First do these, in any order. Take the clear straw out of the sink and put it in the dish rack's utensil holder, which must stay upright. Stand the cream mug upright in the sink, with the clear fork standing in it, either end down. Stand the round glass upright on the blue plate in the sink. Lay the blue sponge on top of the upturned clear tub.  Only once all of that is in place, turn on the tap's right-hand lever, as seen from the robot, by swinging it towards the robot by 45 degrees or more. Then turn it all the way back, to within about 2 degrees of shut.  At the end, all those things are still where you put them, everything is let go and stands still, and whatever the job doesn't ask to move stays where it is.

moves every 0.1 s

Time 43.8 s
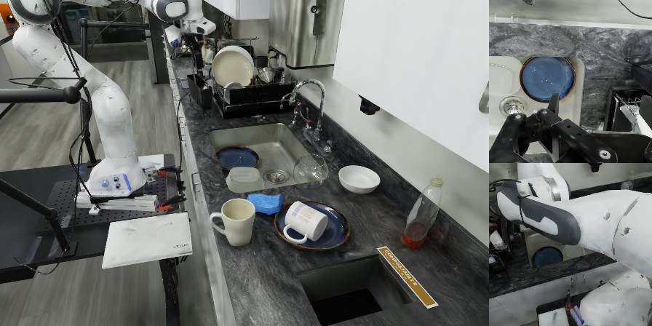C533 R449593573502598519471482594088e352521486

R508510494499499500460
R517519488498498499460
R533536476496496499460
R547550467494494498461
R556559461493493498472
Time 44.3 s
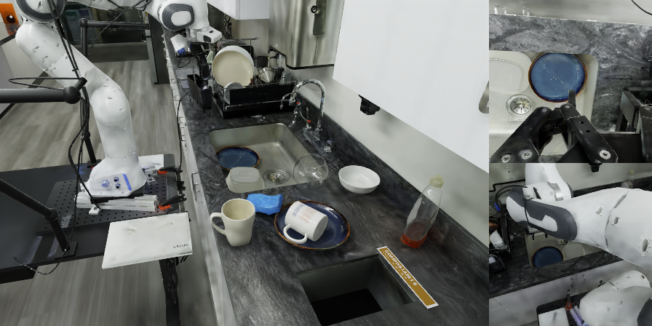C533 R457603566503599515469486594049e357519489

R560564459492493498482
R560565460492492498492
R560565460492492498500
R560565461493491498500
R560565461493491499500
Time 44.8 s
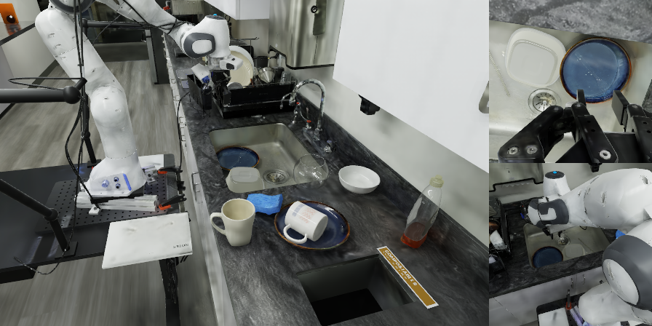C533 R477627551505600506462496592035e376514498

R560565461492491499500
R562565462492491499500
R564564464492491498500
R566565465493492498500
R566567465493492498500
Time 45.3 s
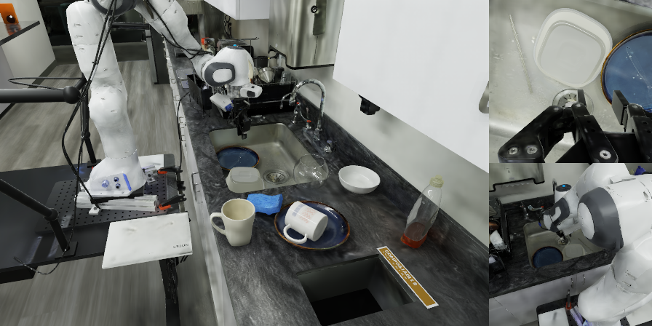C533 R497651535507600497454506589035e402517505

R567568464492492499500
R567568464492491498500
R568569464492491498500
R568568464492491498500
R568568464492492498500
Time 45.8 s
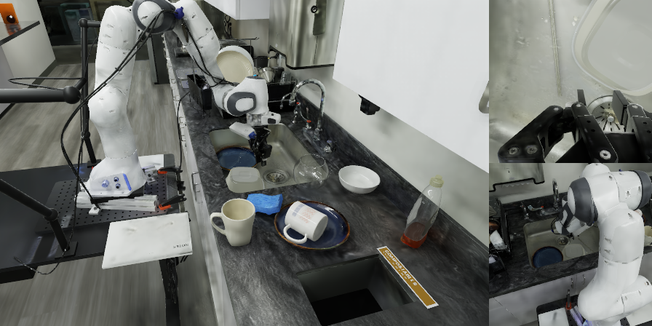C533 R516675521509599488447515584035e429529508

R560562468494493498500
R552557473495494498500
R539543480497495498500
R529530486498496498500
R521515493498496498500
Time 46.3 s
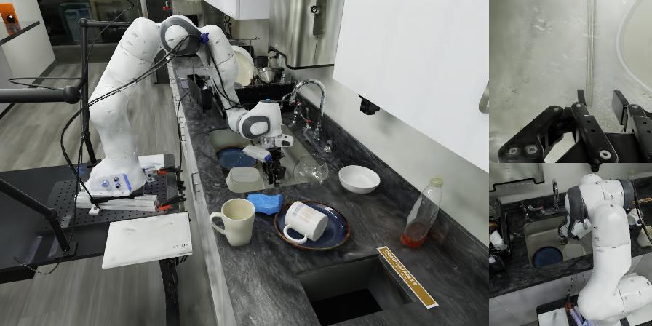C533 R528693513510598484444519581035e445544510

R515505496499497498500
R512499498499497498500
R510497498499497499500
R509497498
R508497497
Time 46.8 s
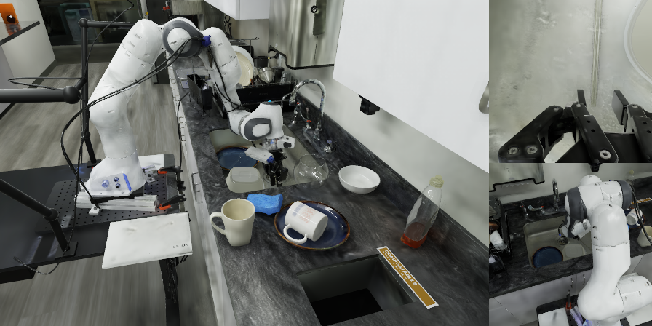C533 R531694513511598484443520580035e447546510

R506499497
R503500497
R501501498
hold
hold
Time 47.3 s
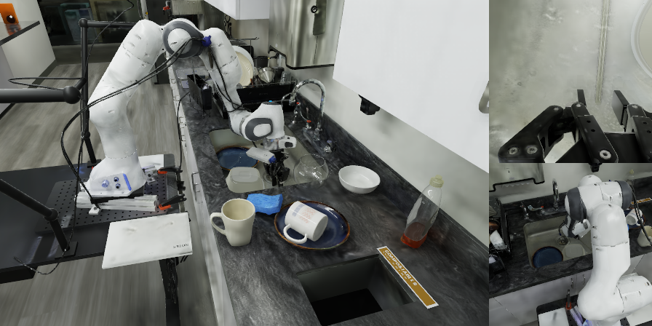C533 R532694512512598483442521579035e447547510

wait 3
R500507500
R500516500
R500521500
R502524501500499499500
R503520501
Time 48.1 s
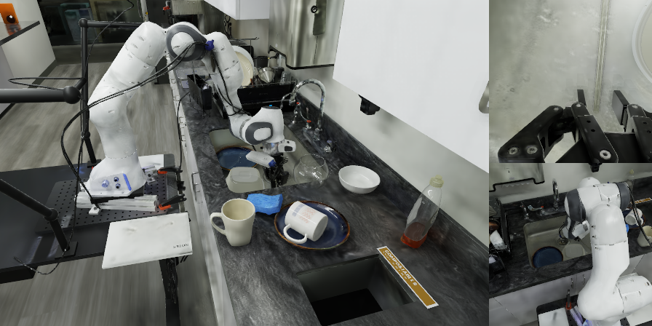C533 R531699511511598483441520578035e449549510

R504516502
R504511502
R504508503
R504506503
R500500500500500500500
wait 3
R500501501
R501502501
R501503502500501499500
R502505503
R502505503
R502505503
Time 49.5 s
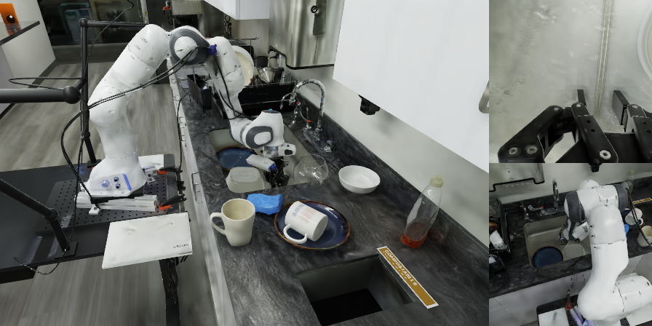C533 R532702511511598483440521578035e451552511

R501505503501501499465
R501505503501501499465
R500505502501501499468
R500503502501501499478
R500502502501502499489
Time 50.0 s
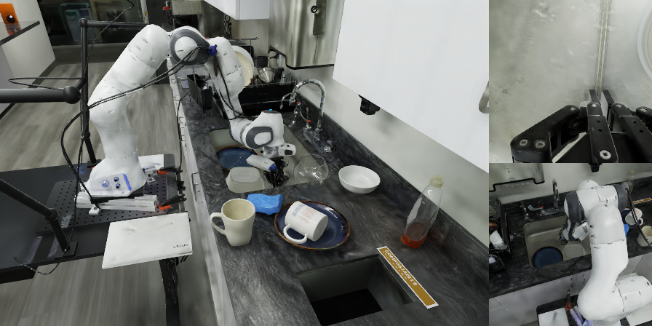C533 R532703512511598483440520577009e451552511

R500501501500502499491
R500489501500502499491
R500476501500502499491
R500462501
R498450501
R494451500
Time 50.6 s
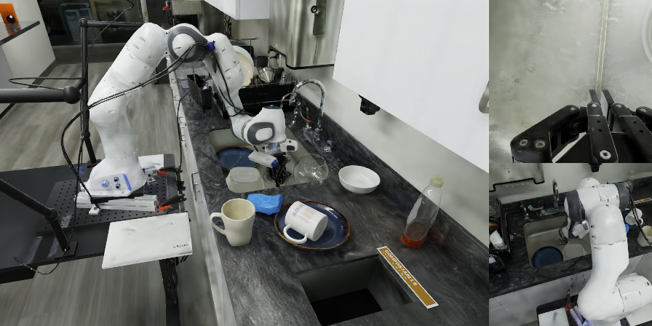C533 R535697512514598483441522578009e449550511

R489458500
R485471501
R483482502
R484489503
R485491503
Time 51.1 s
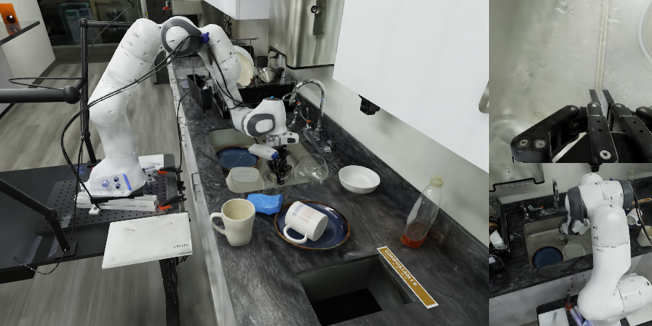C533 R534690512513597482442522578009e446544510

R488491502
R492492501
R496494500
R499497500
hold
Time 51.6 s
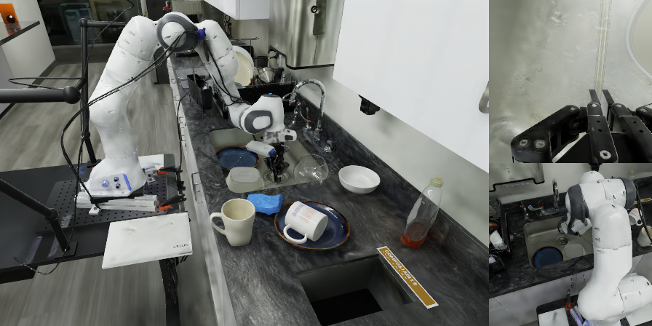C533 R532687512512598483442521579009e443542509

R502502500
R502503500
R502503500
R502503500
R502503500
R502503500
R502503500
R502503500
R503502500
R503501500
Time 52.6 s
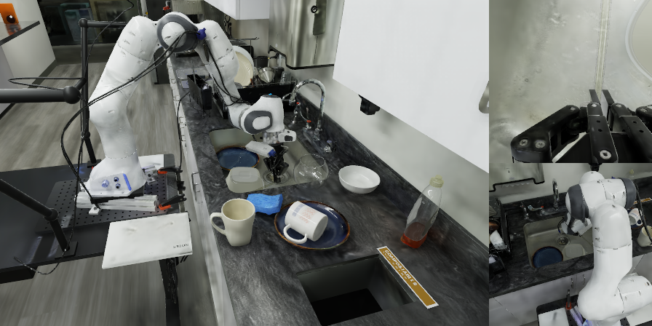C533 R531688512511598483442521579009e443542509

R504501500
R504500500
R503500500
R502500501
hold
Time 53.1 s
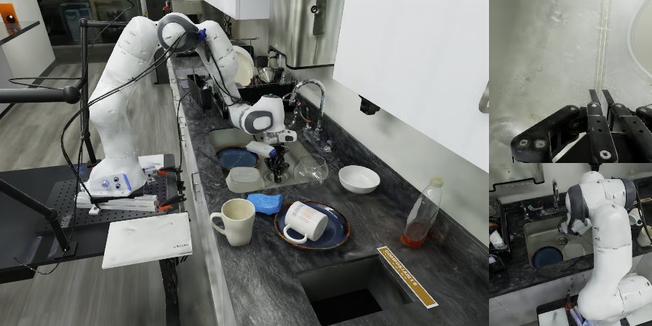C533 R532688512512598483442521579009e444542509

hold
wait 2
R495489508503498499491
R490479516505496498492
R480459531509494497491
R469440540512492496492
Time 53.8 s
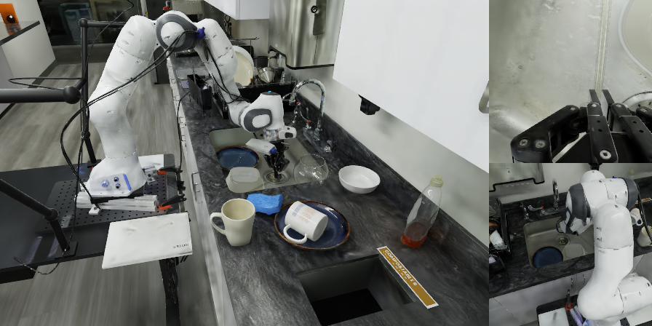C533 R532684518514598489439518577009e441539508

R459426547514491496491
R453418548514490496491
R449416547514490495492
R447419544513489495491
R445422542512489495491
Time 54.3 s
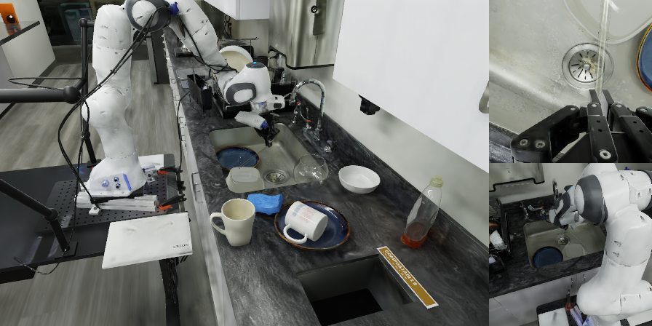C533 R522657541520597512430505572009e421524504

R444425540511490496491
R443428540511490496491
R443428540510490497492
R442430540510490496491
R441431541510491496491
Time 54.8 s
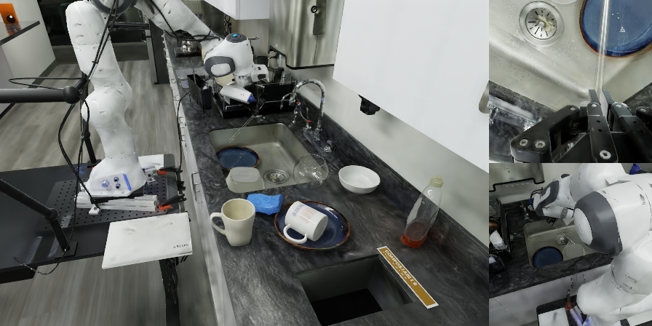C533 R508633559521593529422498563009e398516506

R440432541510491496491
R439434541510492496491
R439435541510492496491
R440436540511492497491
R441439542512492497491
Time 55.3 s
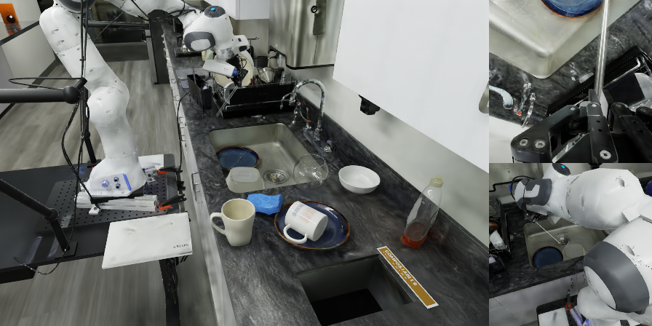C533 R488605581522586546415493552009e372515504

R442441543513491496491
R443447547516489496491
R444451550518488495491
R445457554521486495491
R448462557523484494491
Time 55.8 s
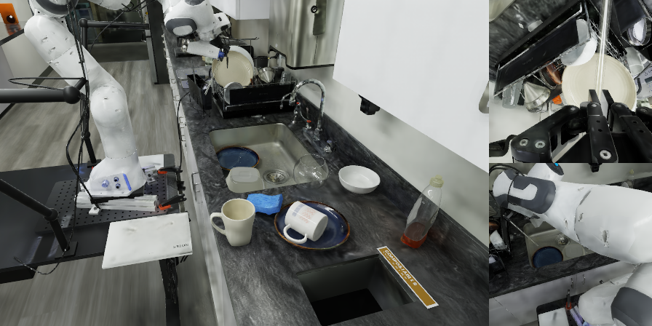C533 R468584605517571568407489535009e361517497

R452469562526483493491
R455474565528482492491
R459480569529481491491
R462483573530480491491
R467484577530480491491
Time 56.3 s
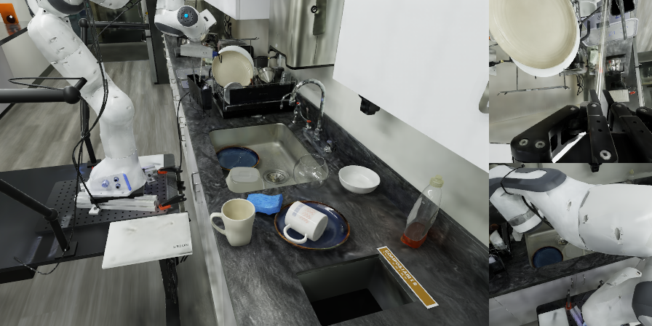C533 R447572631501539592401491505009e367516494

R468484580530480491491
R474492571527482492491
R480500562523484493491
R491516540515490495491
R499527523508495498491
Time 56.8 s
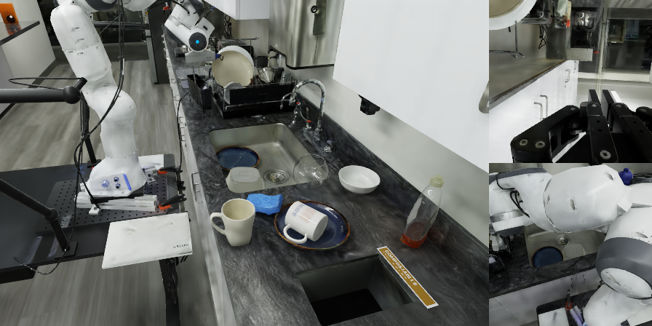C533 R436570652483511598401501483009e382514504

R503534509504498499491
R503534502
R503537497
R502542494
R501548492
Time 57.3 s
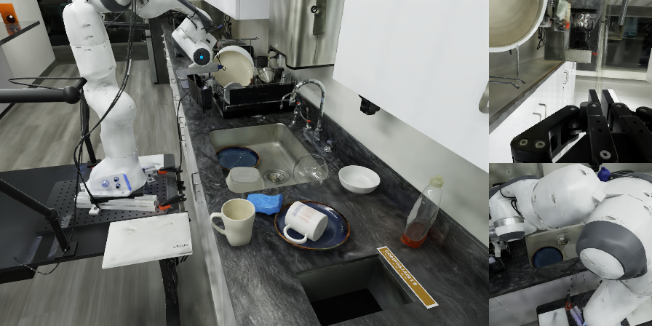C533 R438584655482508598402503482009e390515512

R501551491
R501552490
R502551490
R502542491
R501532493
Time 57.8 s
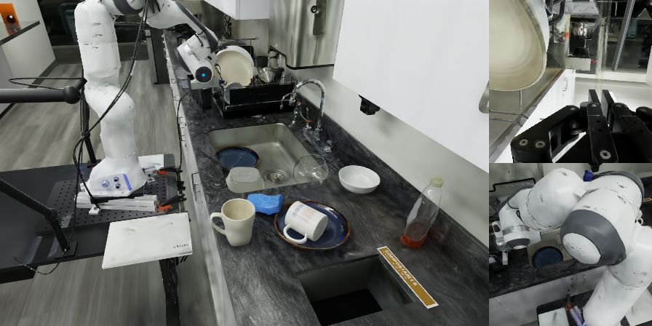C533 R439601653482508598402503482009e397517518

R500519494
R498510494
R498504495
R498502494
R498502494
R498502494
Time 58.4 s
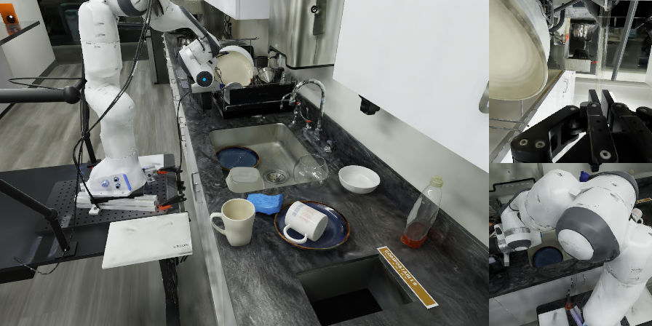C533 R439604653482508598402503482009e399518519

R498502494
R498502495
R497501497
R497499498
R497498499
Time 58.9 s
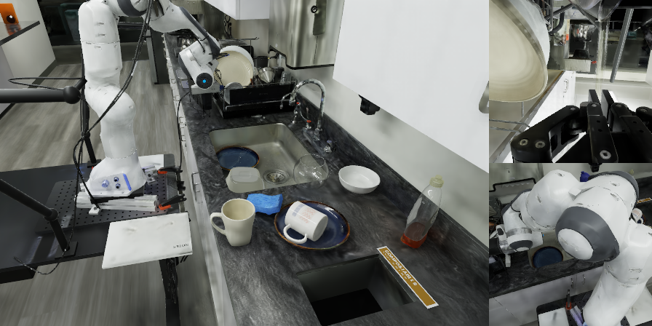C533 R439605652482507598402503482009e400518519

R498497500
R499497499
hold
hold
hold
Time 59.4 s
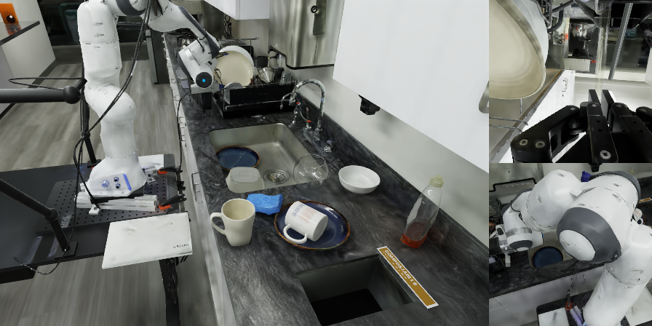C533 R438604652482507598402503481009e399518519

hold
hold
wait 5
R500501501499500501527
R500501501499500501527
R503500488499500501525
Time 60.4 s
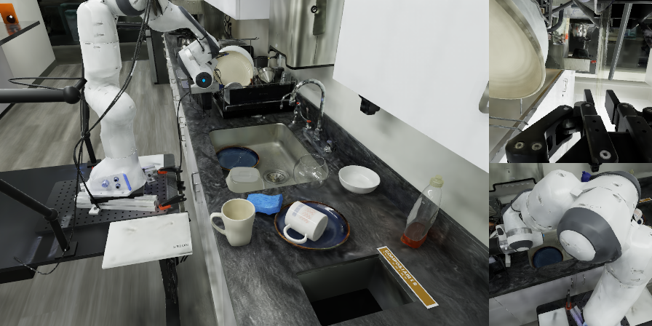C533 R438604652482507598402503482024e398518518

R505499476499500501515
R510501457497501501506
R512501443495501501500
R519511432486503502500
R525521427478506504500
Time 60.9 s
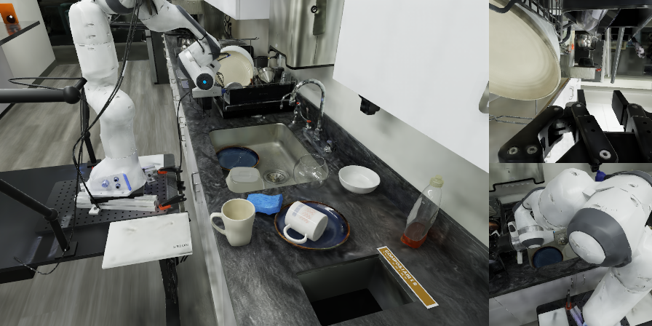C533 R445608637486516598401500486035e394516512

R529533426470509504500
R531540428466511505500
R531546430465511505500
R533551432464511505500
R534556434464512505500
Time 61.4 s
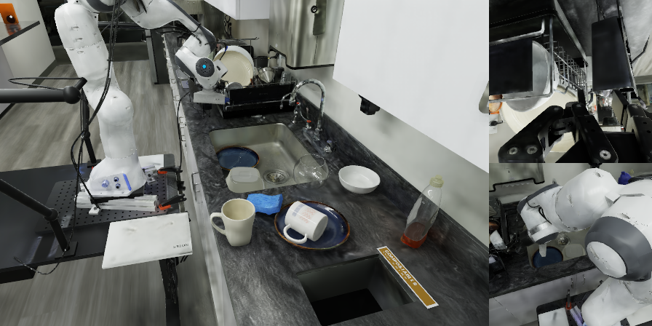C533 R458625611497556583400491502035e388514505

R535559436464512505500
R535563439465512505500
R535567442465512506500
R534573445466512506500
R533577449466511506500
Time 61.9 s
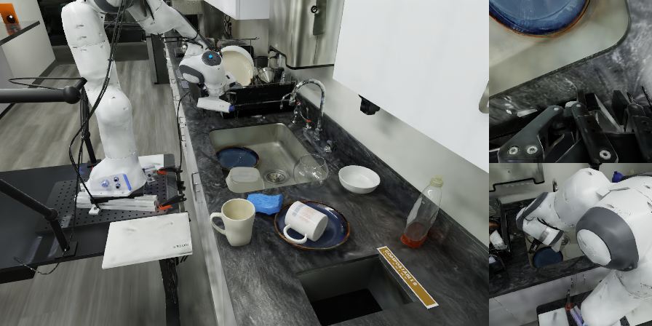C533 R470646586504586550403491523035e394516509

R531581454468510506500
R531584459470510505500
R531585464473510505500
R531586467475510504500
R528578475479508504500
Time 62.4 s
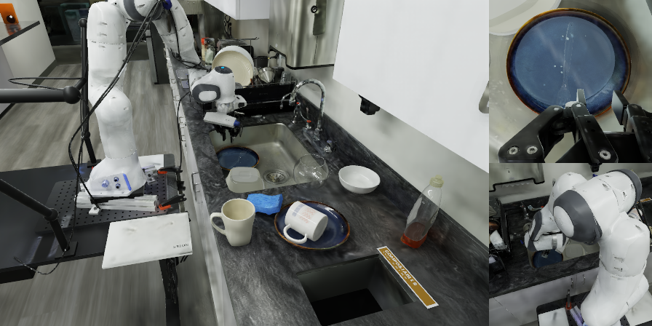C533 R479673568502599515407496538035e413523519

R524570481482506503500
R520552489487504502500
R516538494490503501500
R512524498494501500500
R508514500496500500500
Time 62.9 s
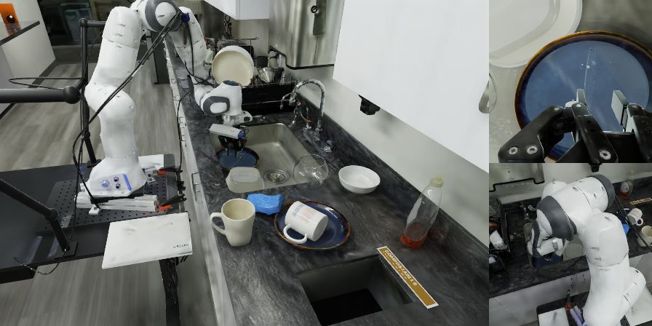C533 R483688564501600502410500543035e423531529

R506509500
R505507500
R504507499
R503507499
R502507499
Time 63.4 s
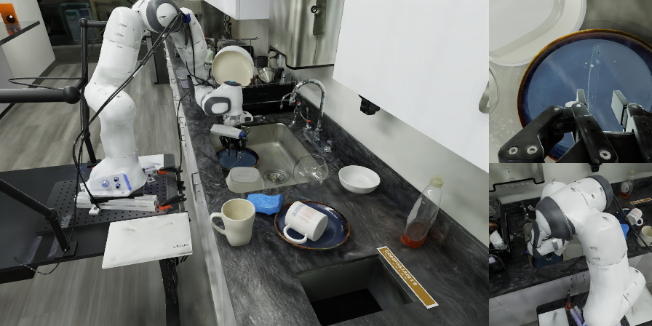C533 R484689564501600501410501543035e423532530

R501506500
R500504500
hold
hold
R499498500
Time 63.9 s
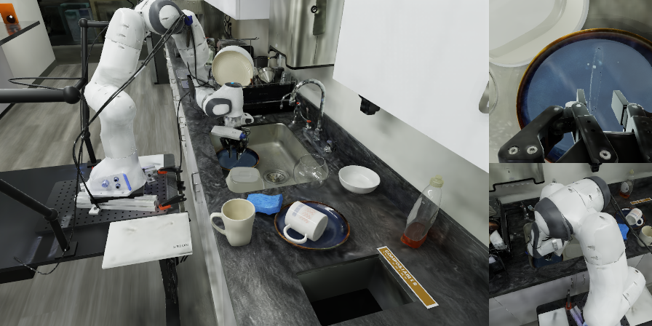C533 R485691564501600500410501543035e425534531

R499498499
R498498499
R498498499
R499498500
R499498500
R499498500
R499498500
R499506499501502500500
R499514498501504500500
R499520498501504500500
R500525498501503500500
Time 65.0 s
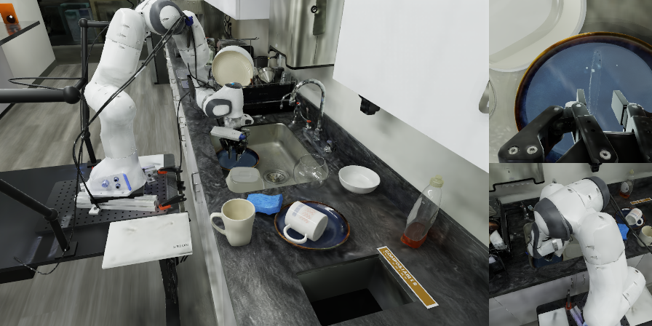C533 R484692563500600499410500544035e425534532

R501524500
R503522502
R504519504502502499500
R505516505502502498500
R505514506503502498500
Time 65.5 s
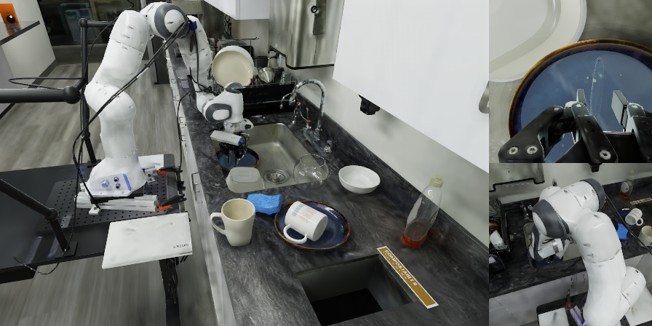C533 R483697562499600498411500545035e428537534

R505513506503501498500
R504512505503501499500
R504511504503501499500
R504510504503501499500
R504509504502501498500
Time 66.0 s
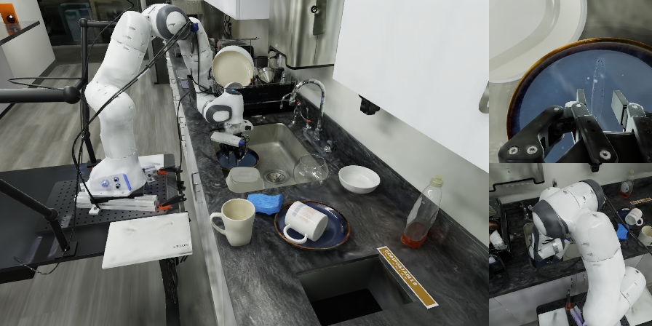C533 R484698562499600498411500545035e429538534

R504508504502501498465
R504508505502501498465
R502508504502501499469
R502507502501500500479
R502507499501500500488
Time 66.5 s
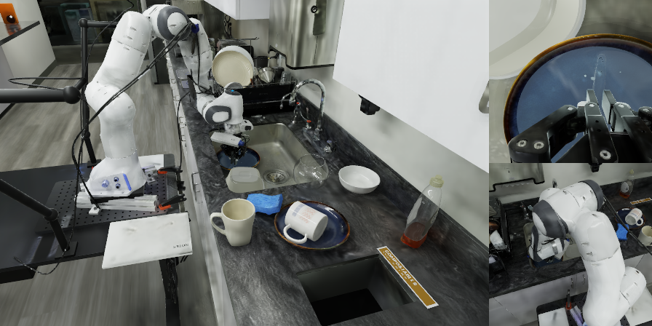C533 R484699564500600500412500547013e429539534

R501507498500499500488
R500494498500499500488
R500481498
R500467498
R499453498
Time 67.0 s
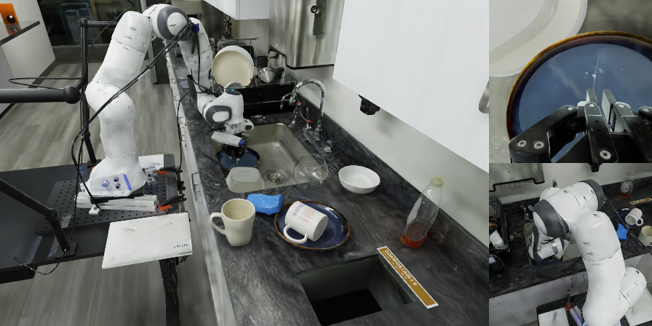C533 R486697564501600501412501547013e429538533

R497451497
R494454495
R490465493
R488476491498498502490
R487483491498499502490
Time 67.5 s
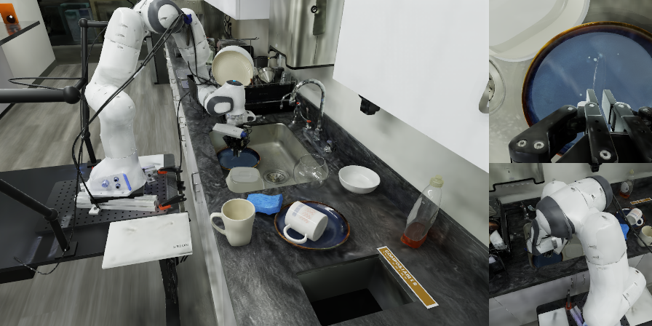C533 R487688565502600502412500547013e424533530

R488487491497499502490
R489487492498499501490
R490487492
R491487494
R493488496
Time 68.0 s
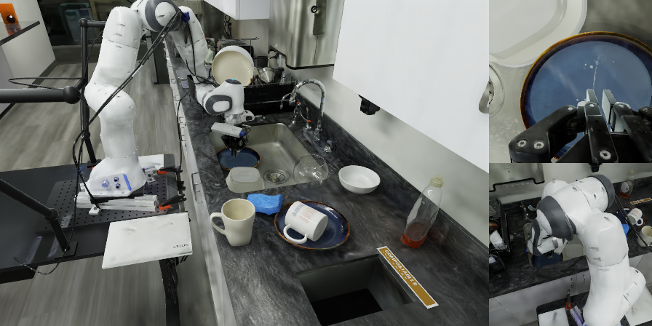C533 R485686563501600501411500545013e423531529

R496492499
R499496500
hold
R502503500
R502504500
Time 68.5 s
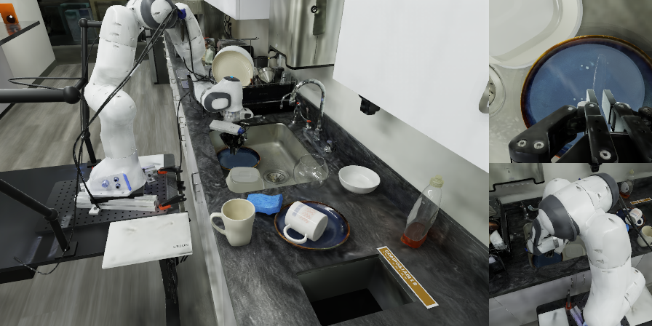C533 R484684563501600501411500546013e420529528

R502504501
R502504501
R502504501
R502504501
R502503501
R503502502
R504501502
R504501502
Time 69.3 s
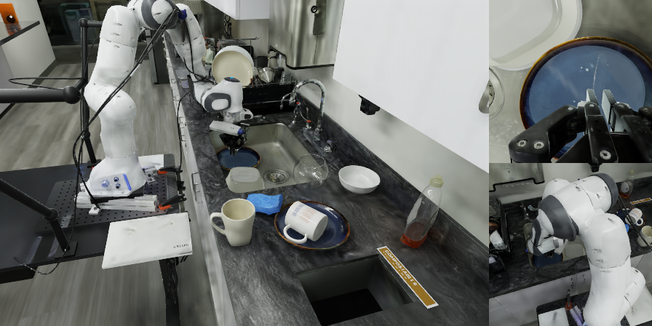C533 R484685563500600500411500546013e421530528

R503500502
R502500501
hold
hold
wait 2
R500491488497498500490
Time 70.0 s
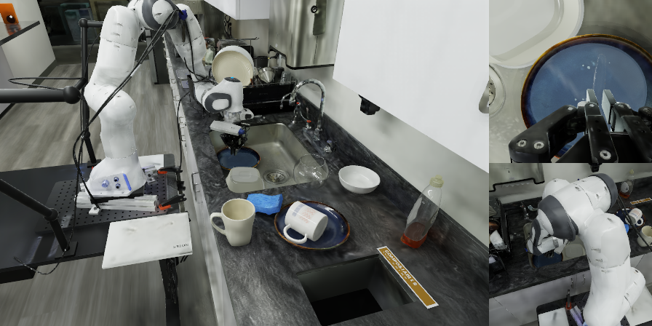C533 R484685563501600500411500546013e421530528

R500482477495497500490
R499466455491495501490
R495450439488494502490
R490436428486493503490
R486429424486493503490
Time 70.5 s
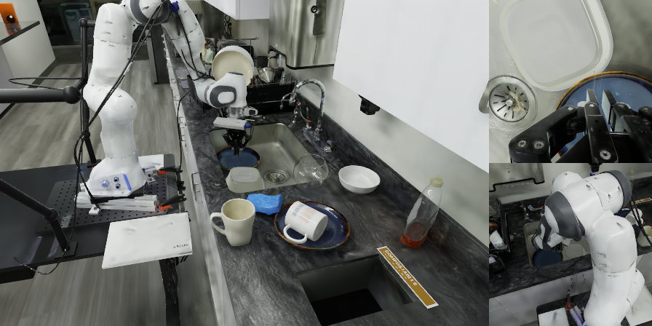C533 R489674545502599486408507538013e416525521

R482427423486493503490
R480428424486492503490
R479430425487492503490
R480432425488493502490
R482433425488493502490
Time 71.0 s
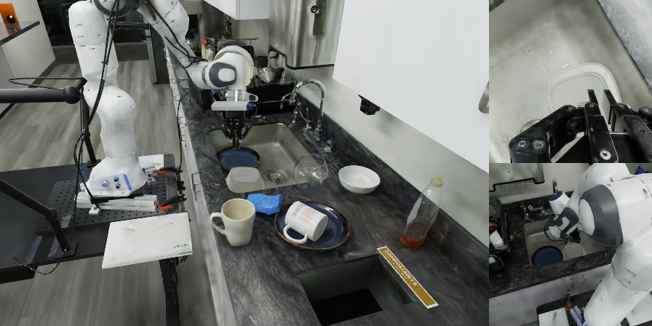C533 R489650516503594466405513528013e400516502

R482433425489492502490
R483434426489491503490
R483434426490490504490
R484437425489490504490
R485440424488490504490
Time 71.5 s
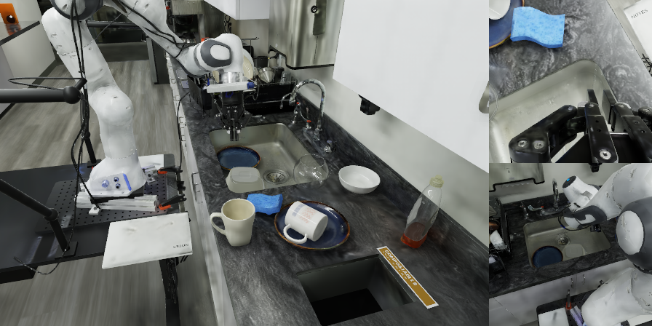C533 R488626488506587450403516517013e383515488

R488446421486489504490
R491451419484488504490
R495459416482486505490
R497466414481486506490
R500475412479485506490
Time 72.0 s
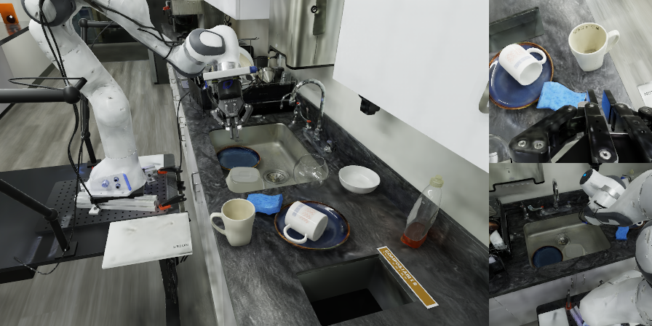C533 R490608455513572432402517500013e372516482

R503482411477485506490
R507489412477483506490
R509494413476483506490
R512496414476484506490
R514498414476484506490
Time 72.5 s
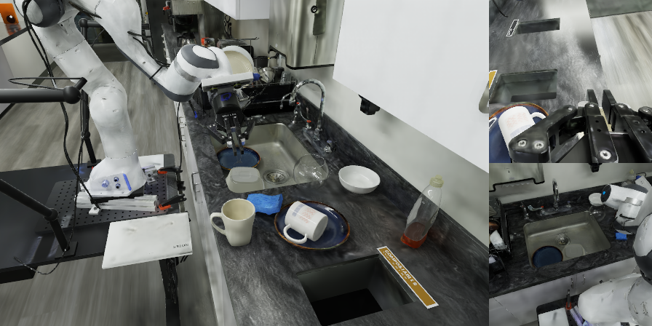C533 R494601420526546415403510476013e373516483

R513510428479487505490
R513521441483490504490
R510533467490494503490
R509541486495497502490
R507544499
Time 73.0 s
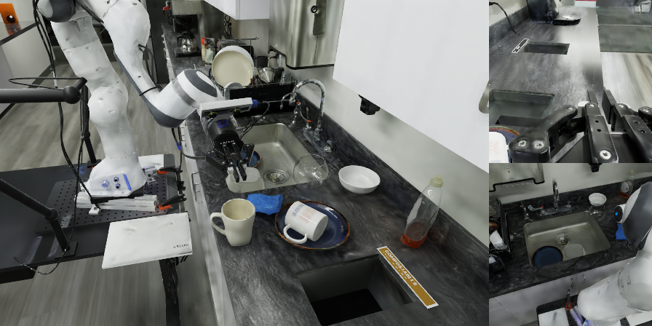C533 R496607403534531411406502465013e384515485

R505545503
R504544505
R503544506
R502544506
R501544507
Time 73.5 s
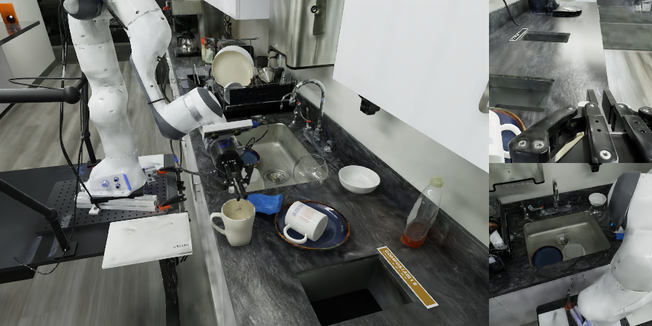C533 R496624404534531411406501465013e401516489

R501537506
R502530505
R503518503
R503508501
R503502500
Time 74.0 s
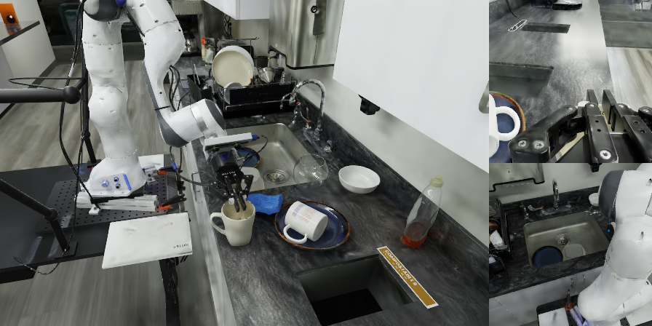C533 R496633406534531411407500465013e410519491

R503499500
R502499501
hold
hold
hold
R500500501500500500523
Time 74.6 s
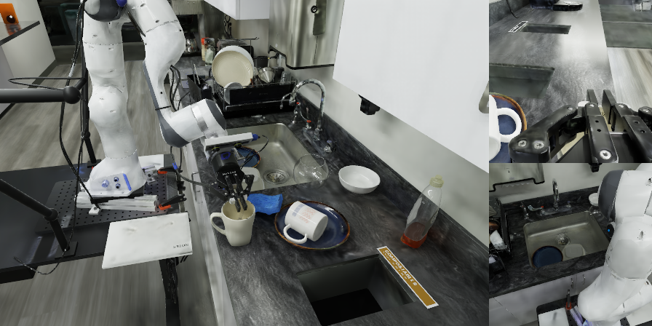C533 R497633406534531411407501464013e410519492

R500500501500500500523
R495493512500500500522
R491486524500500500512
R486481530509509497500
R480477532517518494500
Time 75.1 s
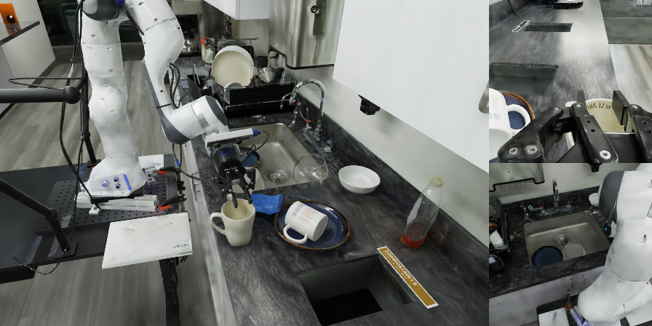C533 R497632411532534412405505468035e407518491

R479477525524526492500
R481480517529529491500
R484485511532530490500
R488490508533530490500
R491494507534529490500
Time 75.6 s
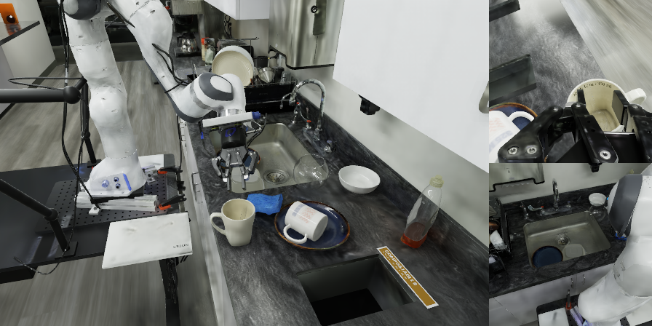C533 R493627417508559420403523507035e396515489

R492497505534529489500
R493500505534529489500
R493501505534529489500
R494504505534529488500
R495506505534529488500
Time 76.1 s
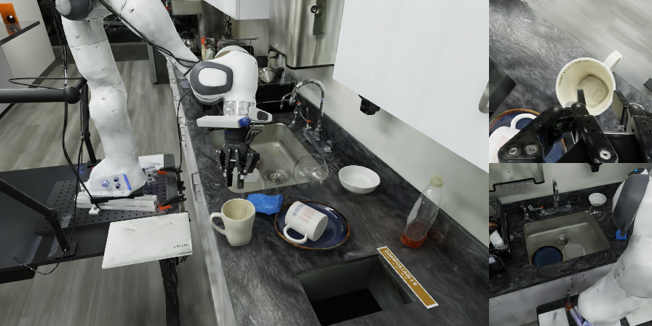C533 R491627420494590456423524560035e395515487

R495510505533529489500
R496513506532528490500
R496514505527524492500
R496514505523519494500
R496511505516512497500
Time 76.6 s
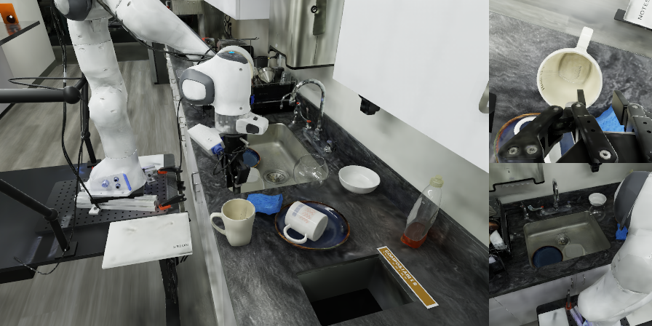C533 R490630422500599489451509587035e397516486

R496508505512507499500
R497504505508503500500
R497502504506500501500
R496501503505498502500
R495501503504498502500
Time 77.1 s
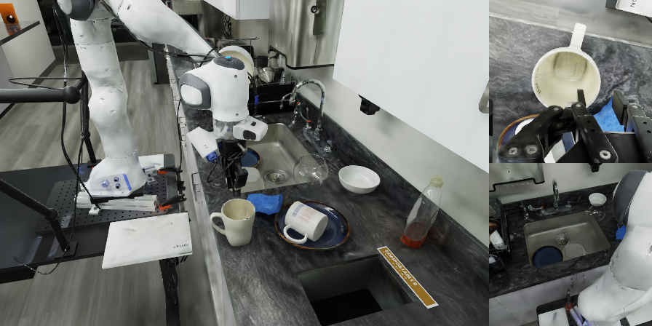C533 R490632422502600497458504591035e400516486

R495501503504498502500
R496500502503498501500
R497500501
hold
hold
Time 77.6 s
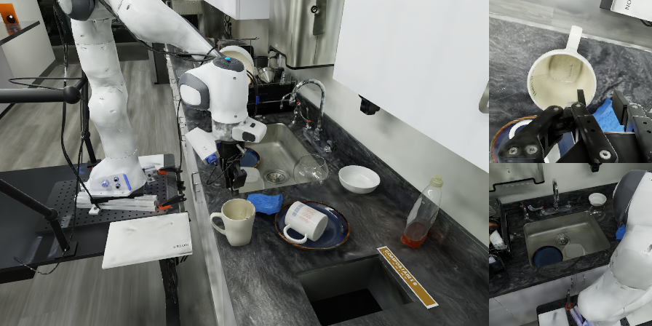C533 R489632423501600500457500590035e400516486

hold
hold
hold
R500513500
R500526500
R500536499
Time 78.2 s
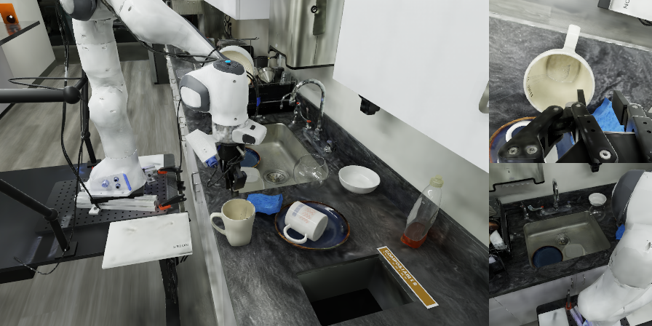C533 R489634424500600502457499590035e402517487

R500542497
R500536496
R500527497
R501517498
R502510499
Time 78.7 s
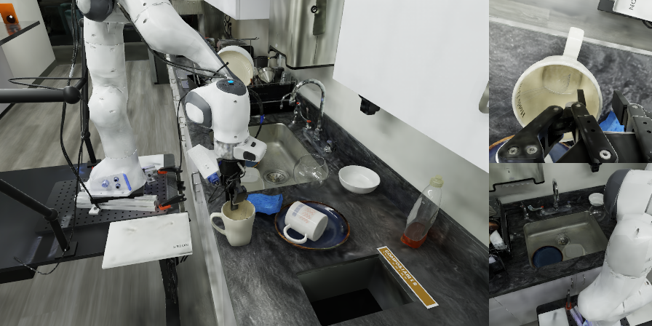C533 R489644423498600501457498590035e410519489

R502506500
R502504500
R501503500499500498465
R502503501499500498465
R501503501499500498468
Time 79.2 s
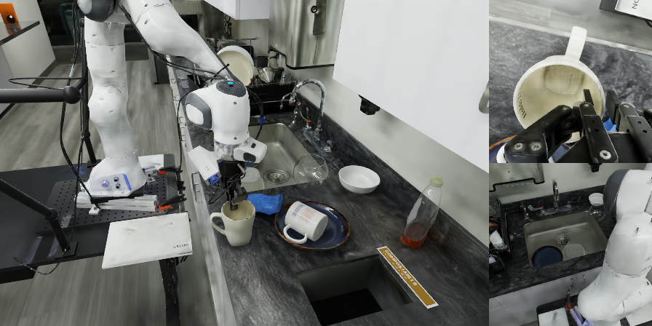C533 R489645423499600500457499590016e411519489

R500502502499500498479
R499501502500500499489
R499500502500500499494
R499490502500500500494
R499481502500500500494
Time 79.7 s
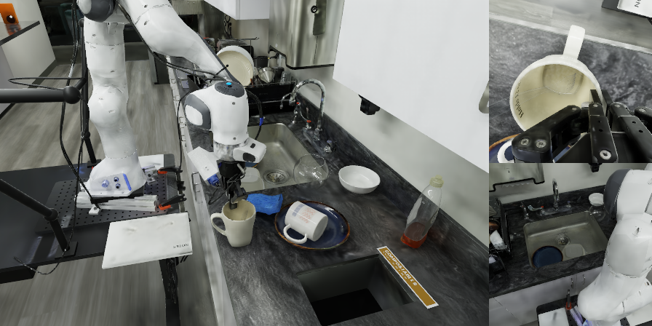C533 R489646423500600500456500590006e410519488

R499471502
R499462502
R499462502
R499465502
R499473501
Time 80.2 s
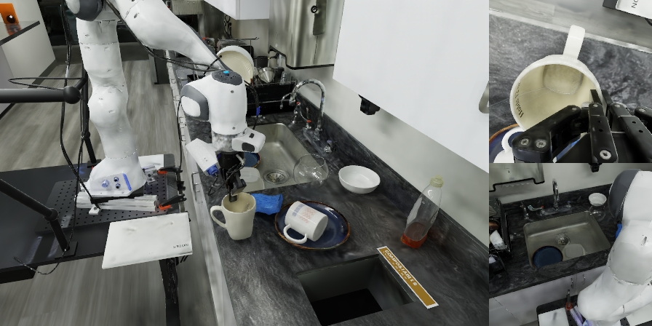C533 R489639423502600500455501589006e404517487

R499480499
R499485498500502502494
R499488498500502503494
R499488497500502503494
R499488497500502503494
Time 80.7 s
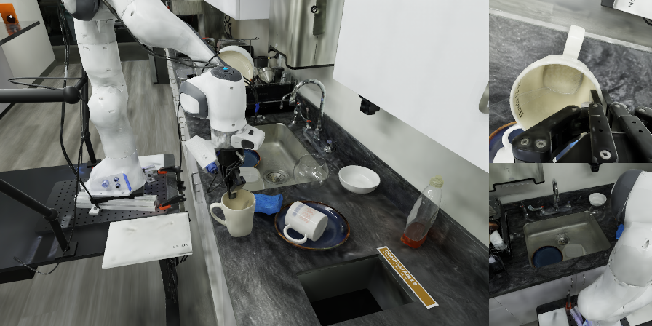C533 R489637424502600501455500589006e402517487

R500489497
R500491497
R500495499
hold
hold
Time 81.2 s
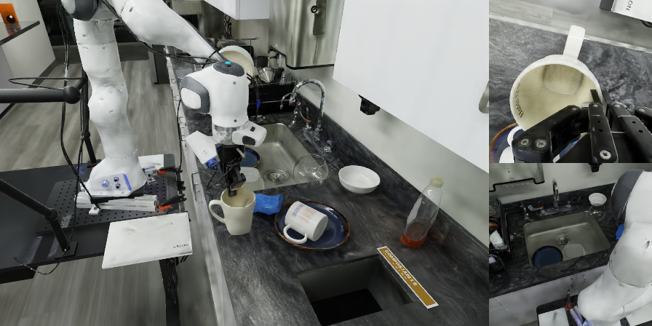C533 R489634423500600500457500590006e402517487

R500501502
hold
hold
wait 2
R502490510500507500494
R505479521500514500494
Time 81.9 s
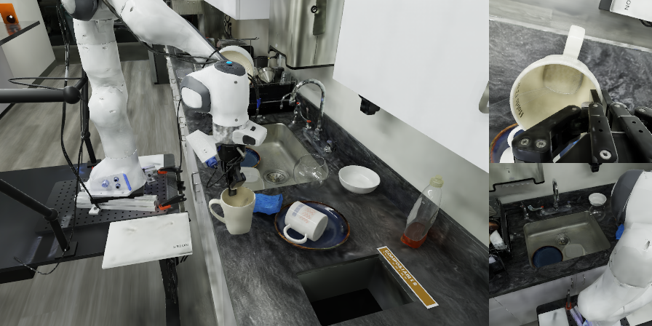C533 R489633423499600500460500592006e400517486

R506466545500524499494
R506457566500530498494
R507467584501533497494
R507481595502533497494
R507502598502532498494
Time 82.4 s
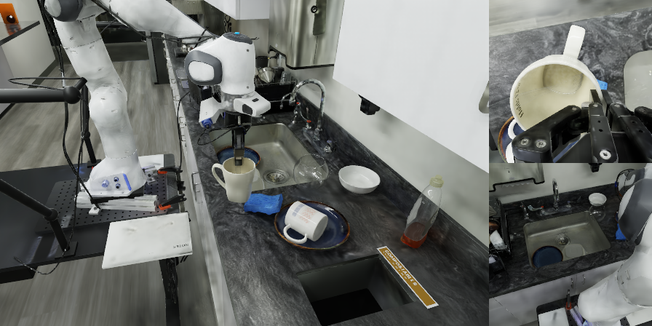C533 R493622448500600500497500600006e388515486

R508518596501531499494
R510528593500530500494
R514532591499530499494
R518539587500529499494
R522546583501529499494
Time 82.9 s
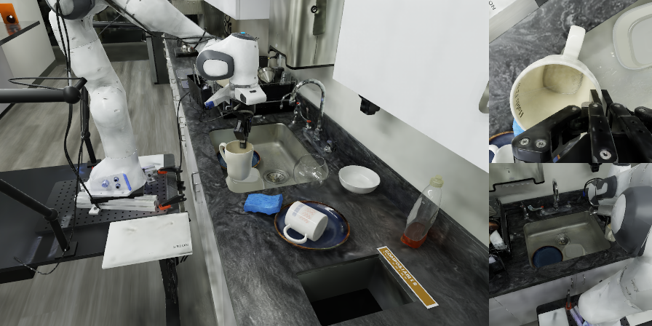C533 R497630483500600499534500594006e389515490

R527564566501525500494
R532580550501521500494
R534594526500516501494
R536602508500511501494
R535597497499508502494
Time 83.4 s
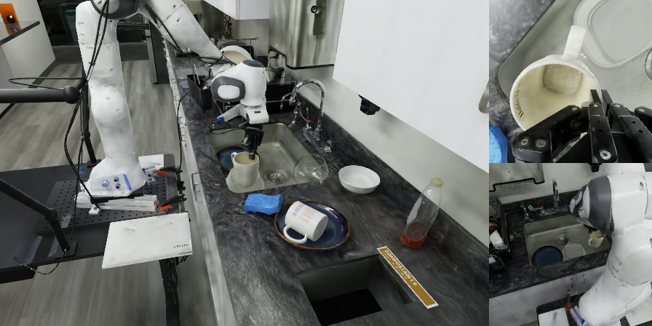C533 R506655500501600501554499584006e410519501

R534590493499504501494
R526573493
R518559494
R511542495
R507529497
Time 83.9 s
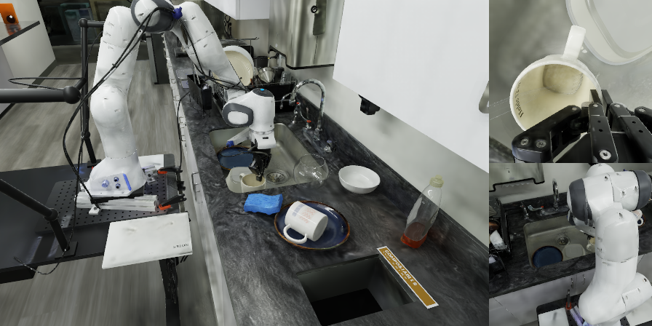C533 R513676499500600498557501582006e429529508

R504520497
R503516498
R501515498
R501516497
R500515497
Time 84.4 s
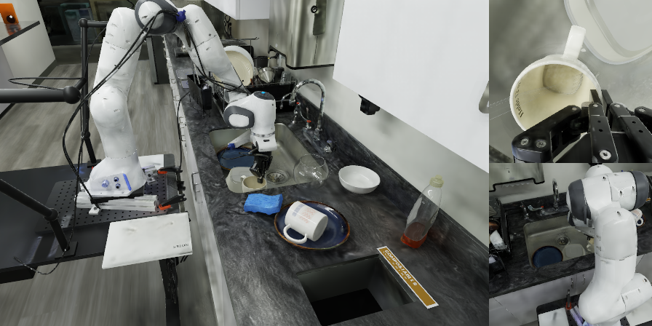C533 R513678499500600499557501582006e431531509

R500514497
R500513497
R500513497
R500512497
R500511497
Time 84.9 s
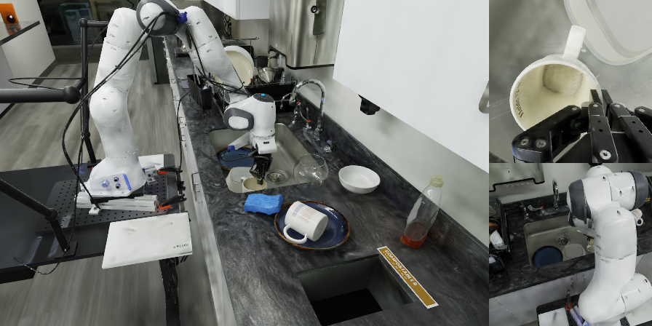C533 R513680498500600500556500583006e432531508

R500508498
R501504500
hold
hold
hold
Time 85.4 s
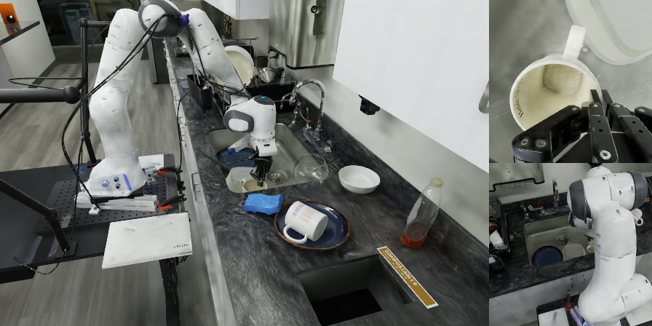C533 R514681498501600500556499583006e434532508

hold
R499501500500501501524
R499501500500501501524
R499488500500501501523
R498476500500500501513
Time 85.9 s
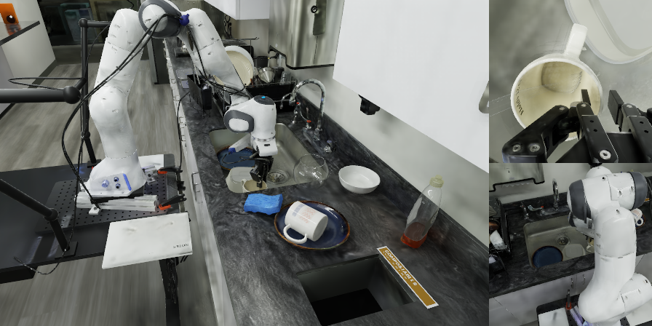C533 R515681498501600500556499583028e433532508

R501456497498498501500
R503439495496495502500
R513424488491488503500
R522417484486483504500
R531417479482479504495
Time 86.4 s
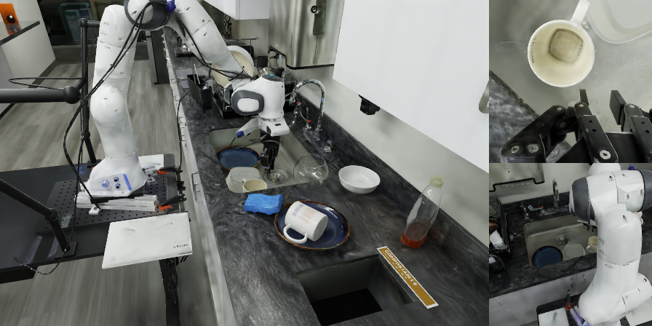C533 R522660495502600493542506591029e426527507

R537421475480477505495
R544430471477473505500
R551437466475470506500
R558452462473467506500
R566465459472466506500
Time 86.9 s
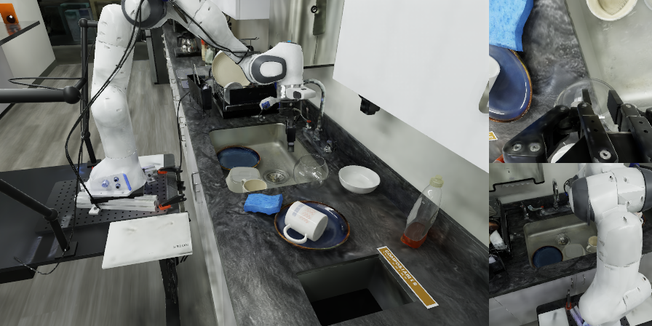C533 R541635487507595469506530595025e426527507

R562486462474470506500
R556502465476475505500
R541509472481483504500
R531508478486488503500
R520502484491493501500
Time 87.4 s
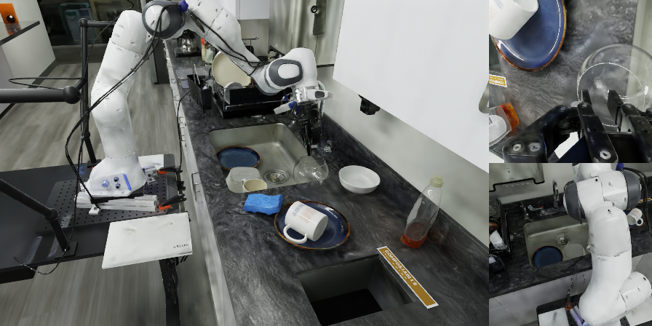C533 R556637479513587453479549585025e436535511

R513496487494496500500
R508492489495498499500
R505492490496498499500
R504493490496499499500
R503494491496499499500
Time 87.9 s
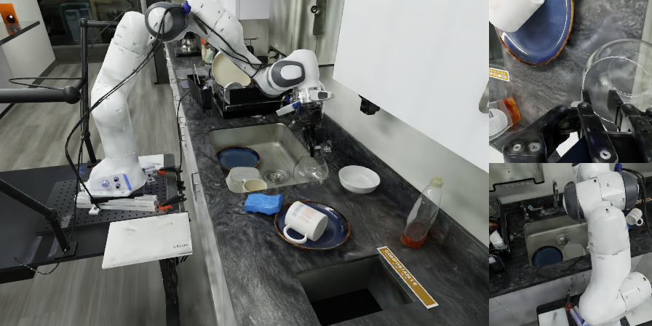C533 R558636478514586451477551583025e438536511

R502495492497499499500
R501497496
hold
hold
hold
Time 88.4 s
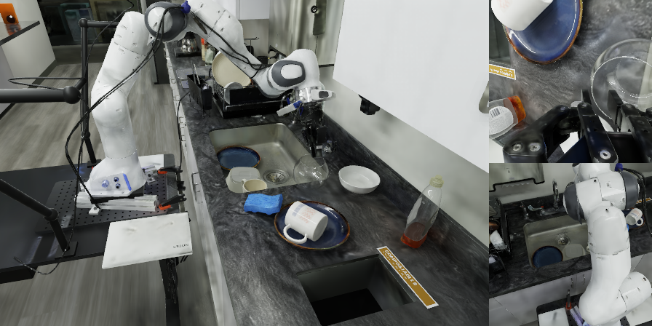C533 R559635476515585449477553582025e438536511

hold
hold
hold
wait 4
R500511492
R502521485
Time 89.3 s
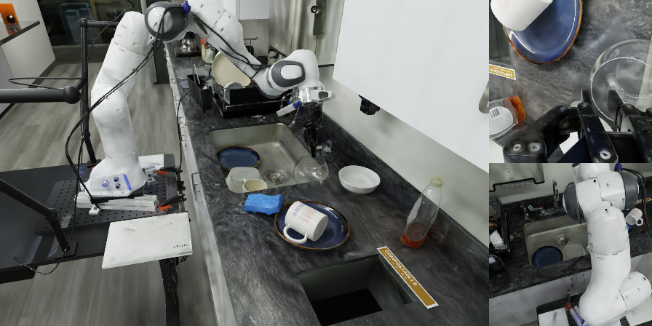C533 R559636475515585449477553582025e438537511

R504527481
R505530479
R505524484
R505517489
R505509494
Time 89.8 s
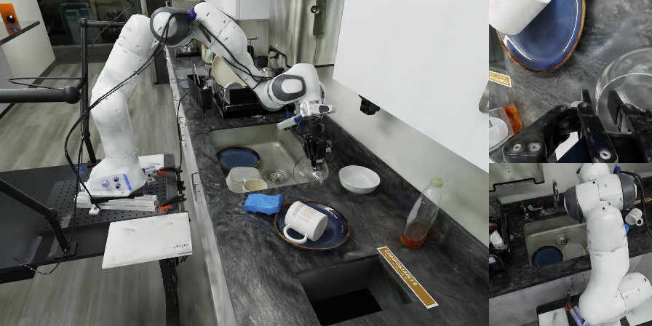C533 R559645469515584449477553581025e441540511

R504504497
R504501499
R504500499
R504501499501501500475
R504501499501501500475
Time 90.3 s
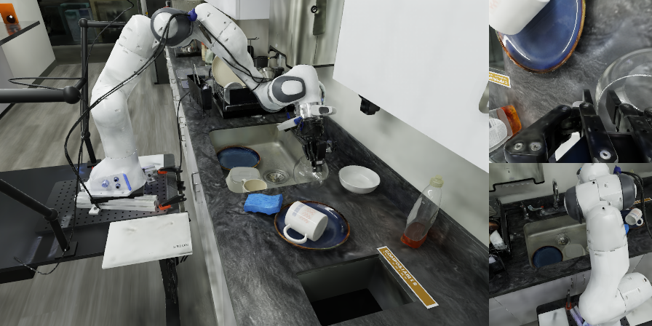C533 R559646469515584449477554581016e442541511

R504501499501501500478
R504501500501501500489
R502502501501500500495
R500504502501500501495
R499494502501500501495
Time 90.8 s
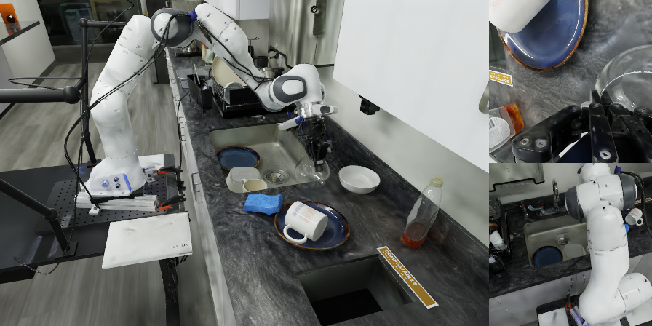C533 R561645468515585449478553582005e442541510

R499484502
R498475501
R497466501
R496466501
R494468501
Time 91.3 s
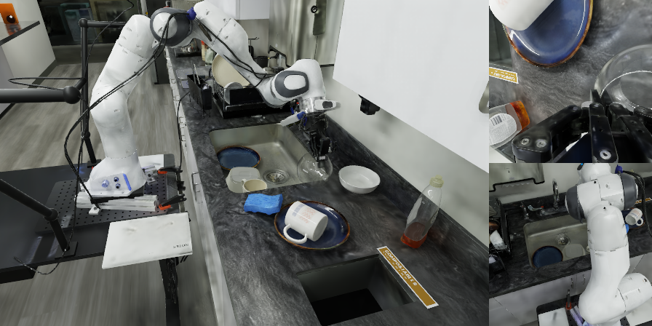C533 R562641468516584449479554582005e442540510

R492475501
R492482502
R492486502500498503495
R492488502500498503495
R492488501
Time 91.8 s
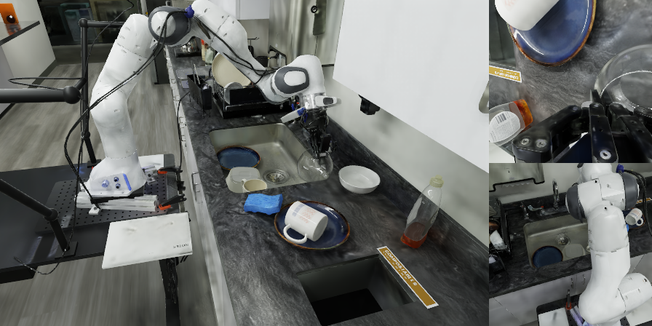C533 R562638468515584449479553582005e441539510

R493488501
R493488501
R495491502
R496495502
R496500502
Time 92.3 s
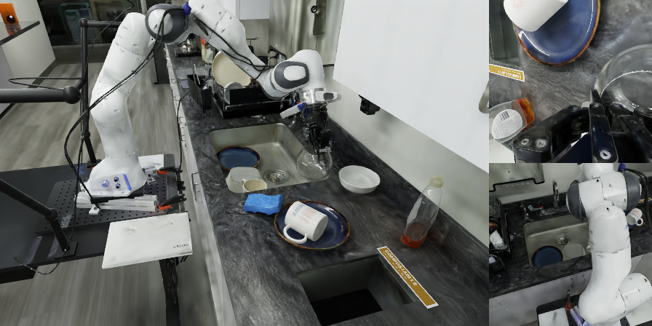C533 R561634469515585449477553582005e439537509

R497503501
R497504500
R498503500
hold
hold
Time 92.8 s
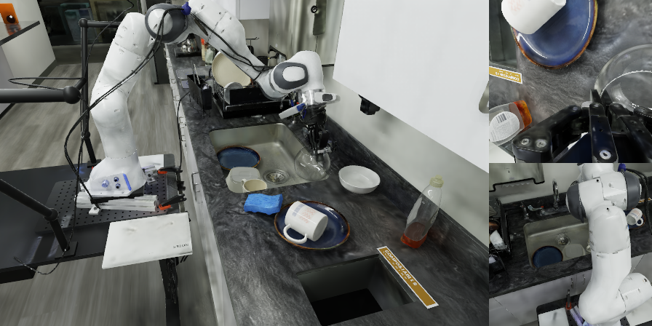C533 R560635469514585449476553582005e439537509

R502499500
R502499499
R502499499
hold
hold
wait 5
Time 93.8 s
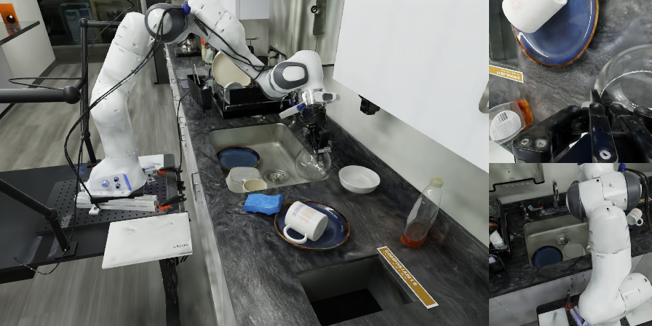C533 R560634469514585449476553582005e439537509

hold
R491503513
R481506525
R465510546
R451512561
R441512570
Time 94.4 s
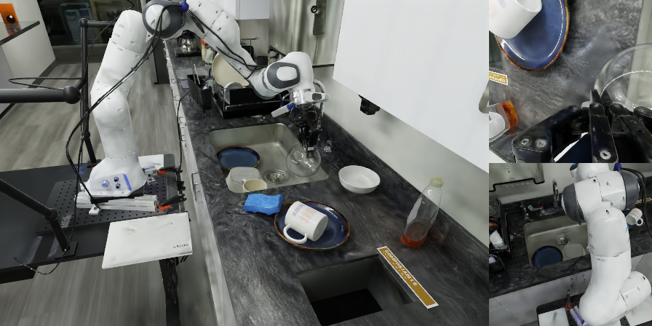C533 R552639482514585450477552582005e434534513

R435511573
R432511571
R432511569
R432512568
R433513567
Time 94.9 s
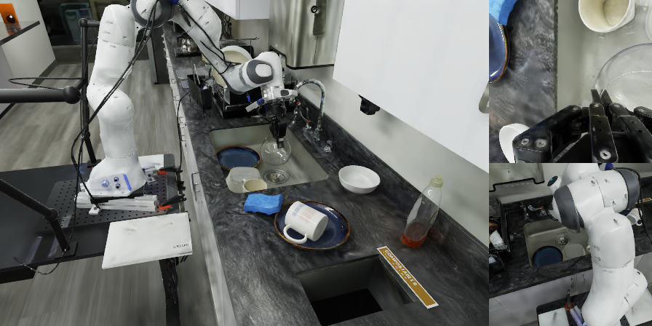C533 R532646509515586451476551582005e423527518

R434514566
R436515565
R438516564497501499495
R440517563497501499495
R445524561497501499495
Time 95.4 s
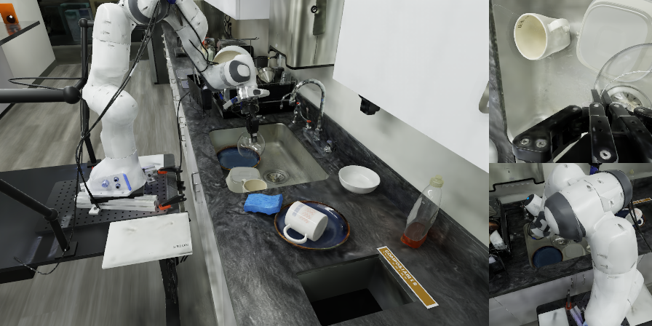C533 R507655538514586452476550583005e416525523

R449531561497501499495
R459538553497502499495
R467544547496502500495
R482543529497502500495
R497540517497502500495
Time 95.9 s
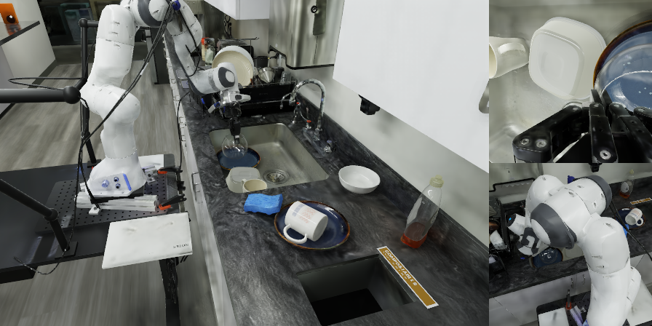C533 R488670558515585450475552582005e415529533

R507530509
R511521505
R511514505
R510510505
R510507504
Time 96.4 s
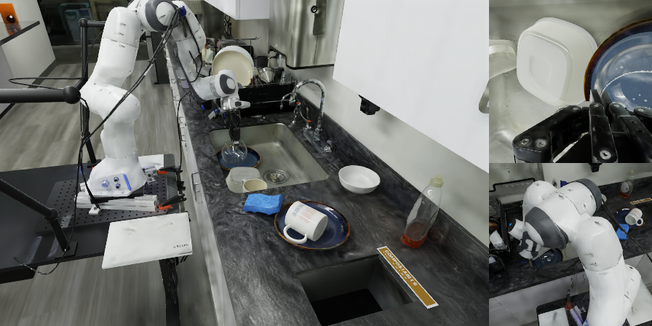C533 R488676559514585449476553581005e418533537

R509507504
R509505504
R509505504
R508505503
R508505503
R507505503
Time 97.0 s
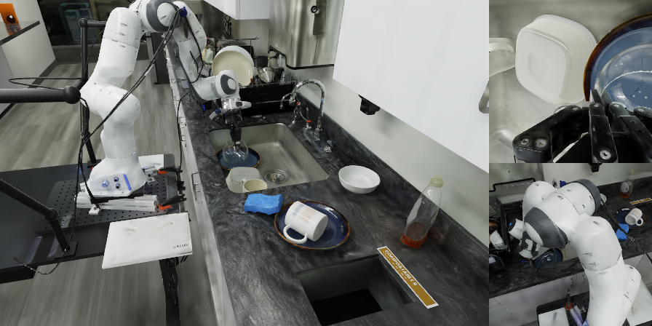C533 R489677559515585449476553582005e419534538

R504505502
R501504501
R499504500
R497504500
R497504499
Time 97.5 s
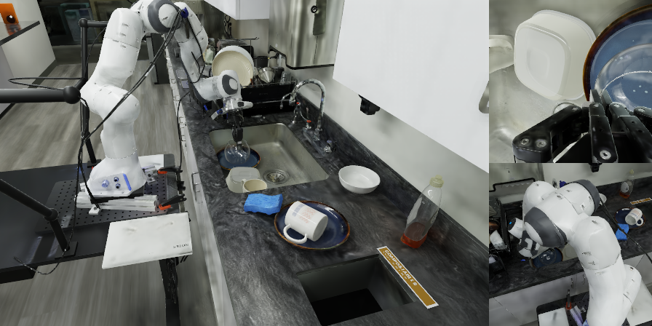C533 R491677560515585450477552582005e420535538

R497504499
R497504499
R497504499
R497504499
R497504499
R497504499
R497503499499500500523
R496503499499500500523
R497503499499500500521
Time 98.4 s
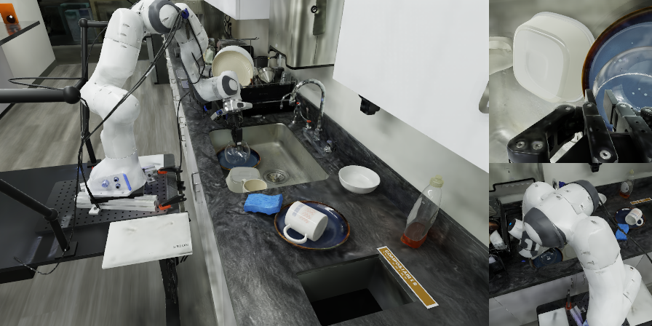C533 R490678560514585449477553582021e420535538

R499500500500500500512
R500483507
R499468514
R499456500503502499500
R497446483505504499500
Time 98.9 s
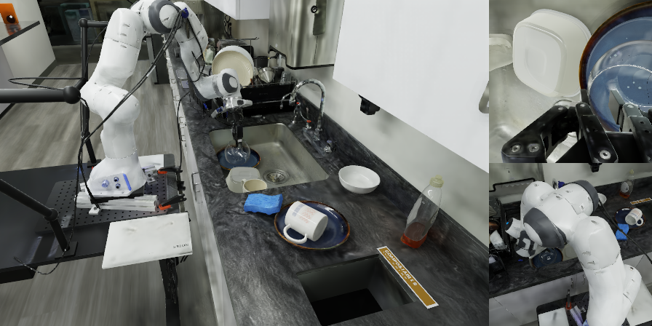C533 R492674563515585449479553582028e419534537

R500452450509508499540
R502460422512510499540
R503469403515511500540
R504475397517510499540
R503477399517508499537
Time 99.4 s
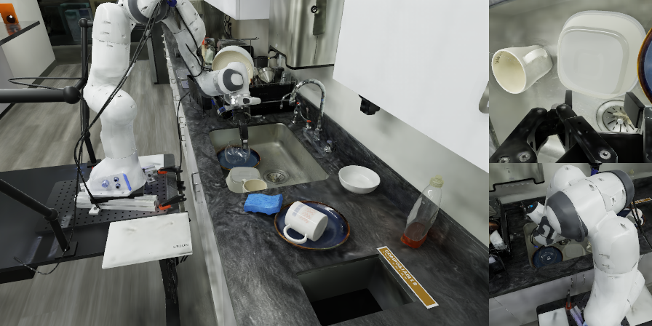C533 R498664538511589457493544589060e416525522

R502477405517507498527
R502478409517506497518
R502479412516506497509
R502480414516506497500
R504481415515506498500
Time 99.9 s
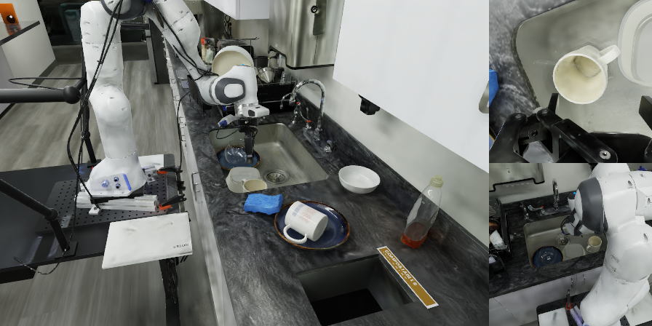C533 R504657496509595471508528596088e410519503

R505482416514505497500
R508483416513504497500
R510485416512504497500
R514485415511504496500
R516492423511504496500
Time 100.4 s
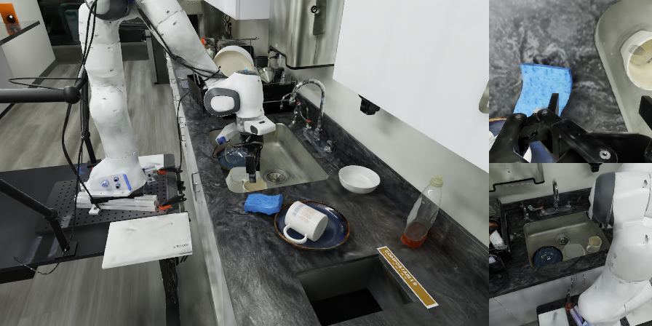C533 R507652463509598485519513597088e410519495

R517502431510504496500
R514508451508503497500
R512510467506502499500
R509508485503500500500
R507504496
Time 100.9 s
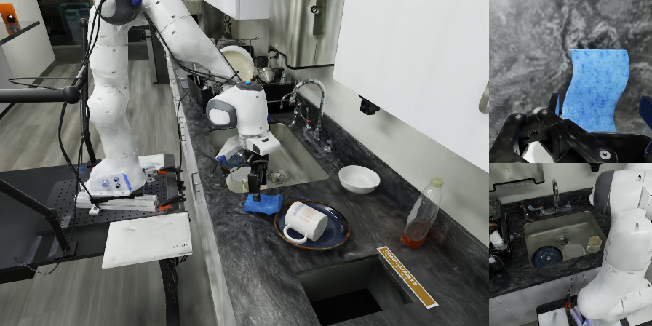C533 R511654446512599492526505597088e417522493

R504500501502497500500
R502497502502497499500
R500496501502497499500
R499496500502498499500
R499496500
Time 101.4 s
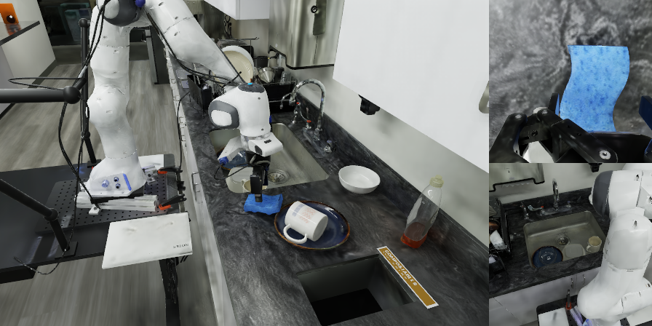C533 R512654446512599493524504597088e419522494

R498497500
R499497501
R498497501
R499497502
R499498501
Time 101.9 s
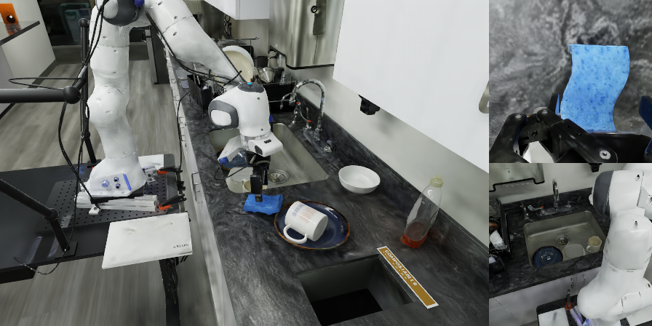C533 R512654446512599494523503597088e419522493

R499499501
hold
R498501501
R498501500
R498501500
R498501500
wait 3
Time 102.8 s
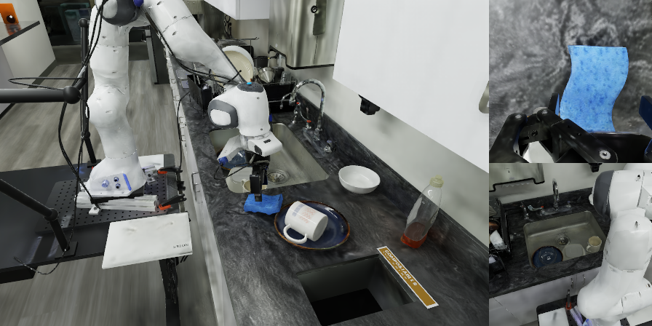C533 R512654446512599494524503597088e418522493

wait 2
R502503498501504497500
R503508496502507494500
R504509495502508493500
R504510494501507493500
R505513496500504495500
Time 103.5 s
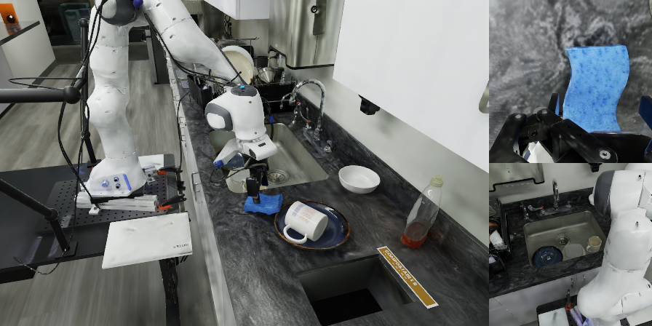C533 R512655445517599497531498595088e418522493

R507516497499502497500
R508520497
R509522496
R509524495
R510524494
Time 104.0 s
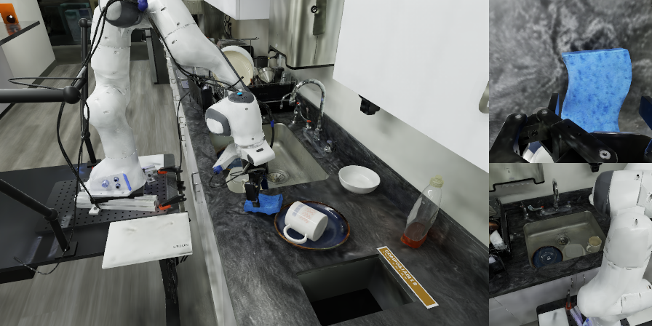C533 R512659446519598497533496594088e421523493

R510521494
R511518494
R512514494
R512510494
R511508494498499499460
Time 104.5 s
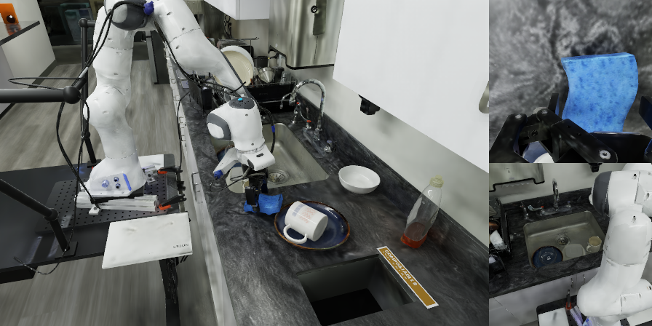C533 R512663446518598497533497594086e424525493

R511507494498499499460
R510507494498499499460
R510507494498500499460
R509507495498500500460
R507506496498500500460
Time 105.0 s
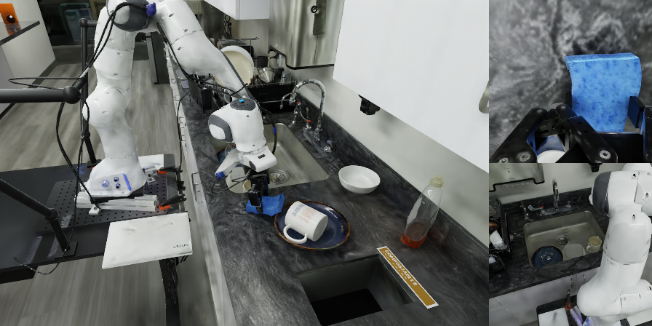C533 R513664445519598496532497595060e425526492

R505495497499500500460
R503484498499500500460
R501475498
R498467499
R495467502
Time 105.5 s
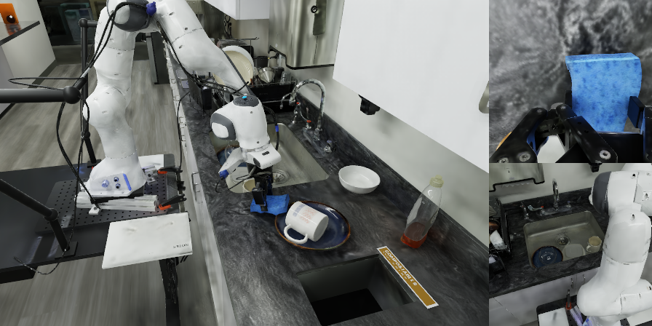C533 R517660442521598494530500595060e425526492

R491470506502502502490
R489478508503502502490
R488484509503502502490
R487489509502502502490
R487491508502502503490
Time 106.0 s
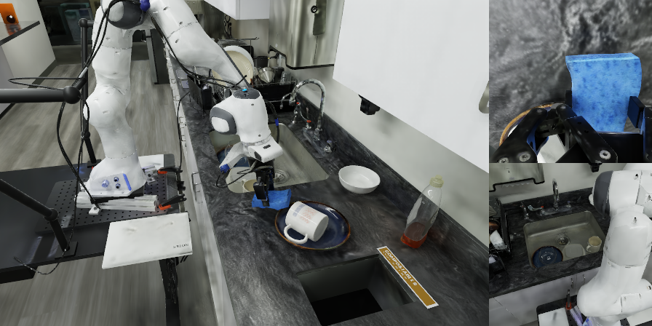C533 R518655442521597494530499595060e422524492

R487492508502502503490
R487492508502502503490
R488492507502502502490
R491493506
R493496505
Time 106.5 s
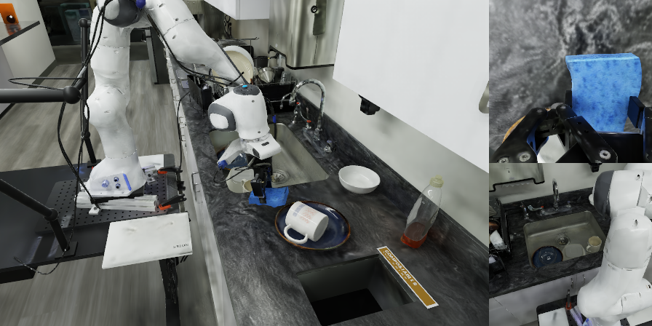C533 R515654444519598495532499595060e420523493

R496499503
hold
R501502499
R502502498
R503501498
R503501498
R503501498
R503501498
R503501498
R503501498
R503501498
R499499514500496501490
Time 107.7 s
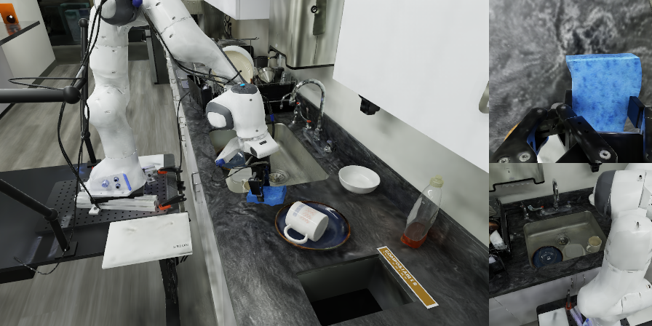C533 R514653445519598496532498595060e418522493

R496497529499492502490
R489496557500486503490
R481495581500482504490
R473494597501478505490
R468493603502476506490
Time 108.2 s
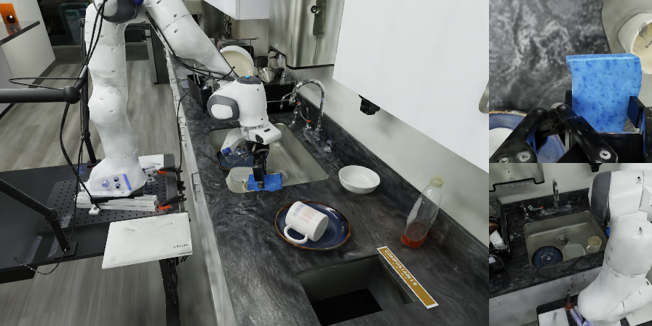C533 R512654466514599495512503599060e414520496

R464497602502475506490
R463502599502474506490
R463513594502474507490
R464521591501473507490
R469537583500474507490
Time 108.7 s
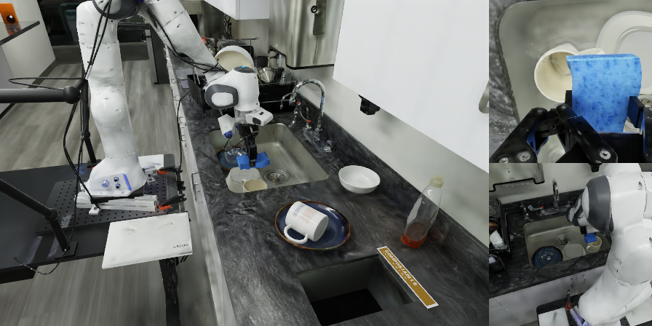C533 R502658504507600499479502598060e409518501

R474551575500475507490
R483560559500479505490
R491566547500483504490
R498559528500489502490
R503549514501493501490
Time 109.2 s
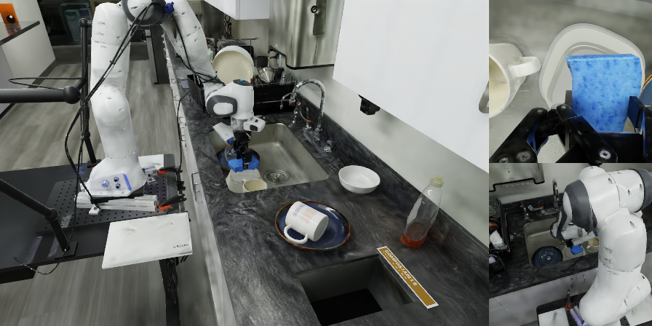C533 R495675524500600499459501591060e419524511

R506534505502496500490
R507522501502497499490
R506513501502498499490
R505508501
R504505502
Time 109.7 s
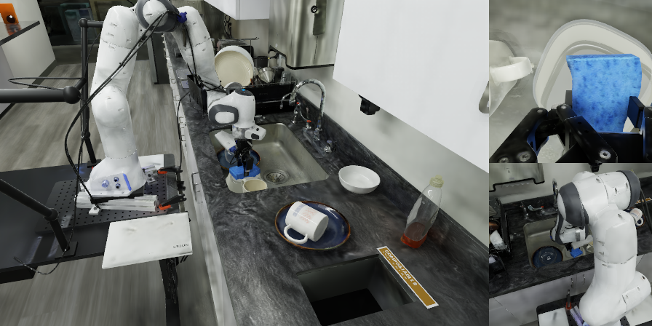C533 R496685525499600498457502590060e427529515

R503505502503499499490
R502504502
R502503502
R502502501
R502502501
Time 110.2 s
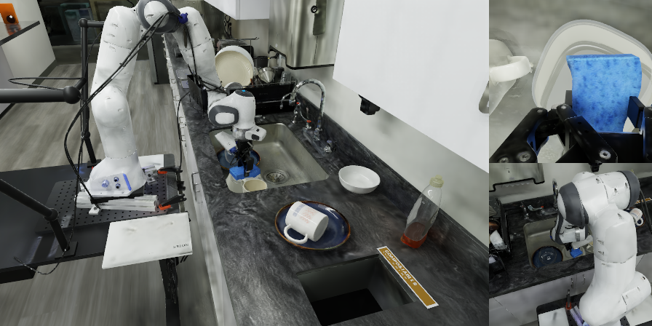C533 R496686525499600498457501590060e428529515

R502502501
R501502502
R501502501
hold
hold
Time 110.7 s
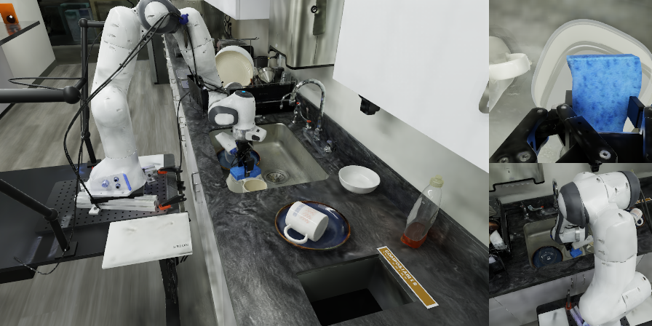C533 R496686525500600500457500590060e428530514

hold
hold
hold
R499500500499500500528
R499500500499500500528
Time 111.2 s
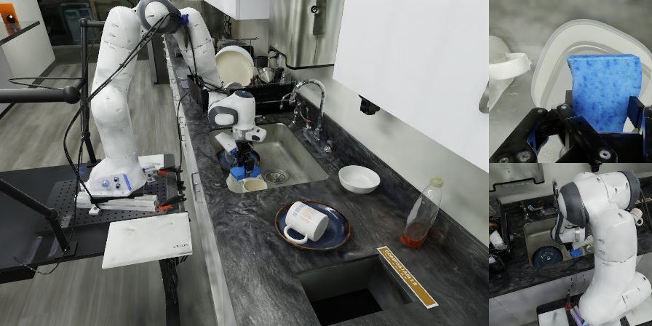C533 R496686525500600501456500590064e428530514

R499500500499500500528
R499499500499500500520
R500485500500500500511
R500471500
R514453496503510501500
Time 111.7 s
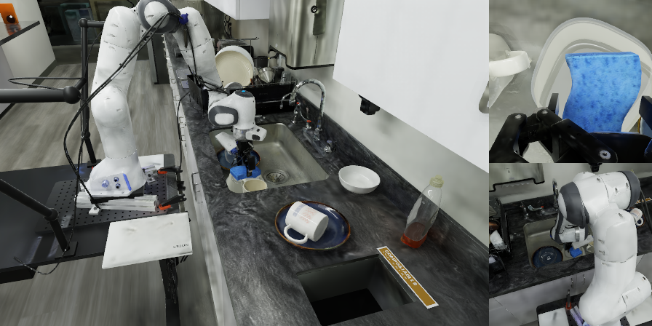C533 R497685526501600501456500590088e428529514

R526438493506520502500
R545431489510535504500
R559431486514545505500
R568437484516551507460
R573444483517554508460
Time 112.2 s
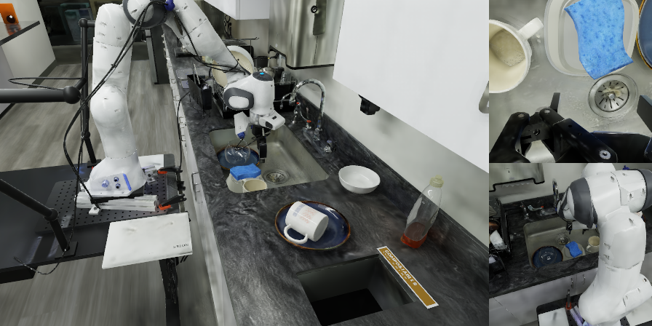C533 R514665522502599512493488599085e422525508

R576450483517554508460
R579455485517554508462
R582461485517554509472
R584464485517554509482
R585466484518555509493
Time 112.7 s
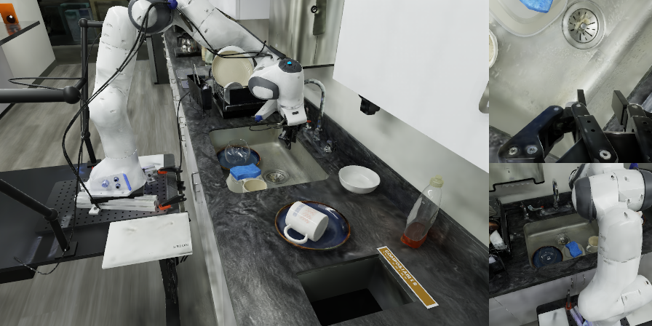C533 R545644514514594531562467571035e430530505

R586467484518555509500
R585469484518554509500
R585470484518552509500
R576481486517546508500
R566493488515540507500
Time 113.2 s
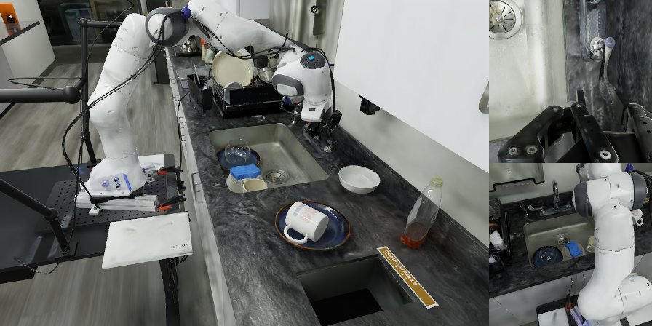C533 R574633508531588536592463511036e442539504

R548502491511529506500
R536505494508521505500
R523503496505513503500
R515499497504508502500
R509496497503506501500
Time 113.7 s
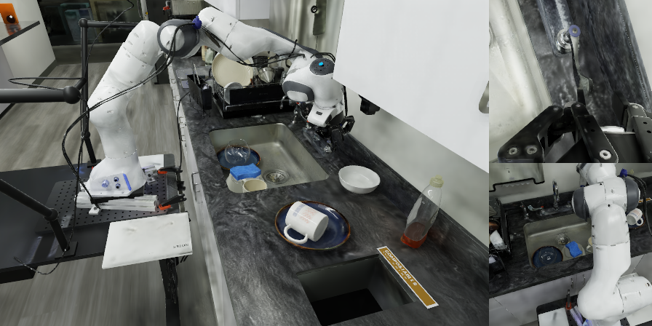C533 R584635507535587536594466490036e448547504

R506495497502504501500
R504495497502504501500
R504495497502503501500
R503497497501503501500
R502499498
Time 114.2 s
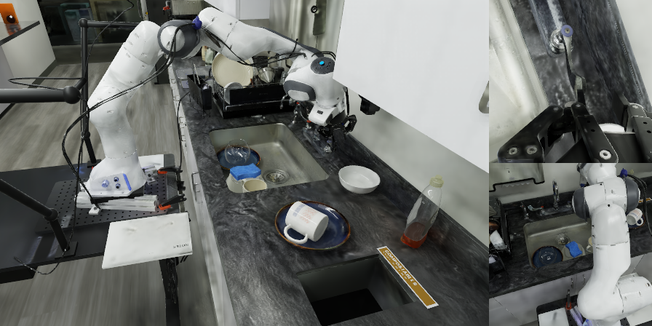C533 R585634506536586536593467487036e448547504

hold
hold
R498500501
R498500501
R498499501
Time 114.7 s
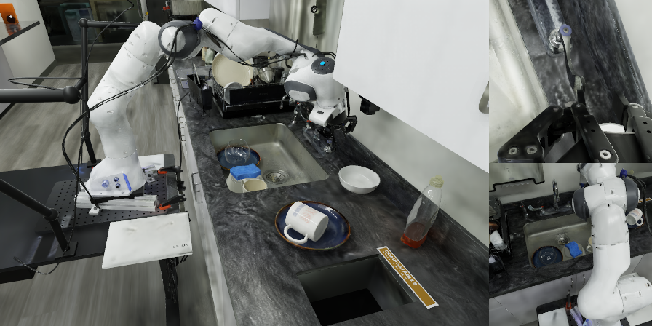C533 R586634506536586536593467486036e449548504

hold
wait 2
R499507504
R500514509
R500521512
R501526514
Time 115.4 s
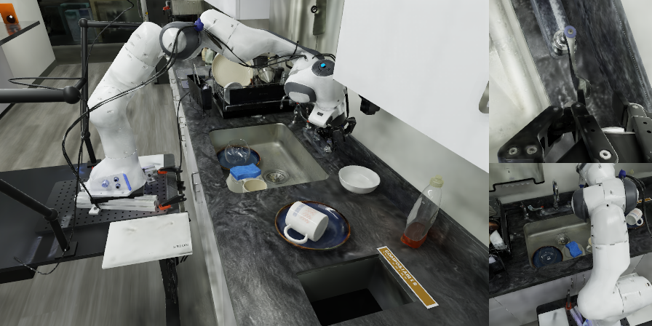C533 R585637507534587536594469487036e450549505

R502528513
R503527512
R504523509
R504518508
R495510506503506501489
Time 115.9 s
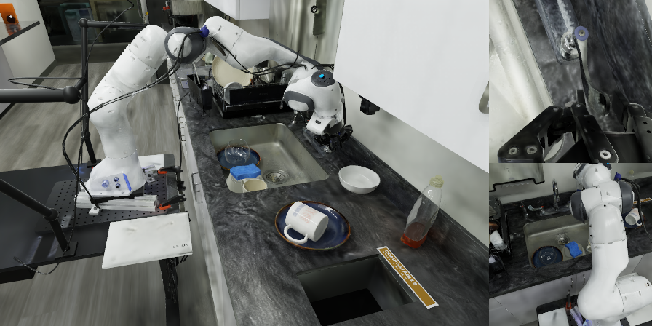C533 R585646511533587536594471486035e451552506

R486505505506512504489
R476501506509518508492
R467500508511522511500
R461497513511523512500
R458496516511523513500
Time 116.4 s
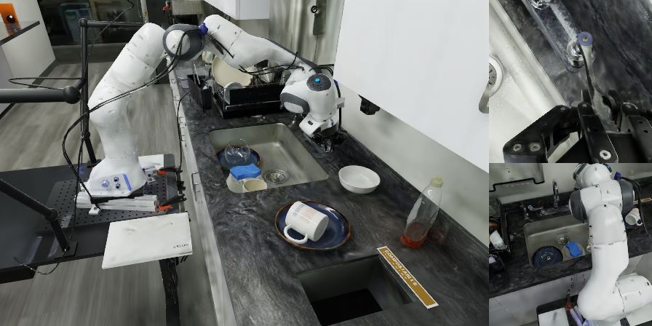C533 R580648513531586539592483465025e450550507

R458496521511523514500
R459496524510523514500
R464496522508520512500
R469497520507516510500
R476497513504510506500
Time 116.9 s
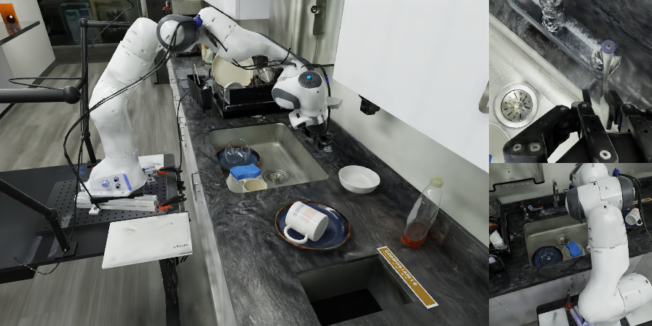C533 R570648521527587542581504441025e445544510

R482497507503506503500
R486497502501504501500
R488497501
R489497500
R489497501
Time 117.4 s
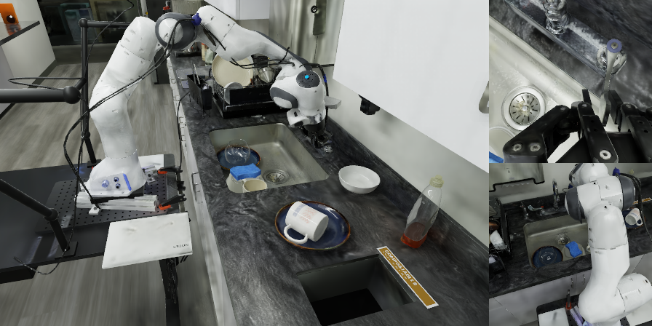C533 R569647522527586543578507438025e444543510

R490498501
R492499501
R495500500
R498501500
R500502499
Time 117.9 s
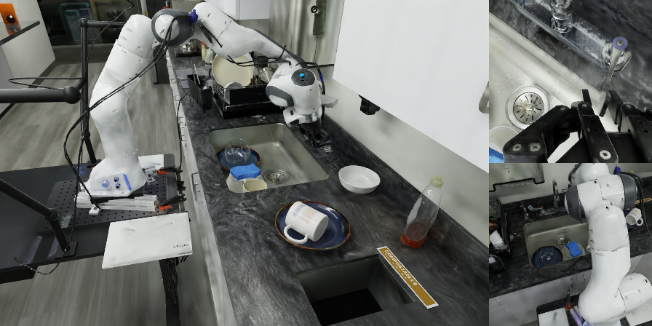C533 R566646522527586542577506437025e442540510

R502502499
R503502499
R503501500
R503501500
R503501500
R503501500
R503501500
R503501500
R509501492497493495500
R515501485495487491500
R524501478492481488500
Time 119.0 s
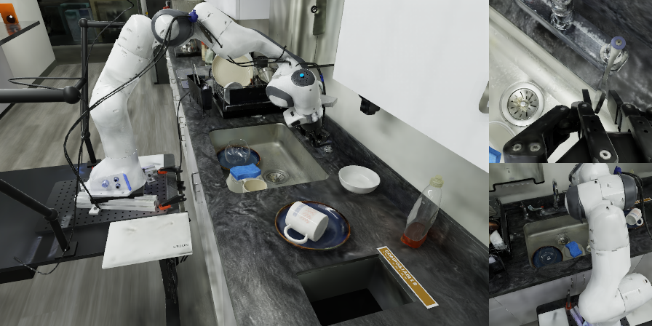C533 R567646520529586541582501442025e442541510

R530502475490478486500
R536503477488476485500
R539503481487475484500
R541504487486474485500
R542504491486474485500
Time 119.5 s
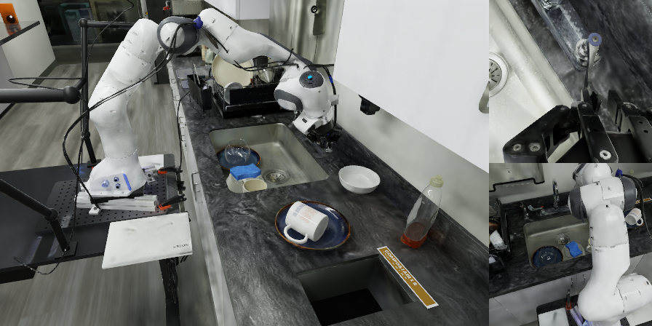C533 R576646513533586539592480466025e446545507

R535504494489479488500
R529505496491483491500
R522504497493487494500
R518504497494488495500
R516503498495489496500
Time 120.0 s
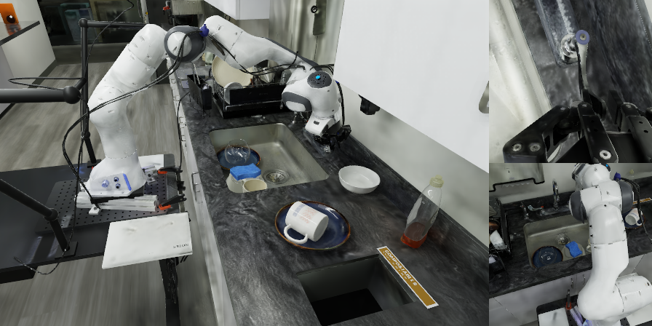C533 R585646513536586536593466489025e451551507

R514503498495488496500
R513503498495489496500
R512503498496489496500
R512503498497492497500
R513503498498494498500
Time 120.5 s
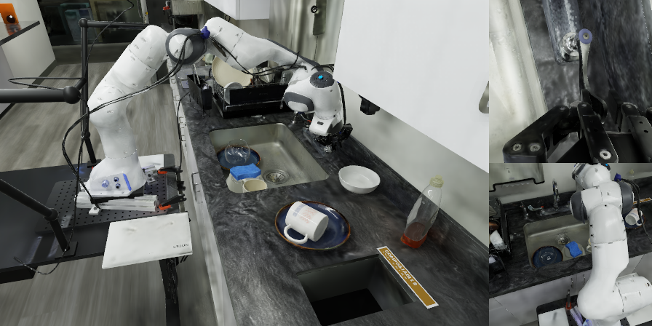C533 R586646513535586537593463500025e452552506

R507503497501503501520
R502503496504510504520
R500491491504513505517
R497479487504512505507
R492469483503509503540
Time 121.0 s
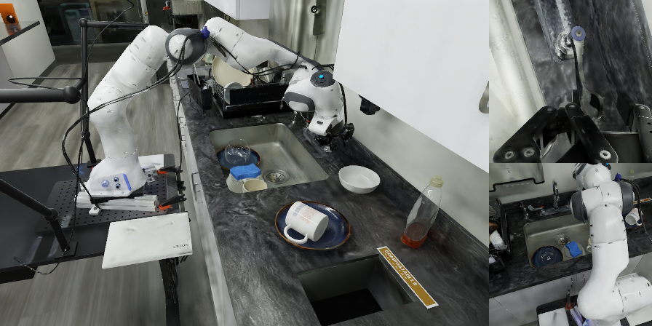C533 R587644511536586536593465490047e452552505

R486461480502505502540
R481467484502503503539
R476475487502501504529
R478487492501501505520
R481495496501500505510
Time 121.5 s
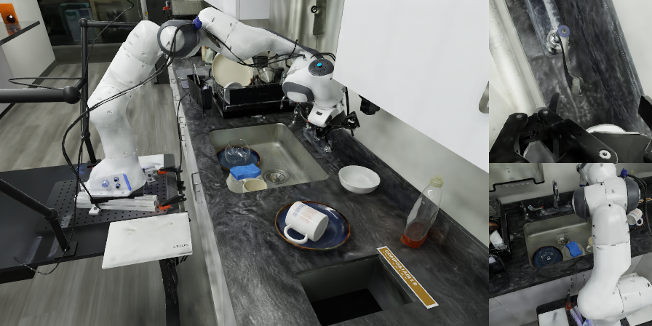C533 R586634506538585536592464486087e448547504

R484500498500500505500
R485501499500500504500
R486500499500500504500
R487499499500500504500
R489498500500500503500
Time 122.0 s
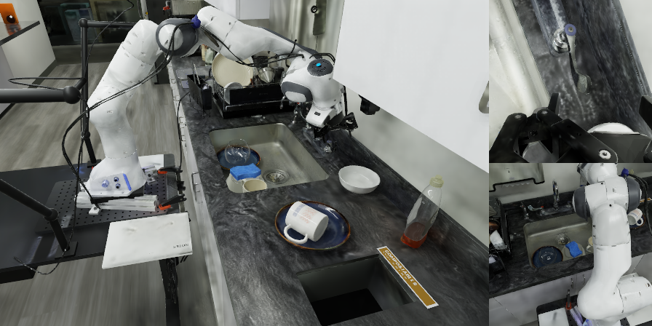C533 R584635506537586536593466486088e447546504

R492497500
R496498500
hold
hold
R501502500
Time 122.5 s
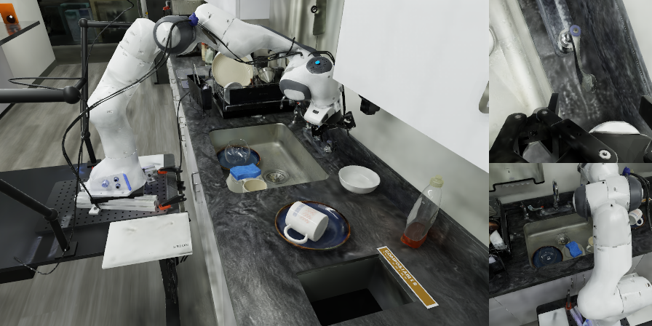C533 R581634505535586536594468486088e446544503

R502502500
R502501500
R503501500
R503501500
R503501500
R503501500
R503501500
R503501500
R503500500
R503500499
R503500499
R503500499
R503500499
R503500499
R502501499
R502501499
hold
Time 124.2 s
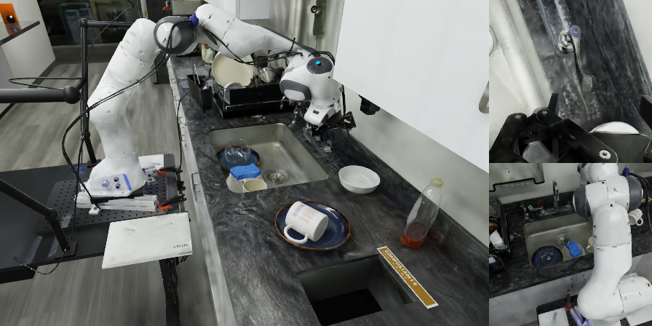C533 R582634506535586536594468486088e446544503

done
